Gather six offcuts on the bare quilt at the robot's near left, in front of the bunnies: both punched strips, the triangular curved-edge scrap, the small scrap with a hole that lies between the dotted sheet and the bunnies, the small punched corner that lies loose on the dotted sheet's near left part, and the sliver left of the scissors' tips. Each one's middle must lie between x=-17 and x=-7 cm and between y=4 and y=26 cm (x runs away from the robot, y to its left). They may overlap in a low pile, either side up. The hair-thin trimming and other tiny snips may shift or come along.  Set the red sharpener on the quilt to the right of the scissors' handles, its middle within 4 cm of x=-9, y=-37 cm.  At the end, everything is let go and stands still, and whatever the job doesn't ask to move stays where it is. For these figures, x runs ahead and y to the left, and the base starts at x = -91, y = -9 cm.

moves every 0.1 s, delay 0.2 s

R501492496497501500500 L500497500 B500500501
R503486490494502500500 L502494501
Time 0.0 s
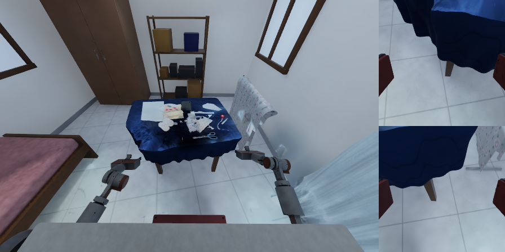C542 R599694392497569573600503502085e606655256 L393701381499565576600500501085e388657241 E500543

R506471482493502500500 L502489501
R508459475492503500500 L502484502
R509453471491503500500 L502478502
R509450470490503500500 L502473501
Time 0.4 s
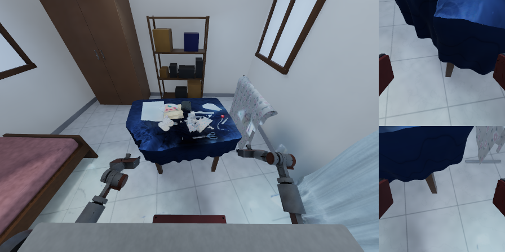C542 R599685387498575566600503499084e606654259 L392698381499565576600500502085e387657242 E500543

R510449470489504500500 L501472501
R510448471489504499500 L502472501
R509448472490504499500 L502475502
R509448471490504500500 L502478502
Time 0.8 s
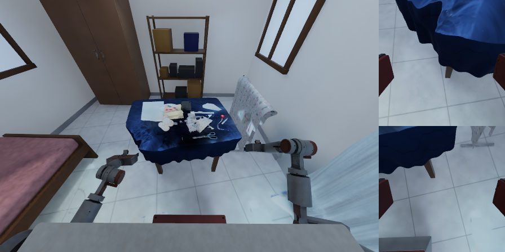C542 R602663374501585553600503494084e608650270 L392686380498566576600500502085e386657243 E500543

R508455475491503500500 L502483501
R508462480492503500500 L502486501
R506475486493503500500 L502491501
R504485491494502500500 L502494502
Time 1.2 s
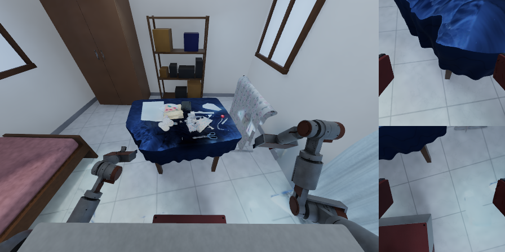C542 R605642362503592540599501490084e611641287 L392678380498565576600500502085e385656246 E500543

R502493495496501500500 L502498502
R501498499 L502500501
L502500501
R502502498 L502500501
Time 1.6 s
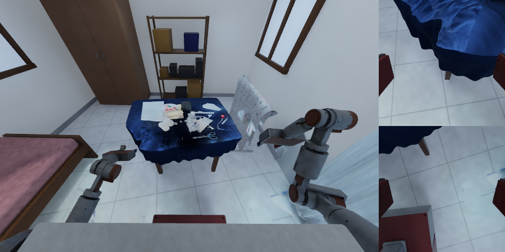C542 R606635359503594535599501487084e612636296 L392675381499565576600500502085e385656247 E500543

R502502498 L502500501
L502500501
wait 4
B505500503
B510501506
B514501508
B518502509
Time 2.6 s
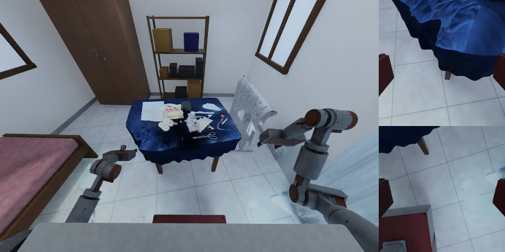C542 R607635360504594534599501487084e612636296 L392675381499565576600500502085e385656248 E500543

B519502510
B519503510
B519503511
B519503511
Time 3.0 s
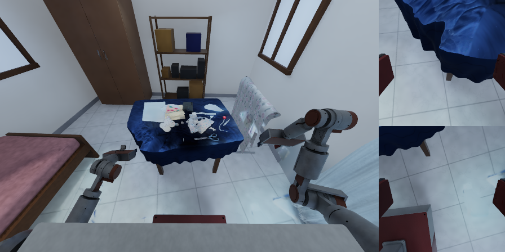C543 R606636356503594534599501488084e612637293 L391676375498565576600500503085e385657241 E500543

B519503511
B519503511
B519503510
B520503510
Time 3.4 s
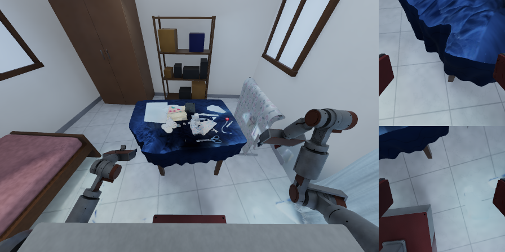C544 R609637358503594534599501488084e615637294 L395677378498565576600500502085e388658244 E500543

B520503511
B520503511
B519503511
B519503511
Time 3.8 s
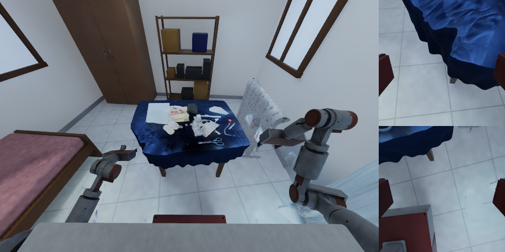C543 R611636357504594534599501488084e617636293 L396676377498565576600500502085e390656244 E500543

B519503510
B519503510
B519503510
B519503511
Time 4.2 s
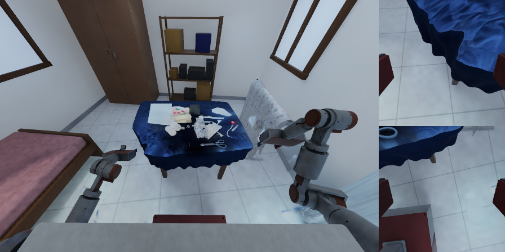C544 R607639354504594534599501486084e612640290 L393679377500565576600500501085e384660244 E500543

B519503511
B520503511
B520503511
B520503510
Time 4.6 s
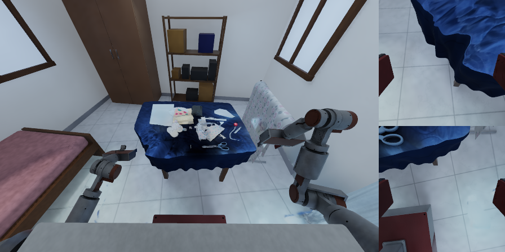C543 R610635359504594534599501488084e616635296 L395675380499565576600500502085e389656246 E500543

B520503510
B519503510
B519503511
B519503511
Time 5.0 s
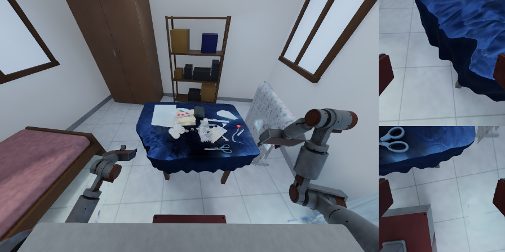C543 R610637358503594534599501488084e616638294 L396677378498565576600500502085e389658244 E500543

B519503511
B519503511
B519503511
B519503511
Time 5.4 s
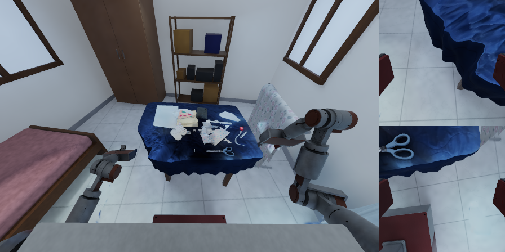C543 R612639358503594534599501488084e618639295 L398679377498565576600500503085e392660243 E500543

B520503510
B520503510
B520503511
B520503510
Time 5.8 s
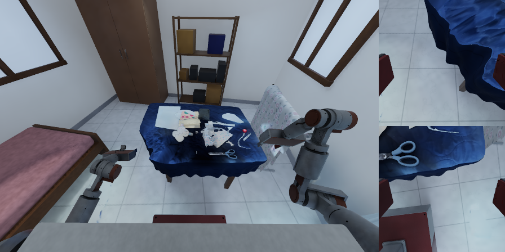C543 R610636359504594534599501488084e615636295 L395676379498565576600500502085e388657245 E500543

B519503511
B519503511
B519503511
B519502511
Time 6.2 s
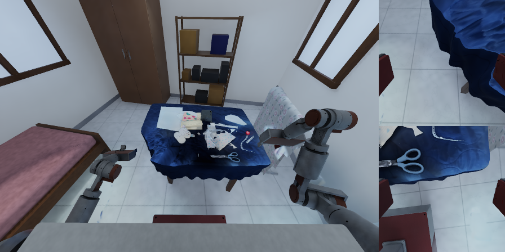C543 R613637354503594534599501488084e619638291 L398677374498565576600500502085e392658240 E500543

B519502510
B519503510
B520503510
B520503511
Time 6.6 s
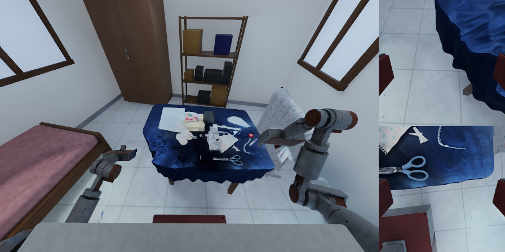C543 R610639356504594534599501487084e616639292 L395679377499565576600500502085e388660244 E500543

B520503511
B520503511
B519503511
B519503511
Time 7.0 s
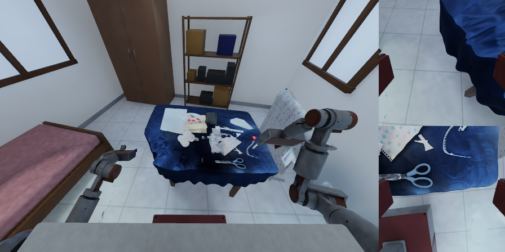C543 R610635357503594534599501488084e616635293 L395675376498565576600500502085e389656243 E500543

B519503510
B519503510
B520502511
B520502511
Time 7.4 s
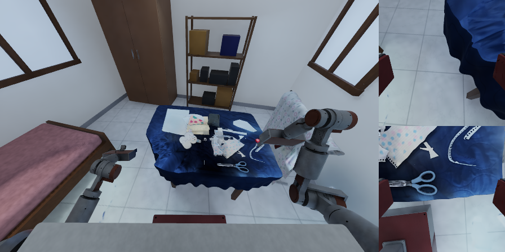C542 R610635359504594534599501487084e615635295 L395675380499565576600500501085e388656247 E500543

B520502511
B519503510
B519503510
B519503511
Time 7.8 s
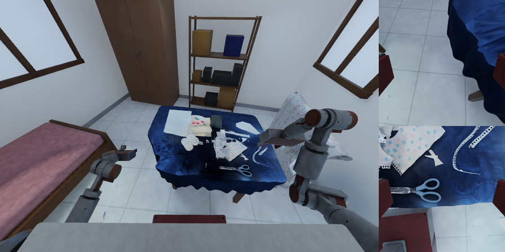C542 R610635353504594534599501487084e615635289 L395675374499565576600500502085e388655240 E500543

B519503510
B520503511
B520503511
B520503511
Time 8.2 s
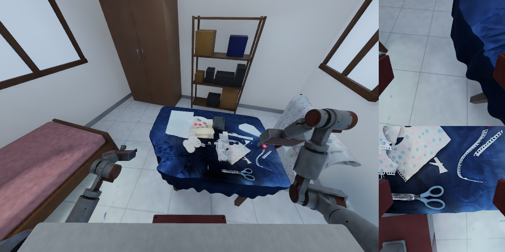C543 R612638357504594534599501487084e617638294 L398678379499565576600500501085e390658246 E500543

B520503511
B519503510
B519502510
B519502510
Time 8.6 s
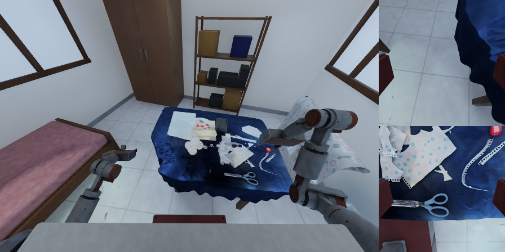C542 R612636364504594534599501488084e618636300 L398676384498565576600500502085e391657250 E500543

B519502510
B520503511
B520503511
B520503511
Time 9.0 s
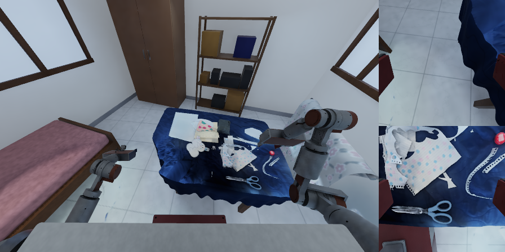C543 R611636358503594534599501488084e617636294 L396676378498565576600500502085e390657244 E500543

B520503511
B519503511
B519503511
B519503510
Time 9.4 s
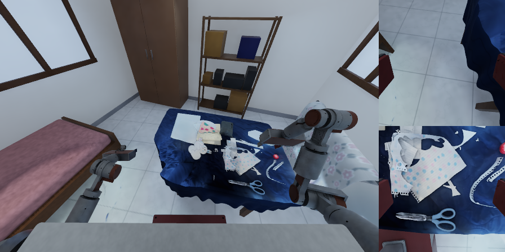C543 R614641357503594534599501488084e620641293 L399681376498565576600500503085e393662242 E500543

B519502510
B515502508
B510501505
B505501503
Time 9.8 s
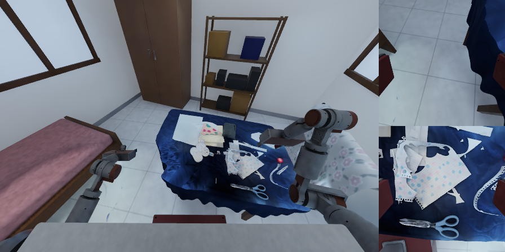C543 R606634356503594534599501488084e612634292 L391674375498565576600500503085e385655242 E500543

hold
hold
hold
hold
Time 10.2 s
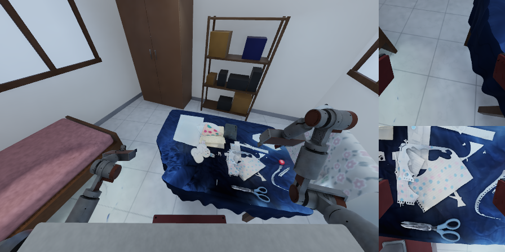C543 R613636362503594534599501488084e619636299 L398676382498565576600500502085e392656249 E497545

E325565
E325565
E371523
E442502
E487501
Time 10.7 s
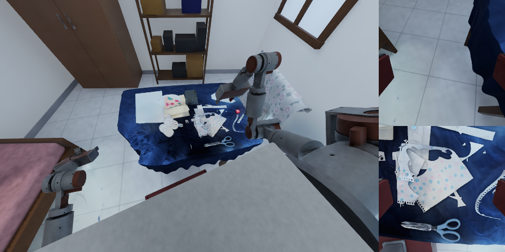C556 R554633387490594533596501527084e585633331 L349673323469565569591500541085e395654197 E475556

hold
hold
R505506505499501499468
R510511511497501498468
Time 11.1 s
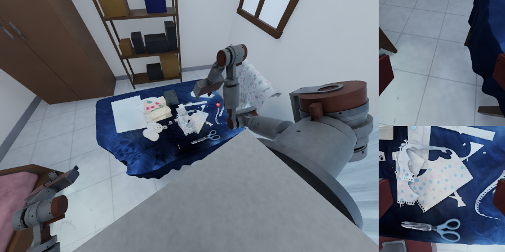C556 R520631396483594530589501546084e562632347 L332671291456565561581500558085e403652177 E465556

R521522521496500498487
R530532529496500498500
R534536532495501497500
R535537534494501497500
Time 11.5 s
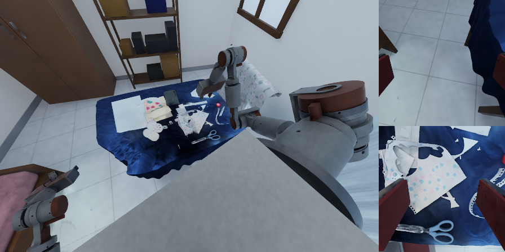C556 R527639403487596526589500545055e567632347 L332671291456565561581500559085e403652177 E465556

R536538534494501497500
R536538534494502497500
R536537535494502497500
R536537535494501497500
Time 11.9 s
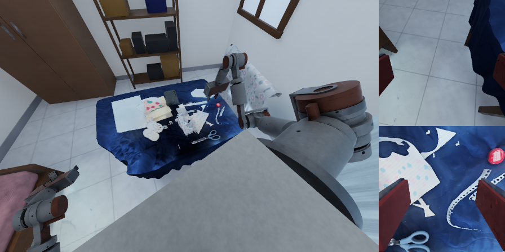C556 R542656418491598518590500544054e578632349 L332671291456565561581500558085e403652177 E465556

R535537534494501497500
R535537534494501497500
R528534528495501497500
R522531522495501498500
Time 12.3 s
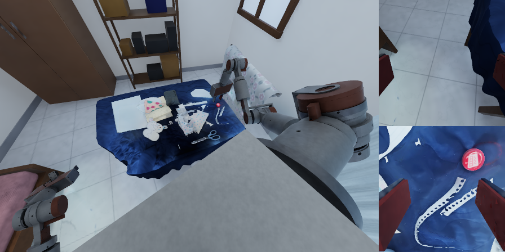C556 R557673432495600508590501543054e584628354 L332671291456565561581500558085e403652177 E465556

R512524512496501498500
R503516504497501498500
R501508501
hold
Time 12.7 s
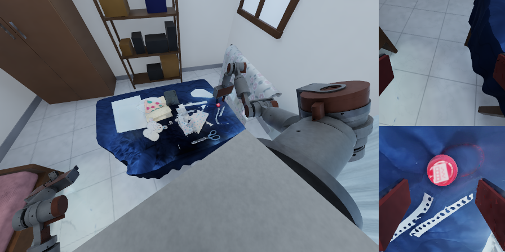C556 R566685440499600501591500542054e585622360 L332671291456565561581500558085e403652177 E465556

hold
hold
R499508501
R498516502
R498519502
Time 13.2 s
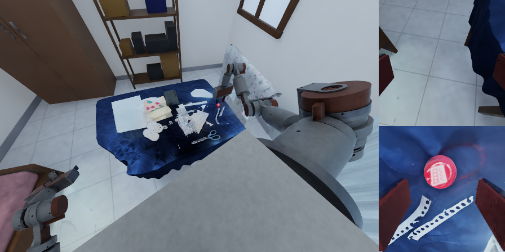C556 R566687440500600500591500541054e584622361 L332671291456565561581500558085e403652177 E465556

R498519501
R499515500
R500511500
R500505500
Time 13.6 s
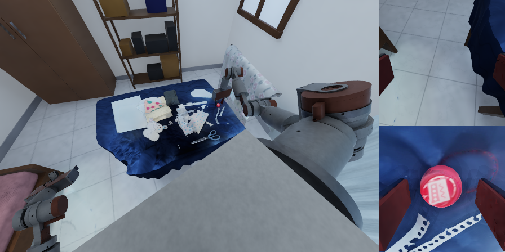C556 R565694441500600500591500541054e583622361 L332671291456565561581500558085e403652177 E465556

hold
hold
hold
R500501500500499500473
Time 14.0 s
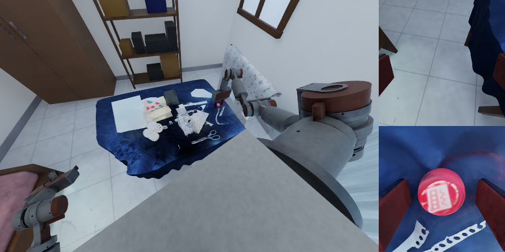C556 R565696441500600500591500541054e583622361 L332671291456565561581500558085e403652177 E465556

R500501500500499500474
R500500500500500500491
R500500500500500500493
R500500500500500500493
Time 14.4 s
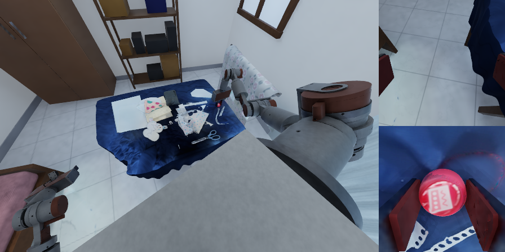C556 R565696441500600500591500542035e583622361 L332671291456565561581500558085e403652177 E465556

R500500500500500500493
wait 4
R500490500
R500480500
R501469484500503500490
R502461468500506500490
R504476451499507500490
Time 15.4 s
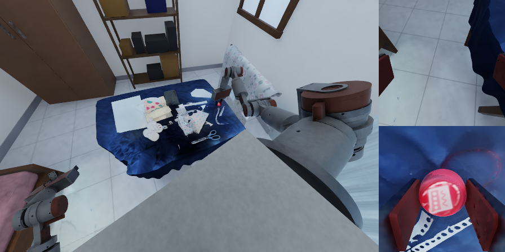C556 R564691440500600500591500542035e584623359 L332671291456565561581500559085e403652177 E465556

R504491440500508500490
R505499435500508500490
R505502434499508500490
R505503434499509500490
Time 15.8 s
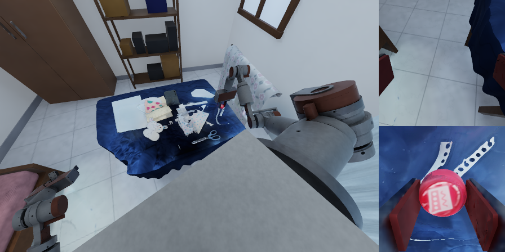C556 R567681419500600501595499530035e591634346 L332671291456565561581500558085e403652177 E465556

R505502434499509500490
R504507435499509500490
R504512436500509500490
R503524453500507500490
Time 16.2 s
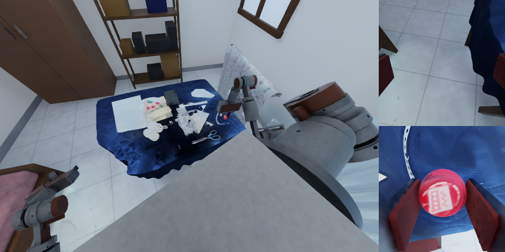C556 R568681391500600500599500516035e597644325 L332671291456565561581500558085e403652177 E465556

R502536470499506500490
R501530485499505500490
R501520495499504500490
R500509499
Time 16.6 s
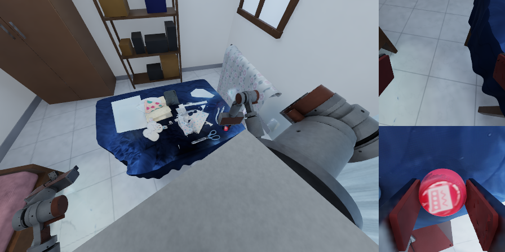C556 R569692373499600500600501506035e599649306 L332671291456565561581500558085e403652177 E465556

R500502499
hold
hold
R500500501501500500514
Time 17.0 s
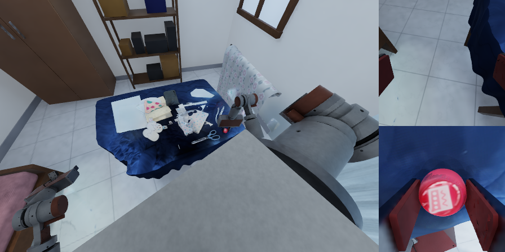C556 R569695372499600499600501503035e599650303 L332671291456565561581500558085e403652177 E465556

R500500500500500500509
R500500500
hold
hold
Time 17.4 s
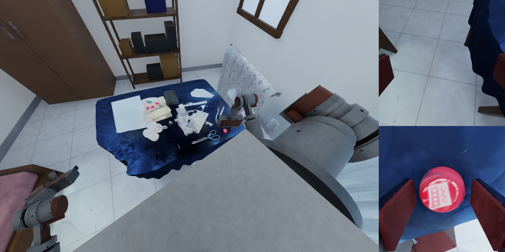C556 R569695372499600499600501503044e599650303 L332671291456565561581500558085e403652177 E465556

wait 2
R500490501
R500479503500501500500
R502475527501505500500
R505475549501509500500
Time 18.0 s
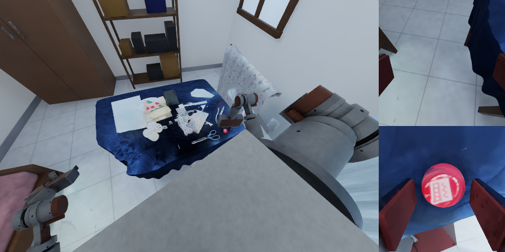C556 R569693372499600499600501502044e598649306 L332671291456565561581500558085e403652177 E465556

R507484561500511500500
R507494567500511500500
R507498569501512500500
R507498569501513500500
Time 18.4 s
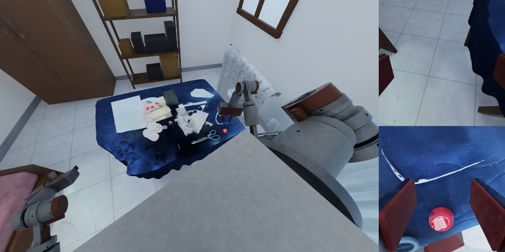C556 R571685393499600499599501489044e593645324 L332671291456565561581500559085e403652177 E465556

R506499561500512501500
R505500553501511501500
R504503535501509500500
R502505519500506500500
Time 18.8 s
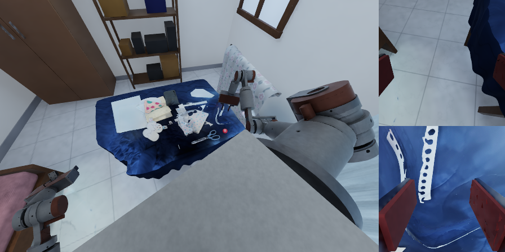C556 R574686420499600499596501471044e587636343 L332671291456565561581500559085e403652177 E465556

R501504508500503500500
R500501502
hold
hold
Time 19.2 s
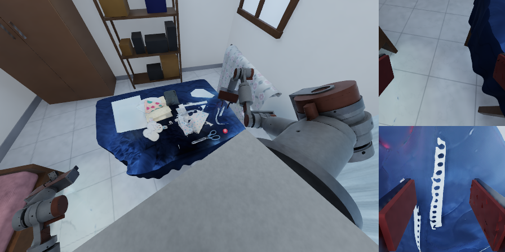C556 R575687428499600500593501464044e585632349 L332671291456565561581500559085e403652177 E465556

R499507501500501499486
R499514502499501499486
R499517503499501499494
R498518503
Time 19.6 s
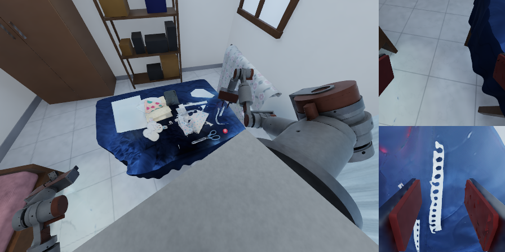C556 R576689429500600500593500462033e585632349 L332671291456565561581500559085e403652177 E465556

R499515502
R499512501
R500508500
R500504499
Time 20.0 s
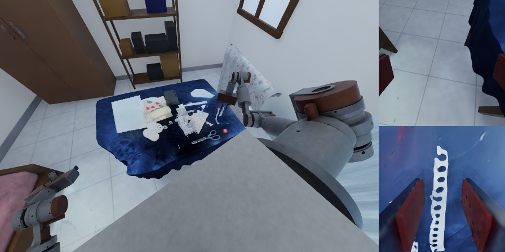C556 R576696430500600500592500461030e584631349 L332671291456565561581500559085e403652177 E465556

hold
hold
hold
hold
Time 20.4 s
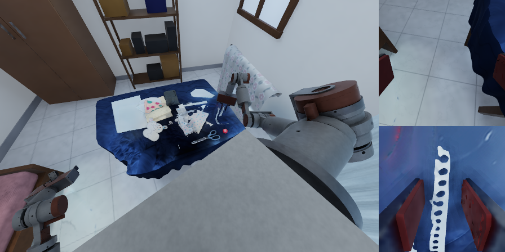C556 R575697430500600500592500461030e584632349 L332671291456565561581500559085e403652177 E465556

R500501500
hold
hold
hold
hold
hold
R500501501
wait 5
R500501500500500500476
R500501500500500500476
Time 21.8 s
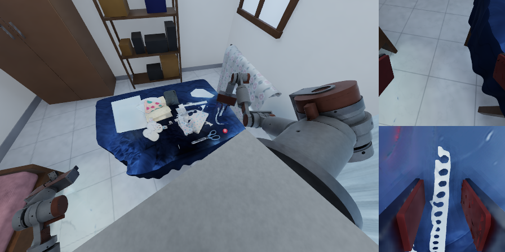C556 R575697430500600500592500461029e584632349 L332671291456565561581500559085e403652177 E465556

R503502499500501499492
R501499500500500499492
R500500499500500500492
hold
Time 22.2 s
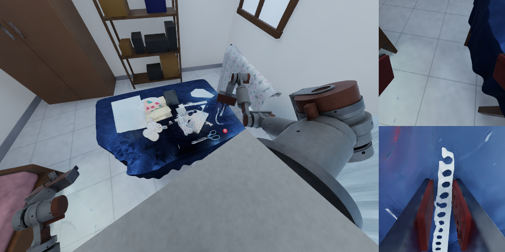C556 R575697430500600500592500461014e584632349 L332671291456565561581500559085e403652177 E465556

hold
hold
hold
R500490500500500500508
R500480500
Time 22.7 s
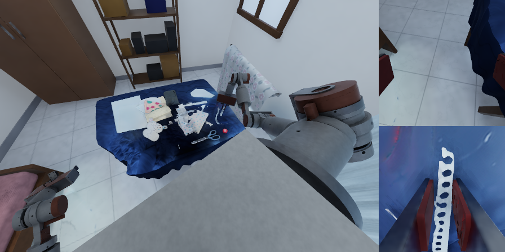C556 R575697430500600500592500461014e584632349 L332671291456565561581500559085e403652177 E465556

R494466496
R488454492
R474464483500498500500
R463476475500496500500
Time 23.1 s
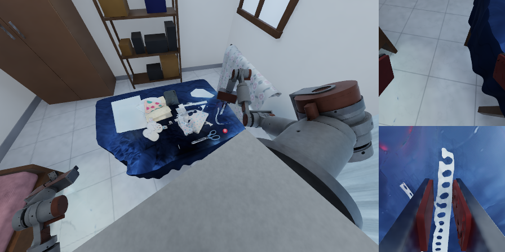C556 R574687428500600499592499461015e583632349 L332671291456565561581500559085e403652177 E465556

R457488470500496501500
R455497468500496501500
R454501467500495501500
R454501468500495501500
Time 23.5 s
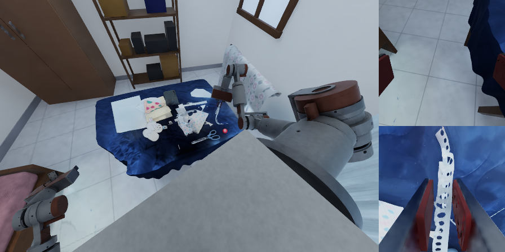C556 R558677418500600500594500465015e576634346 L332671291456565561581500559085e403652177 E465556

R454501468500495501500
R454501468500494501500
R454500467500494501500
R455500467500494501500
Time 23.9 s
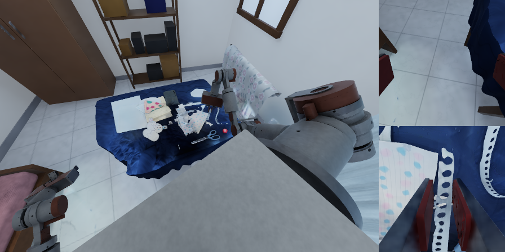C556 R538677404498600500596502472015e566639337 L332671291456565561581500559085e403652177 E465556

R455500468500494501500
R454500468500494501500
R454500467500494501500
R454500467500494501500
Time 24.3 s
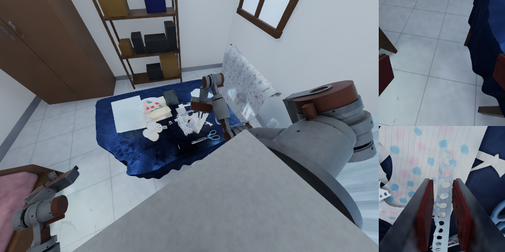C556 R518677390497600500598503481015e556641328 L332671291456565561581500559085e403652177 E465556

R454500468500494501500
R455500468500494501500
R455500468500494501500
R454501468500494501500
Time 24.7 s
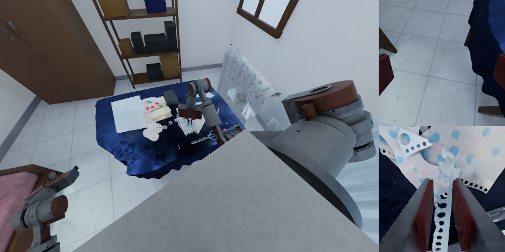C556 R499677376496600500599504490015e545641320 L332671291456565561581500559085e403652177 E465556

R454504467500494501500
R455507468500494501500
R456513469500495501500e486496489
R457517469500495501500e489496492
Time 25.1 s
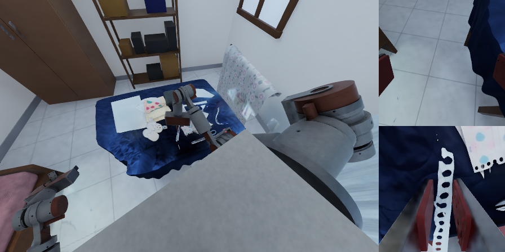C556 R479678362495600499600505498015e535639312 L332671291456565561581500559085e403652177 E465556

R461520472500495501500
R464522474500496501500
R471521478500496501500
R477519483500497501500e497498504
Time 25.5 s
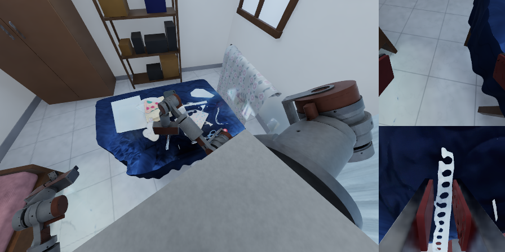C556 R461687350493600499600507505015e530637307 L332671291456565561581500559085e403652177 E465556

R487515491e502500510
R496512498
R498506499
hold
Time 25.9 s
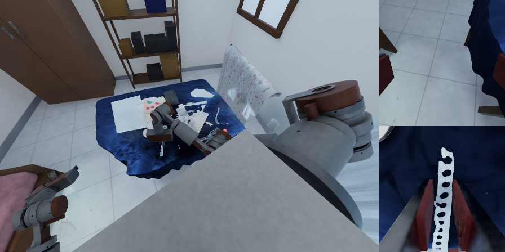C556 R452694343492600499599508508015e528636306 L332671291456565561581500559085e403652177 E465556

hold
hold
R500500500500499500537
R500500500500499500537
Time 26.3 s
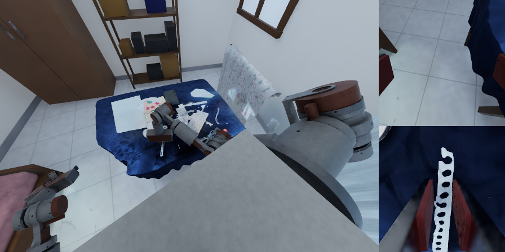C556 R452695344492600499599508508015e528636306 L332671291456565561581500559085e403652177 E465556

R500500500500500500518
hold
hold
hold
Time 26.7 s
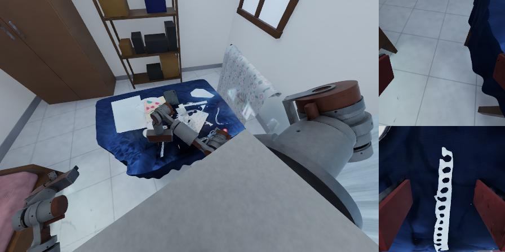C556 R452695344492600499599508508051e528636307 L332671291456565561581500559085e403652177 E465556

R500489501
R501479501
R512469515500501500500
R523463529500503499500e509498531
R533477542500505499500e519501537
R541492550500506499500
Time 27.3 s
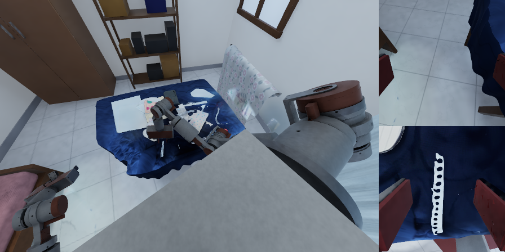C556 R456685347493600499599507507051e529636310 L332671291456565561581500559085e403652177 E465556

R544499552500508499500
R543500551500508499500
R543500551500509499500
R543500552500510499500
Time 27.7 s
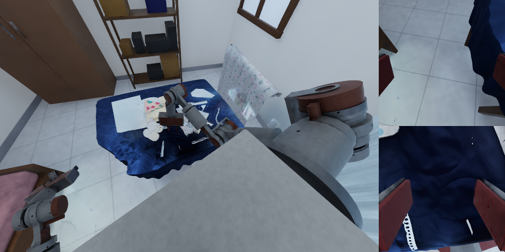C556 R473681368495600499600505497051e538636324 L332671291456565561581500559085e403652177 E465556

R543500552500510499500
R542500551500510499500
R543500551500510498500
R543499551500510498500
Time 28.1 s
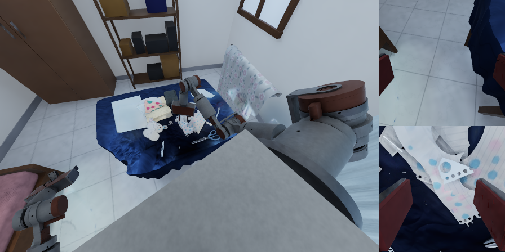C556 R492681390496600500598504483051e547634336 L332671291456565561581500559085e403652177 E465556

R543499551500510499500
R543499552500509499500
R542499552500509499500
R542499551500509499500
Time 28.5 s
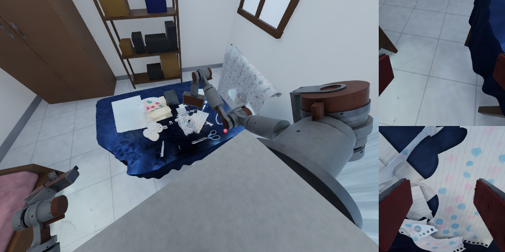C556 R510681412498600500595502469051e555629348 L332671291456565561581500559085e403652177 E465556

R537505545500507499500
R532509539500507499500
R519512523500506500500
R506515508500503500500
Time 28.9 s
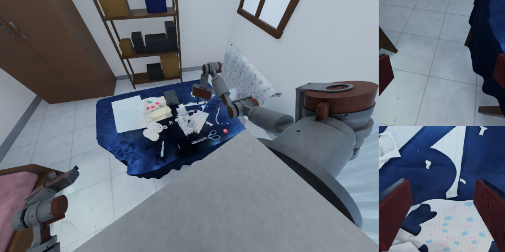C556 R527683432499600499590500457051e561621359 L332671291456565561581500558085e403652177 E465556

R502508502
hold
hold
hold
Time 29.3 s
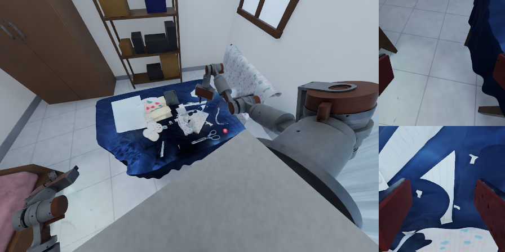C556 R531687436499600499589500454051e563618362 L332671291456565561581500559085e403652177 E465556

hold
R500507501500501500500
R499514501
R499517500500502500500
R499519501
R499516500500501499500
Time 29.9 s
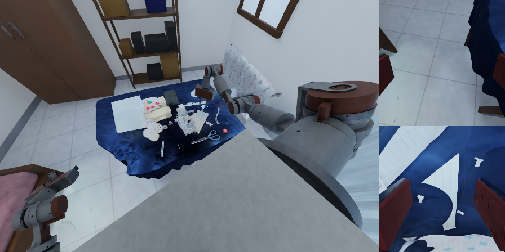C556 R531690437499600500588501453051e562618362 L332671291456565561581500559085e403652177 E465556

R500511500
R500507500
R500504500
hold
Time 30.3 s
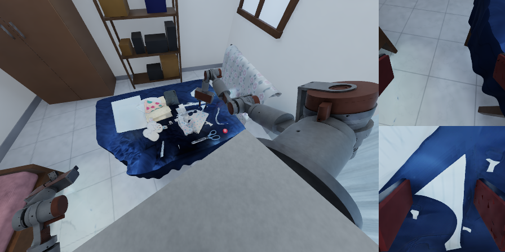C556 R530697437500600500587500451051e561618362 L332671291456565561581500559085e403652177 E465556

hold
hold
hold
R500500500500500500477
R500500500500500500477
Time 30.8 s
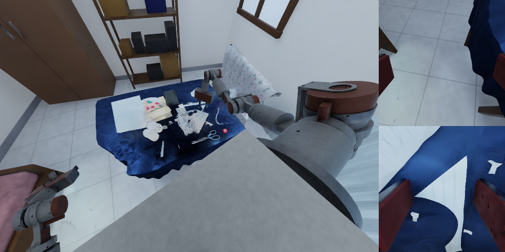C556 R530697437500600500587500451051e561618362 L332671291456565561581500559085e403652177 E465556

R500500500500500500489
R500500500500500500489
R500500500500500500489
hold
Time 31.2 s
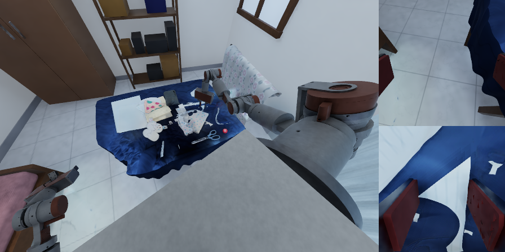C556 R530697437500600500587500451039e561618362 L332671291456565561581500559085e403652177 E465556

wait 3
R502498503500500500507
R504496507
R505493509
R505489509
R503478505
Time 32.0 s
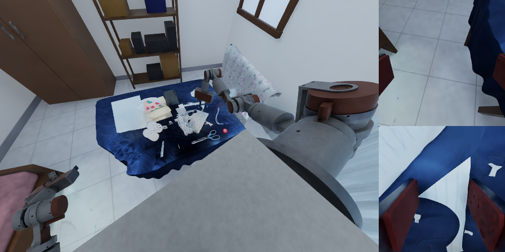C556 R531697438500600499587500451039e561617363 L332671291456565561581500559085e403652177 E465556

R502468503
R501481502
R500496501
hold
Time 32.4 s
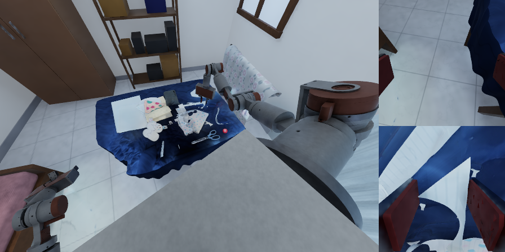C556 R532687441500600500587500451039e562615365 L332671291456565561581500559085e403652177 E465556

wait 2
R499490498
R498480497
R485479482500499500500
R473480467500497501500
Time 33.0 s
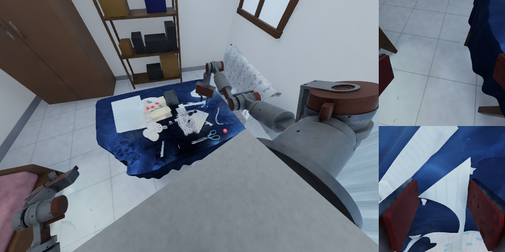C556 R532684440500600499587499451039e562615364 L332671291456565561581500559085e403652177 E465556

R467489459500494501500
R465498456499493501500
R464501455499492501500
R465501455500491501500
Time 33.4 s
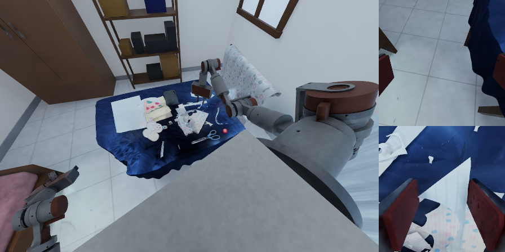C556 R522677427500600500590500456039e558622357 L332671291456565561581500559085e403652177 E465556

R465501455500490501500
R464501455500490501500
R464500455500489501500
R464500455500489501500
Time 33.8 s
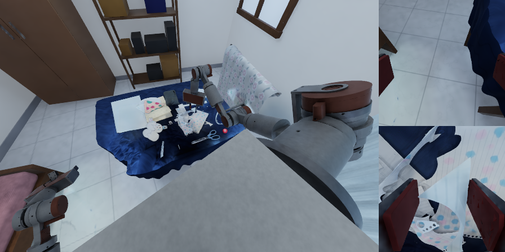C556 R506677408499600500595501469039e552629347 L332671291456565561581500559085e403652177 E465556

R464500456500489501500
R464500456500488501500
R464501455500488502500
R464501455500489502500
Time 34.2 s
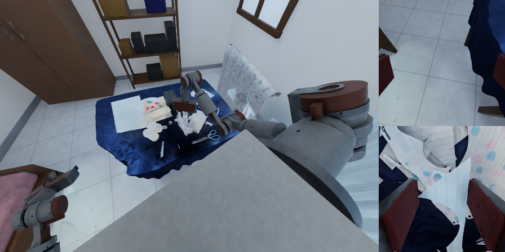C556 R490677389497600500599503484039e546633337 L332671291456565561581500559085e403652177 E465556

R464504455500489501500
R465507456500489501500
R466512457500490501500
R466517457500490501500
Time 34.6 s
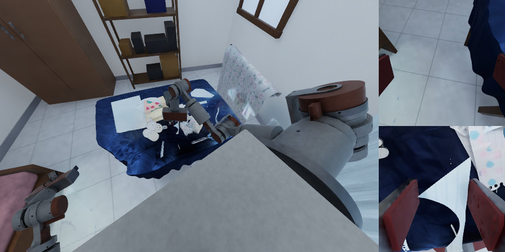C556 R475678370495600499600505502039e539635327 L332671291456565561581500559085e403652177 E465556

R468521460500490501500
R471524463500491501500
R477522471500493501500
R482519478500493501500
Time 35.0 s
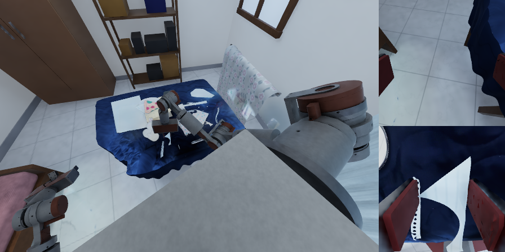C556 R460685352493600498598507517039e533636317 L332671291456565561581500559085e403652177 E465556

R490515487500495501500
R496512494
R498506497e503500506
R500502499e502500508
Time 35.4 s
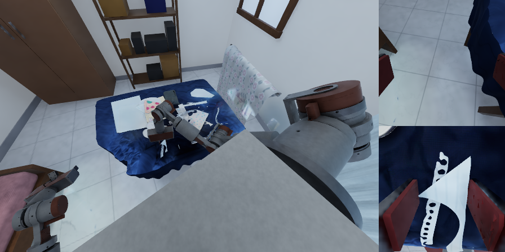C556 R454693345492600498597508525039e531637313 L332671291456565561581500559085e403652177 E465556

hold
hold
hold
hold
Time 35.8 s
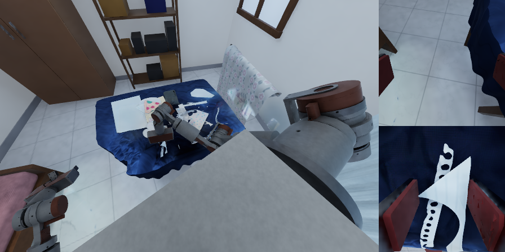C556 R453695343492600498596508526039e532637313 L332671291456565561581500559085e403652177 E465556

R500500500500500500514
R500500500500500500509
hold
hold
hold
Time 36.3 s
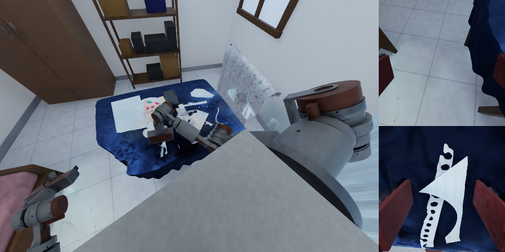C556 R453695343492600498596508526050e532637313 L332671291456565561581500559085e403652177 E465556

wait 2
R500490501
R500480502500499499500
R503477524500497499500
R506476545501495499500
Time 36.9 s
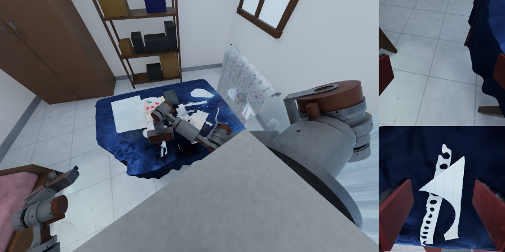C556 R454692344493600498596507526049e532636315 L332671291456565561581500559085e403652177 E465556

R509485558501495498500
R509495564501494498500e501478546
R510498566501494498500e501476544
R510498566501494498500
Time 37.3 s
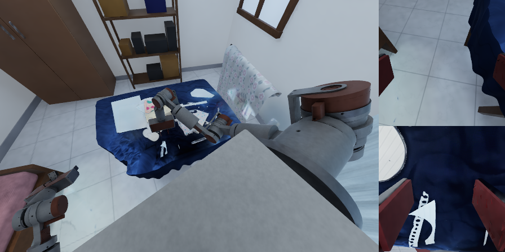C556 R456685363496600498594505533049e530630328 L332671291456565561581500559085e403652177 E465556

R508499556501494499500
R507500548501495499500
R505504532501496498500
R502505518501497499500
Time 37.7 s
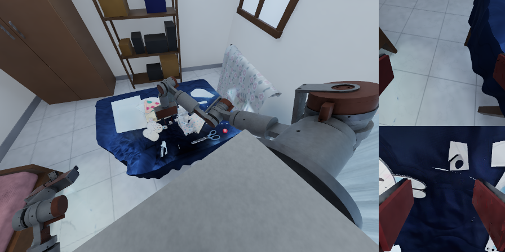C556 R460685389499600499590502543049e529619343 L332671291456565561581500559085e403652177 E465556

R501503508
hold
hold
hold
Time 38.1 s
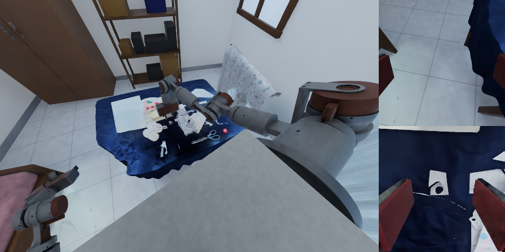C556 R462687396500600500589500546049e528614348 L332671291456565561581500559085e403652177 E465556

R498507499500500499489
R498514499500500499489
R497517499500500500495
R497519499
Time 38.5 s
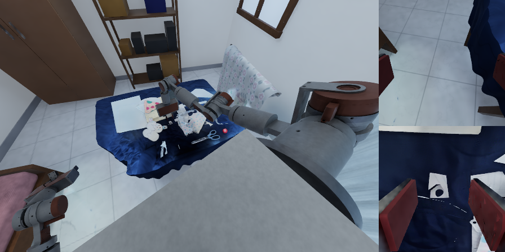C556 R461689396500600500589500546041e527614348 L332671291456565561581500559085e403652177 E465556

R498515499
R499511499
R500507500
R500504500
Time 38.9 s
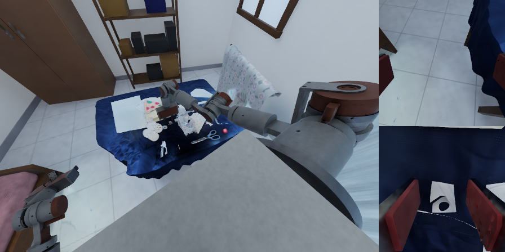C556 R460696396500600500589500546038e526613347 L332671291456565561581500559085e403652177 E465556

R500502500
hold
hold
hold
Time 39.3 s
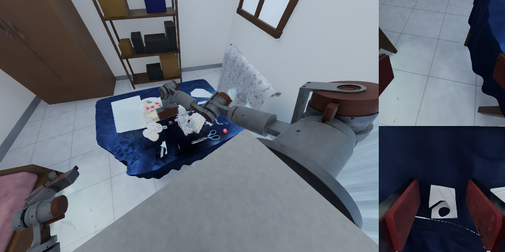C556 R460697396500600500589500546038e525613346 L332671291456565561581500559085e403652177 E465556

R500500500501500499500
hold
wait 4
R500500500500500499475
R500501500500500499475
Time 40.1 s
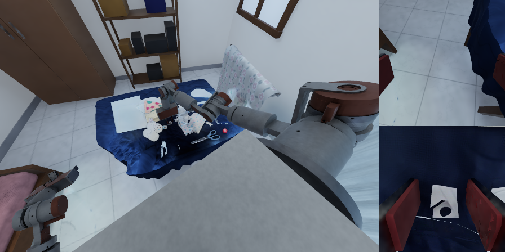C556 R460697396501600500589499546037e525613346 L332671291456565561581500559085e403652177 E465556

R500500500500500500491
R500500500500500500492
R500500500500500500492
R500500500500500500492
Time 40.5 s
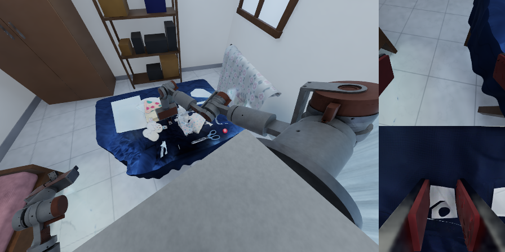C556 R460697395501600500589499547021e524612346 L332671291456565561581500559085e403652177 E465556

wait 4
R500493500500500500508
R500486500
R500483500
R500482500
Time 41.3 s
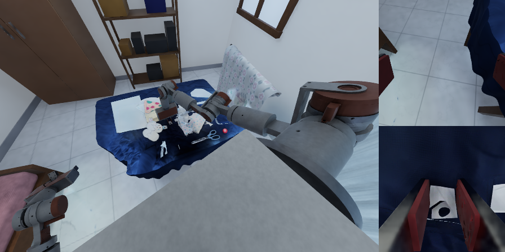C556 R460696395501600500588499547021e525613346 L332671291456565561581500559085e403652177 E465556

R501481485
R502479471
R503489459499502501500
R503498452499503502500
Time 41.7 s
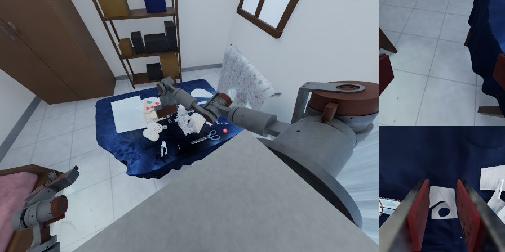C556 R460687391501600500589499546021e527616345 L332671291456565561581500559085e403652177 E465556

R504503449499503501500e509530466
R503504449499503501500e507527464
R502506449499504502500
R503508450499505502500
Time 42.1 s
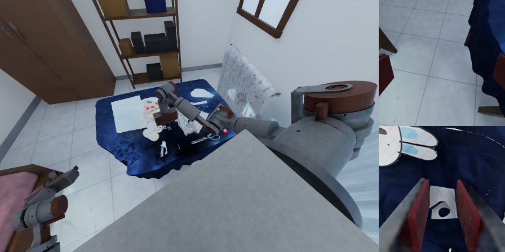C556 R462685371499600500591501542021e532628333 L332671291456565561581500559085e403652177 E465556

R503511451499504502500
R503513451499504502500
R503513459499504502500
R502514467499503502500
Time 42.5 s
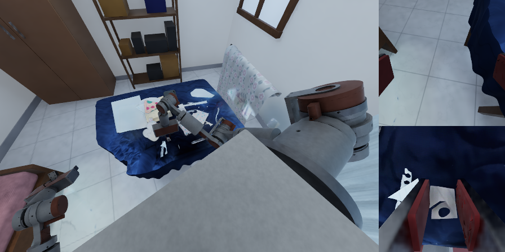C556 R462688350496600499594505535021e536637319 L332671291456565561581500559085e403652177 E465556

R501513480
R501511491499501501500e508504499
R500506497e506502504
hold
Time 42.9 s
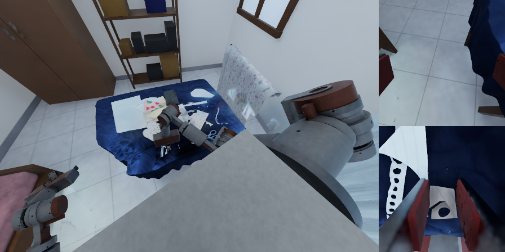C556 R463694338493600497595507531021e540642310 L332671291456565561581500559085e403652177 E465556

hold
hold
R500500500500500500532
R500500500500500500532
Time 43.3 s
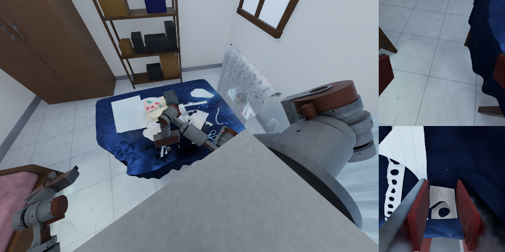C556 R463695338493600498595507531021e541643310 L332671291456565561581500559085e403652177 E465556

R500500500500500500514
hold
hold
hold
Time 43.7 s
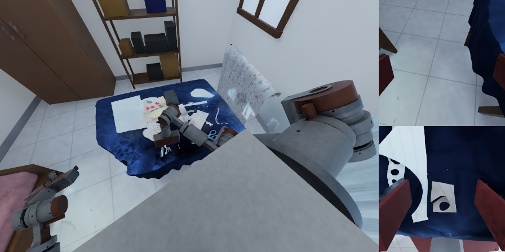C556 R463695338493600498595507531052e541642311 L332671291456565561581500559085e403652177 E465556

R500491500
R500482500
R508471513500502500500
R515463525500503500500
R523476540501504499500
R530490550500504499500
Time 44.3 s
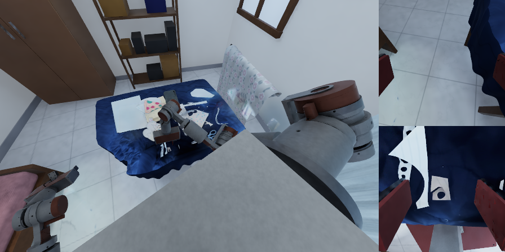C556 R465685341493600497595507529052e540641314 L332671291456565561581500559085e403652177 E465556

R533496553500505500500
R532499553501505500500
R532500552500505499500
R532500553500505499500
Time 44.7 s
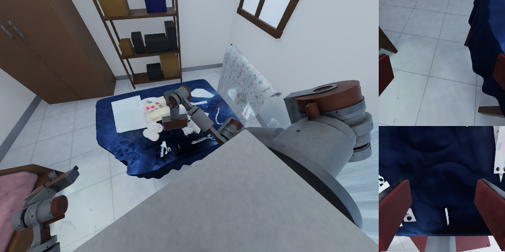C556 R478680362493600499597507523052e546639326 L332671291456565561581500559085e403652177 E465556

R528502546500505499500
R524504538500504500500
R515507523500503500500
R507509511
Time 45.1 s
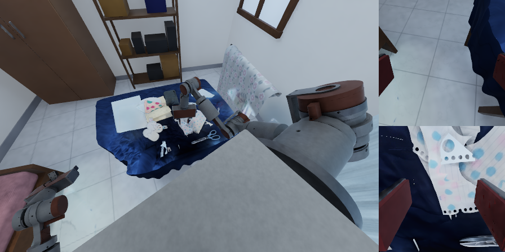C556 R491681383495600499599505516052e553637336 L332671291456565561581500559085e403652177 E465556

R503505505
hold
hold
hold
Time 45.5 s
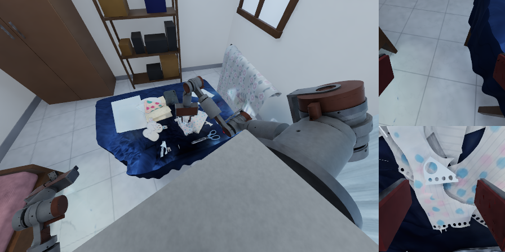C556 R494683388495600499599506513052e555636338 L332671291456565561581500559085e403652177 E465556

R499507500497501499500
R499514500493501499500
R498517500492500499500
R498518500492500499500
R499515500495500500500
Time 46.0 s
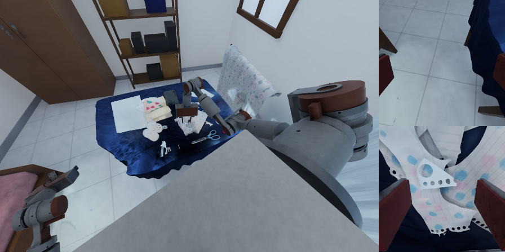C556 R494688388496600492599505512052e554635340 L332671291456565561581500559085e403652177 E465556

R499511500
R499507499
R500504500
R500502500
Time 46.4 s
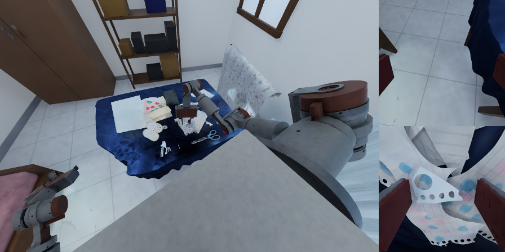C556 R494693388496599487599505512052e553634341 L332671291456565561581500559085e403652177 E465556

hold
hold
hold
R500500500499500500479
R500500500499500500479
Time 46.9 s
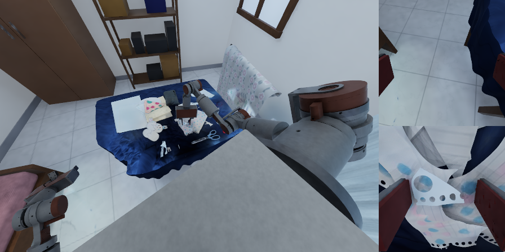C556 R493694388496599487599506512052e553634341 L332671291456565561581500559085e403652177 E465556

R500500500500500499492
R500500500500500500493
R500500500500500500493
hold
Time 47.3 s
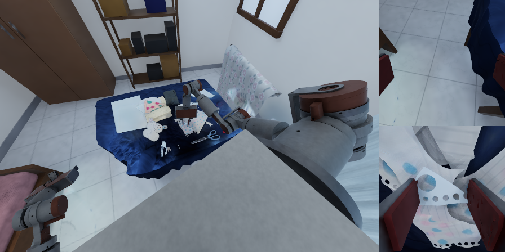C556 R493694388496599486599506512039e552634341 L332671291456565561581500559085e403652177 E465556

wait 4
R500497500
R500494500
R500489500
R500485500
R500487500
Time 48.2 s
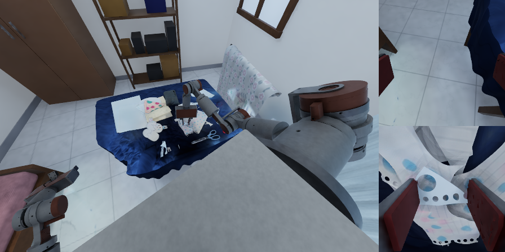C556 R493693387496599485599506513039e552633341 L332671291456565561581500559085e403652177 E465556

R500490500
R500495501
hold
hold
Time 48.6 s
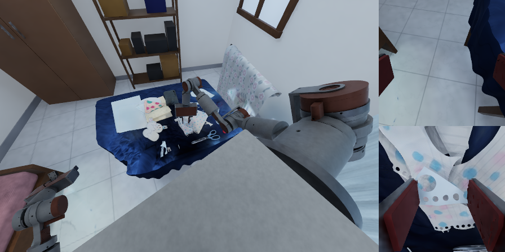C556 R493688387497599485599505513039e552633342 L332671291456565561581500559085e403652177 E465556

hold
R498492497
R496485495
R485486479501499500490
R475488462503498500490
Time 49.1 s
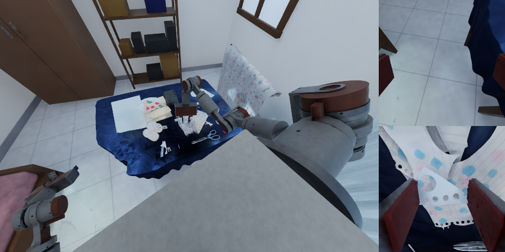C556 R493686387497599485599505513039e551633341 L332671291456565561581500559085e403652177 E465556

R470494453503496500490
R467499450503496499490
R466500449503496499490
R467500450504496500490
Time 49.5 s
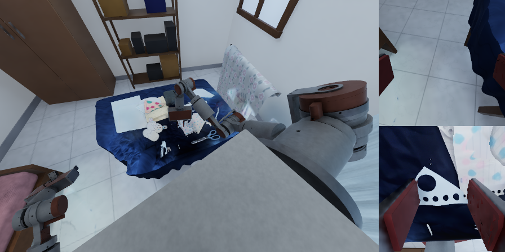C556 R482681371497599489599505516039e545635334 L332671291456565561581500559085e403652177 E465556

R468507451504496500490
R468513452503496499490
R478522467503496499490
R488531481503496500490
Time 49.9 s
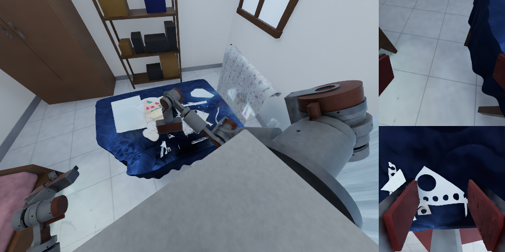C556 R468683350498600495598503521039e538637321 L332671291456565561581500559085e403652177 E465556

R496526491502498500490
R499517497502499500490
R500508500
hold
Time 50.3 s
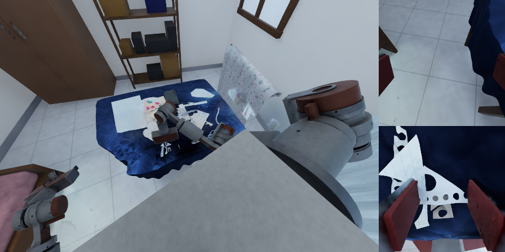C556 R463693342499600499597501526039e536639314 L332671291456565561581500559085e403652177 E465556

hold
hold
R500500500500500500514
R500500500500500500509
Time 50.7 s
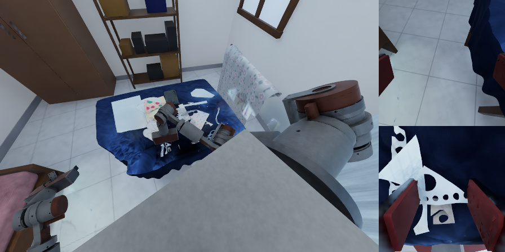C556 R463694342499600500597501526039e537640314 L332671291456565561581500559085e403652177 E465556

hold
hold
hold
hold
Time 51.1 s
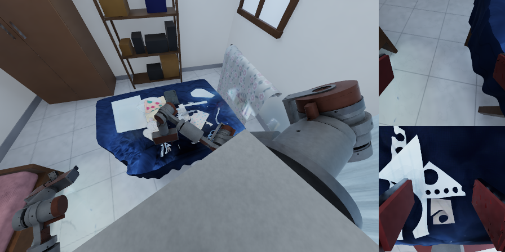C556 R463694342499600500597501526048e537640314 L332671291456565561581500559085e403652177 E465556

hold
R501492500500499500500
R502485500
R519483497500497500500
R536482494500494500500
R539490494500494499500
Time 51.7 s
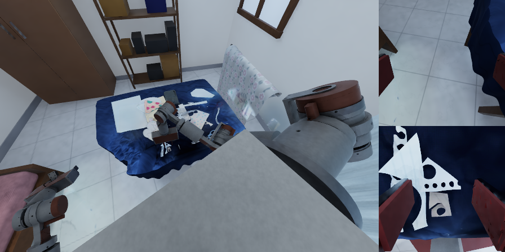C556 R464690342499600500596501527048e538640314 L332671291456565561581500559085e403652177 E465556

R537498494500495499500
R526500496500495500500
R517501498499496500500
R508500499
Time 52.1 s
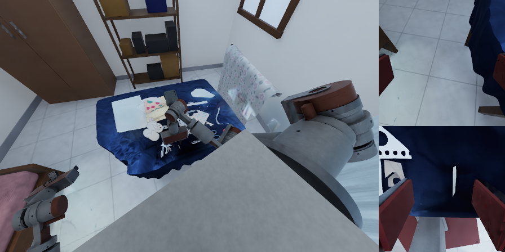C556 R479687340500600500594500535048e548645314 L332671291456565561581500559085e403652177 E465556

R502500500
hold
hold
R500507500501500499474
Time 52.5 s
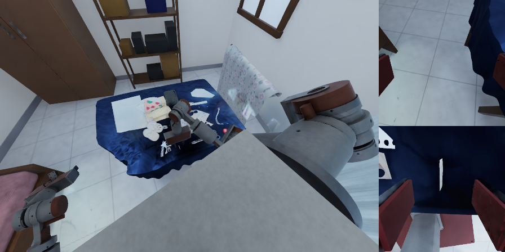C556 R483687339500600500593500538048e551646314 L332671291456565561581500559085e403652177 E465556

R499514500501500499474
R499518500500500499490
R499519501
R499515501
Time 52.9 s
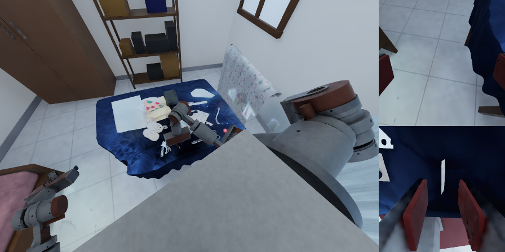C556 R482690339500600500592500538024e552646313 L332671291456565561581500559085e403652177 E465556

R499511500501500499500
R500507500
R500505500
R500502500
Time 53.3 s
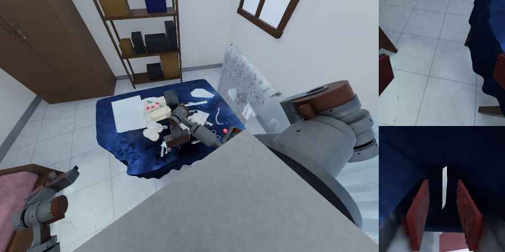C556 R482696339501600500592499538022e553647312 L332671291456565561581500559085e403652177 E465556

hold
hold
hold
hold
R500501500
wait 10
R500501500
hold
hold
hold
hold
hold
R500501500500500500495
R500501500500500500495
R500500500500500500491
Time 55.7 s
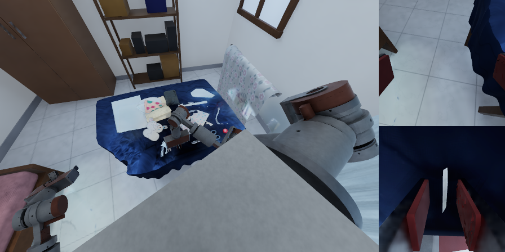C556 R481697339501600500592499538020e553647312 L332671291456565561581500559085e403652177 E465556

R501500500500500500491
R500500500500500500494
R500500500500500500495
R500500500500500500495
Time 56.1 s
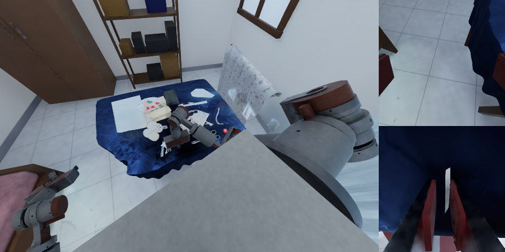C556 R481697339501600501592499538009e553647312 L332671291456565561581500559085e403652177 E465556

hold
hold
hold
hold
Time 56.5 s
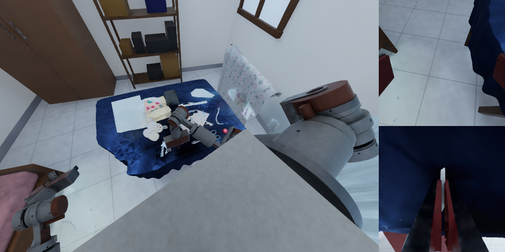C556 R481697339501600500592499538002e552647312 L332671291456565561581500559085e403652177 E465556

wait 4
R499490500500501501500
R498480500
R482480497499502502500
R465482496499504503500
R456490494499504504500
R453499493499504504500
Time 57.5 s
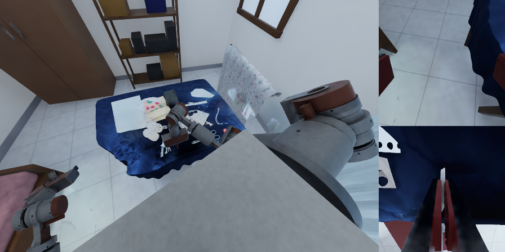C556 R477691338500600500593500536002e548645312 L332671291456565561581500559085e403652177 E465556

R460505494498505504500
R466508495498505504500
R480510497499503503500
R494510500500502502500e504502504
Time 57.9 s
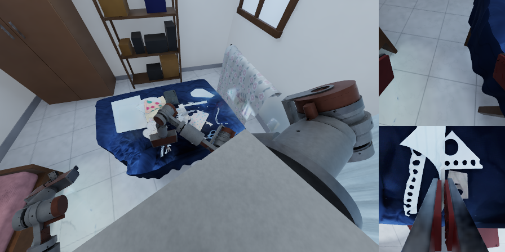C556 R459691336494600497595507529002e537641311 L332671291456565561581500559085e403652177 E465556

R498506499e505502506
hold
hold
hold
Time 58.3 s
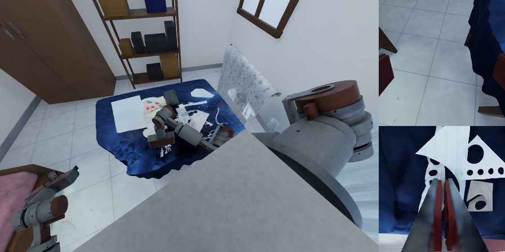C556 R455694336491600498596509526002e536640311 L332671291456565561581500559085e403652177 E465556

hold
R500500500500500500521
R500500500500500500521
R500500500500500500508
hold
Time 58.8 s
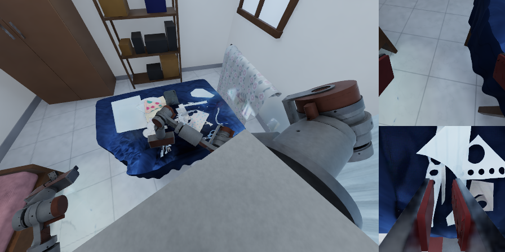C556 R455694336491600498596509526018e536640311 L332671291456565561581500559085e403652177 E465556

hold
hold
R500489501
R501479501
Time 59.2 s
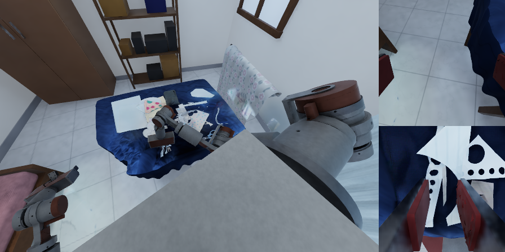C556 R455694336491600498596509526022e536640311 L332671291456565561581500559085e403652177 E465556

R518470509500504500500
R534465516500508500500
R547479524500514500500
R557494528499519499500e537513509
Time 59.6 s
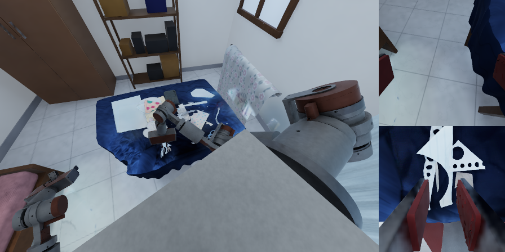C556 R460684338491600498597509522022e538640313 L332671291456565561581500559085e403652177 E465556

R561499529499521498500e539513506
R560501529499523499500
R560502528499525499500
R560501528499527498500
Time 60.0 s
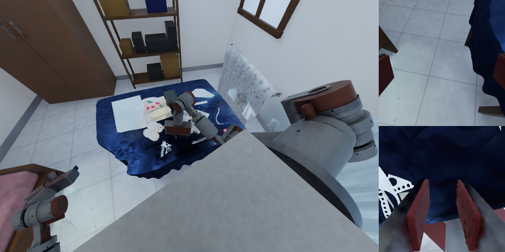C556 R484680350492600499599508493022e552645316 L332671291456565561581500559085e403652177 E465556

R560501528499528498500
R560501528499528498500
R560501528499528498500
R560501528499528498500
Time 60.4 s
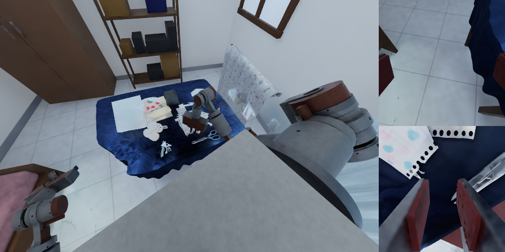C556 R510680362493600500588506453022e565648316 L332671291456565561581500559085e403652177 E465556

R560501528499528498500
R560501528499528499500
R560501528499526499500
R560501528499524498500e516497506
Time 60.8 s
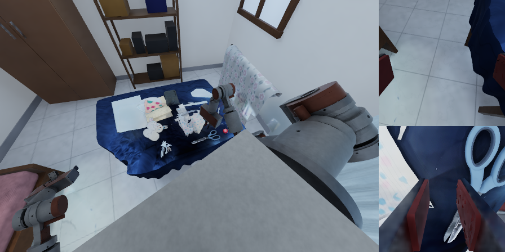C556 R536681374496600500559503420022e576649317 L332671291456565561581500559085e403652177 E465556

R552506525500521498500e511498503
R543511520500520499500
R526514511499515499500
R510516504499510499500
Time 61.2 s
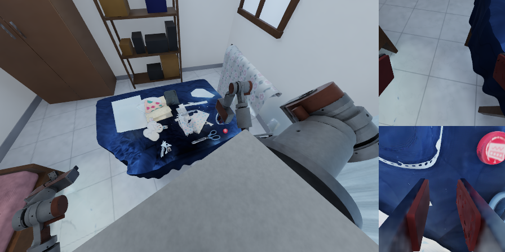C556 R560682385498600501528501404022e583648318 L332671291456565561581500559085e403652177 E465556

R502509501500505500500
R500502500
hold
hold
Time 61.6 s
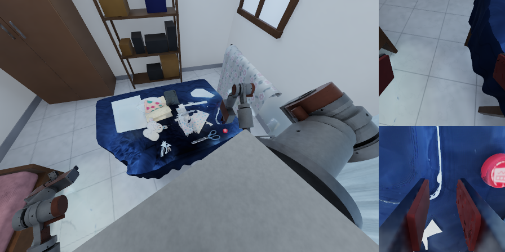C556 R565687387499600500515500401022e584648317 L332671291456565561581500559085e403652177 E465556

R501507500
R501513501499501500500
R500517501
R500519501498501500500
R501515501
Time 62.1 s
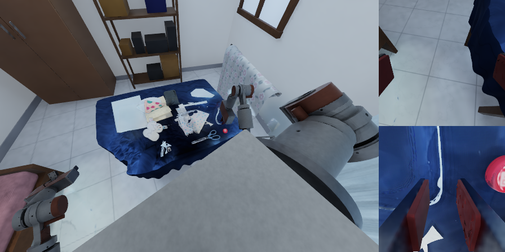C556 R565691387499600500514500401022e584648316 L332671291456565561581500559085e403652177 E465556

R501510501
R500507500
R500504500
hold
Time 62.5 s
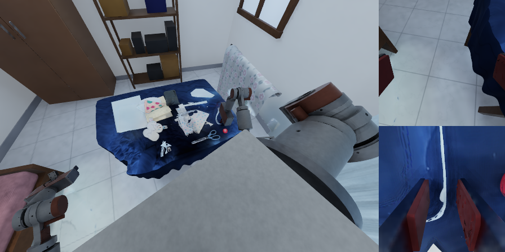C556 R565696388499600498513498401022e583649316 L332671291456565561581500559085e403652177 E465556

hold
hold
hold
R500501500500500500478
R500501500500500500478
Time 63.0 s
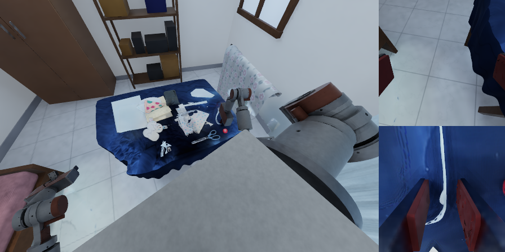C556 R565697388499600498513498401022e583649315 L332671291456565561581500559085e403652177 E465556

hold
hold
hold
hold
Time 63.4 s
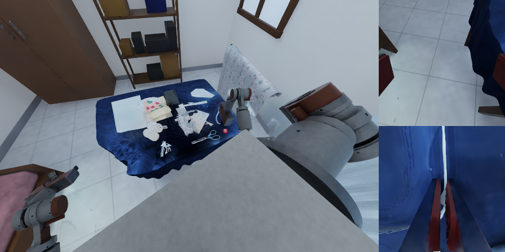C556 R565697388499600499513499401003e583649315 L332671291456565561581500559085e403652177 E465556

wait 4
R500493499
R500486499
R500476501
R499468501
R500481501
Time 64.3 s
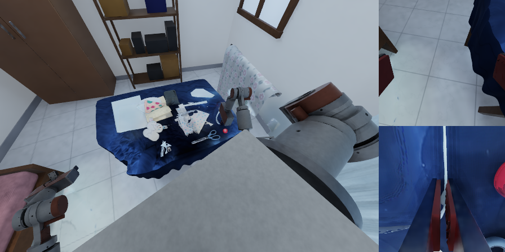C556 R565694387499600497513497401003e583648316 L332671291456565561581500559085e403652177 E465556

R500496501
hold
hold
R499490499
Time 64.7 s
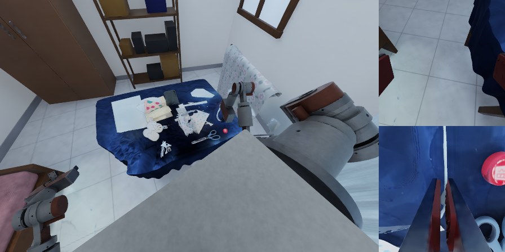C556 R565687388499600498513498401003e582647320 L332671291456565561581500559085e403652177 E465556

R497480498
R478478489500495500497
R460479479500490500497
R450488474500485500497
R445497472501483500497
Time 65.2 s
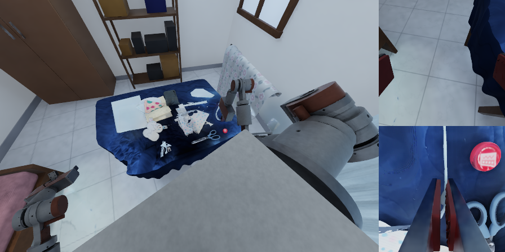C556 R560679384499600497518497402003e580647321 L332671291456565561581500559085e403652177 E465556

R444500470501481500497
R444500469500478501497
R444500470500477501497
R444500470500477500497
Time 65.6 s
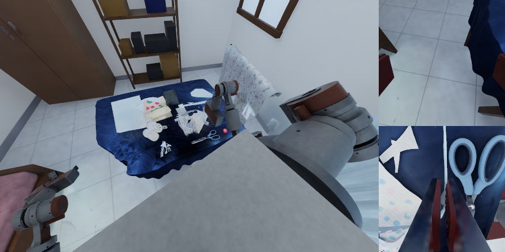C556 R536678372500600498544498410003e569648317 L332671291456565561581500559085e403652177 E465556

R443499470500476500497e468497490
R443499471500475501497e468496490
R443499470500475501497
R444500470501475500497
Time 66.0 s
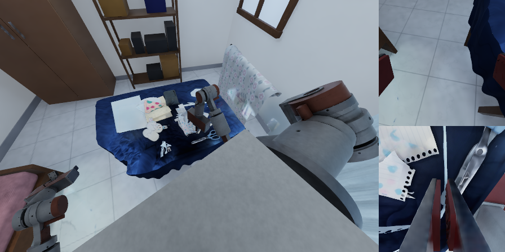C556 R511677359500600498573499432003e557647313 L332671291456565561581500559085e403652177 E465556

R444500470501476500497
R443499470500477501497
R445507471500479501497
R447515472500480500497
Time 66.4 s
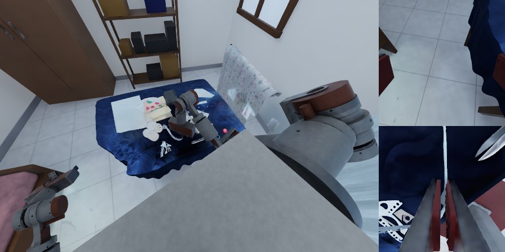C556 R487677347501600499593499464003e545644310 L332671291456565561581500559085e403652177 E465556

R464527481500482500497
R481536490500484501497
R493530495500489500497
R499519499500494500497e509503508
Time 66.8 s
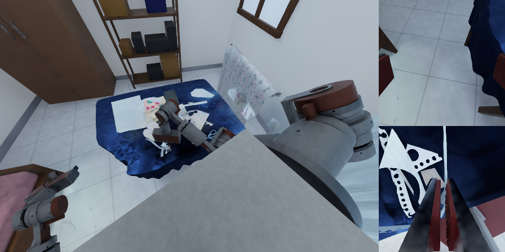C556 R467686337500600500600500493003e537641308 L332671291456565561581500559085e403652177 E465556

R500509500e506502508
R501502501
hold
hold
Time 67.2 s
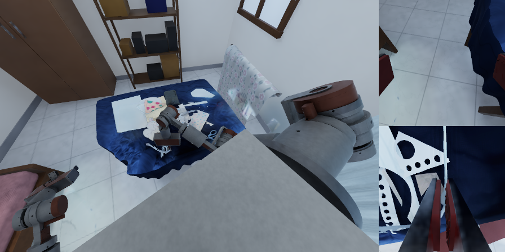C556 R467694336500600500600500502003e539642309 L332671291456565561581500559085e403652177 E465556

R500500500500500500540
R500500500500500500540
R500499500500500500540
R500498500500500500540
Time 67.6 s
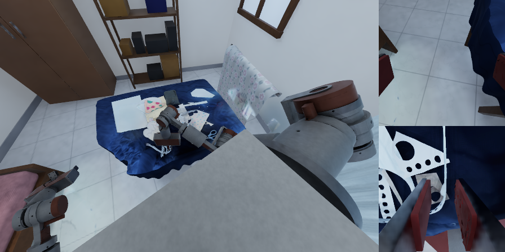C556 R467694336500600500600500502030e539642309 L332671291456565561581500559085e403652177 E465556

R499488500500500500529
R499478500500500500509e496495512
R487460505502492501500e486487523
R476446510504483501500
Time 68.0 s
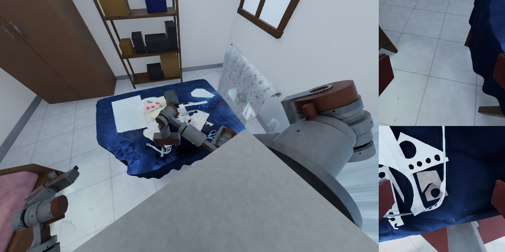C556 R467690336500600499600500502082e538641311 L332671291456565561581500559085e403652177 E465556

R468451514506475502500
R464461516508469503500
R473474512507471503500
R482484508506475502500
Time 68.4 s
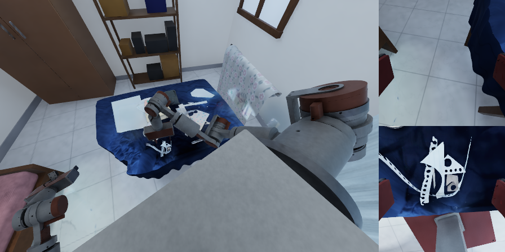C556 R456671341497600506595501532083e530633321 L332671291456565561581500559085e403652177 E465556

R492493504503487501500
R498498501
hold
hold
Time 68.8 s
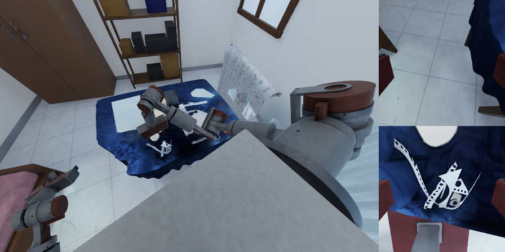C556 R449664343492599511581500558083e526628327 L332671291456565561581500559085e403652177 E465556

hold
hold
hold
hold
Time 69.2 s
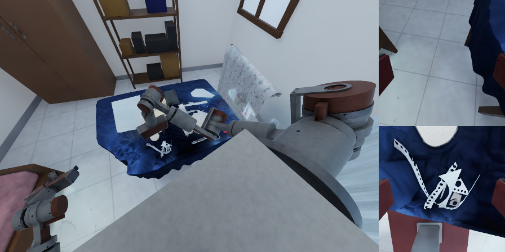C556 R449664343492599511581500558083e526628327 L332671291456565561581500559085e403652177 E465556

hold
hold
hold
hold
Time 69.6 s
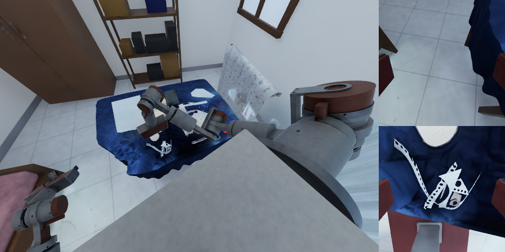C556 R449664343492599511581500558083e526628327 L332671291456565561581500559085e403652177 E465556

hold
hold
hold
hold
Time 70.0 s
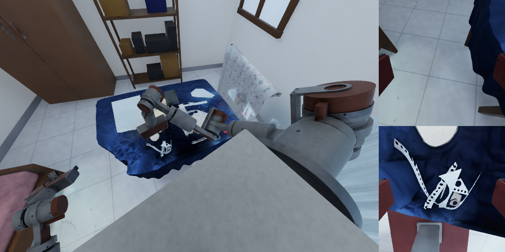C556 R449664343492599511581500558083e526628327 L332671291456565561581500559085e403652177 E465556

done
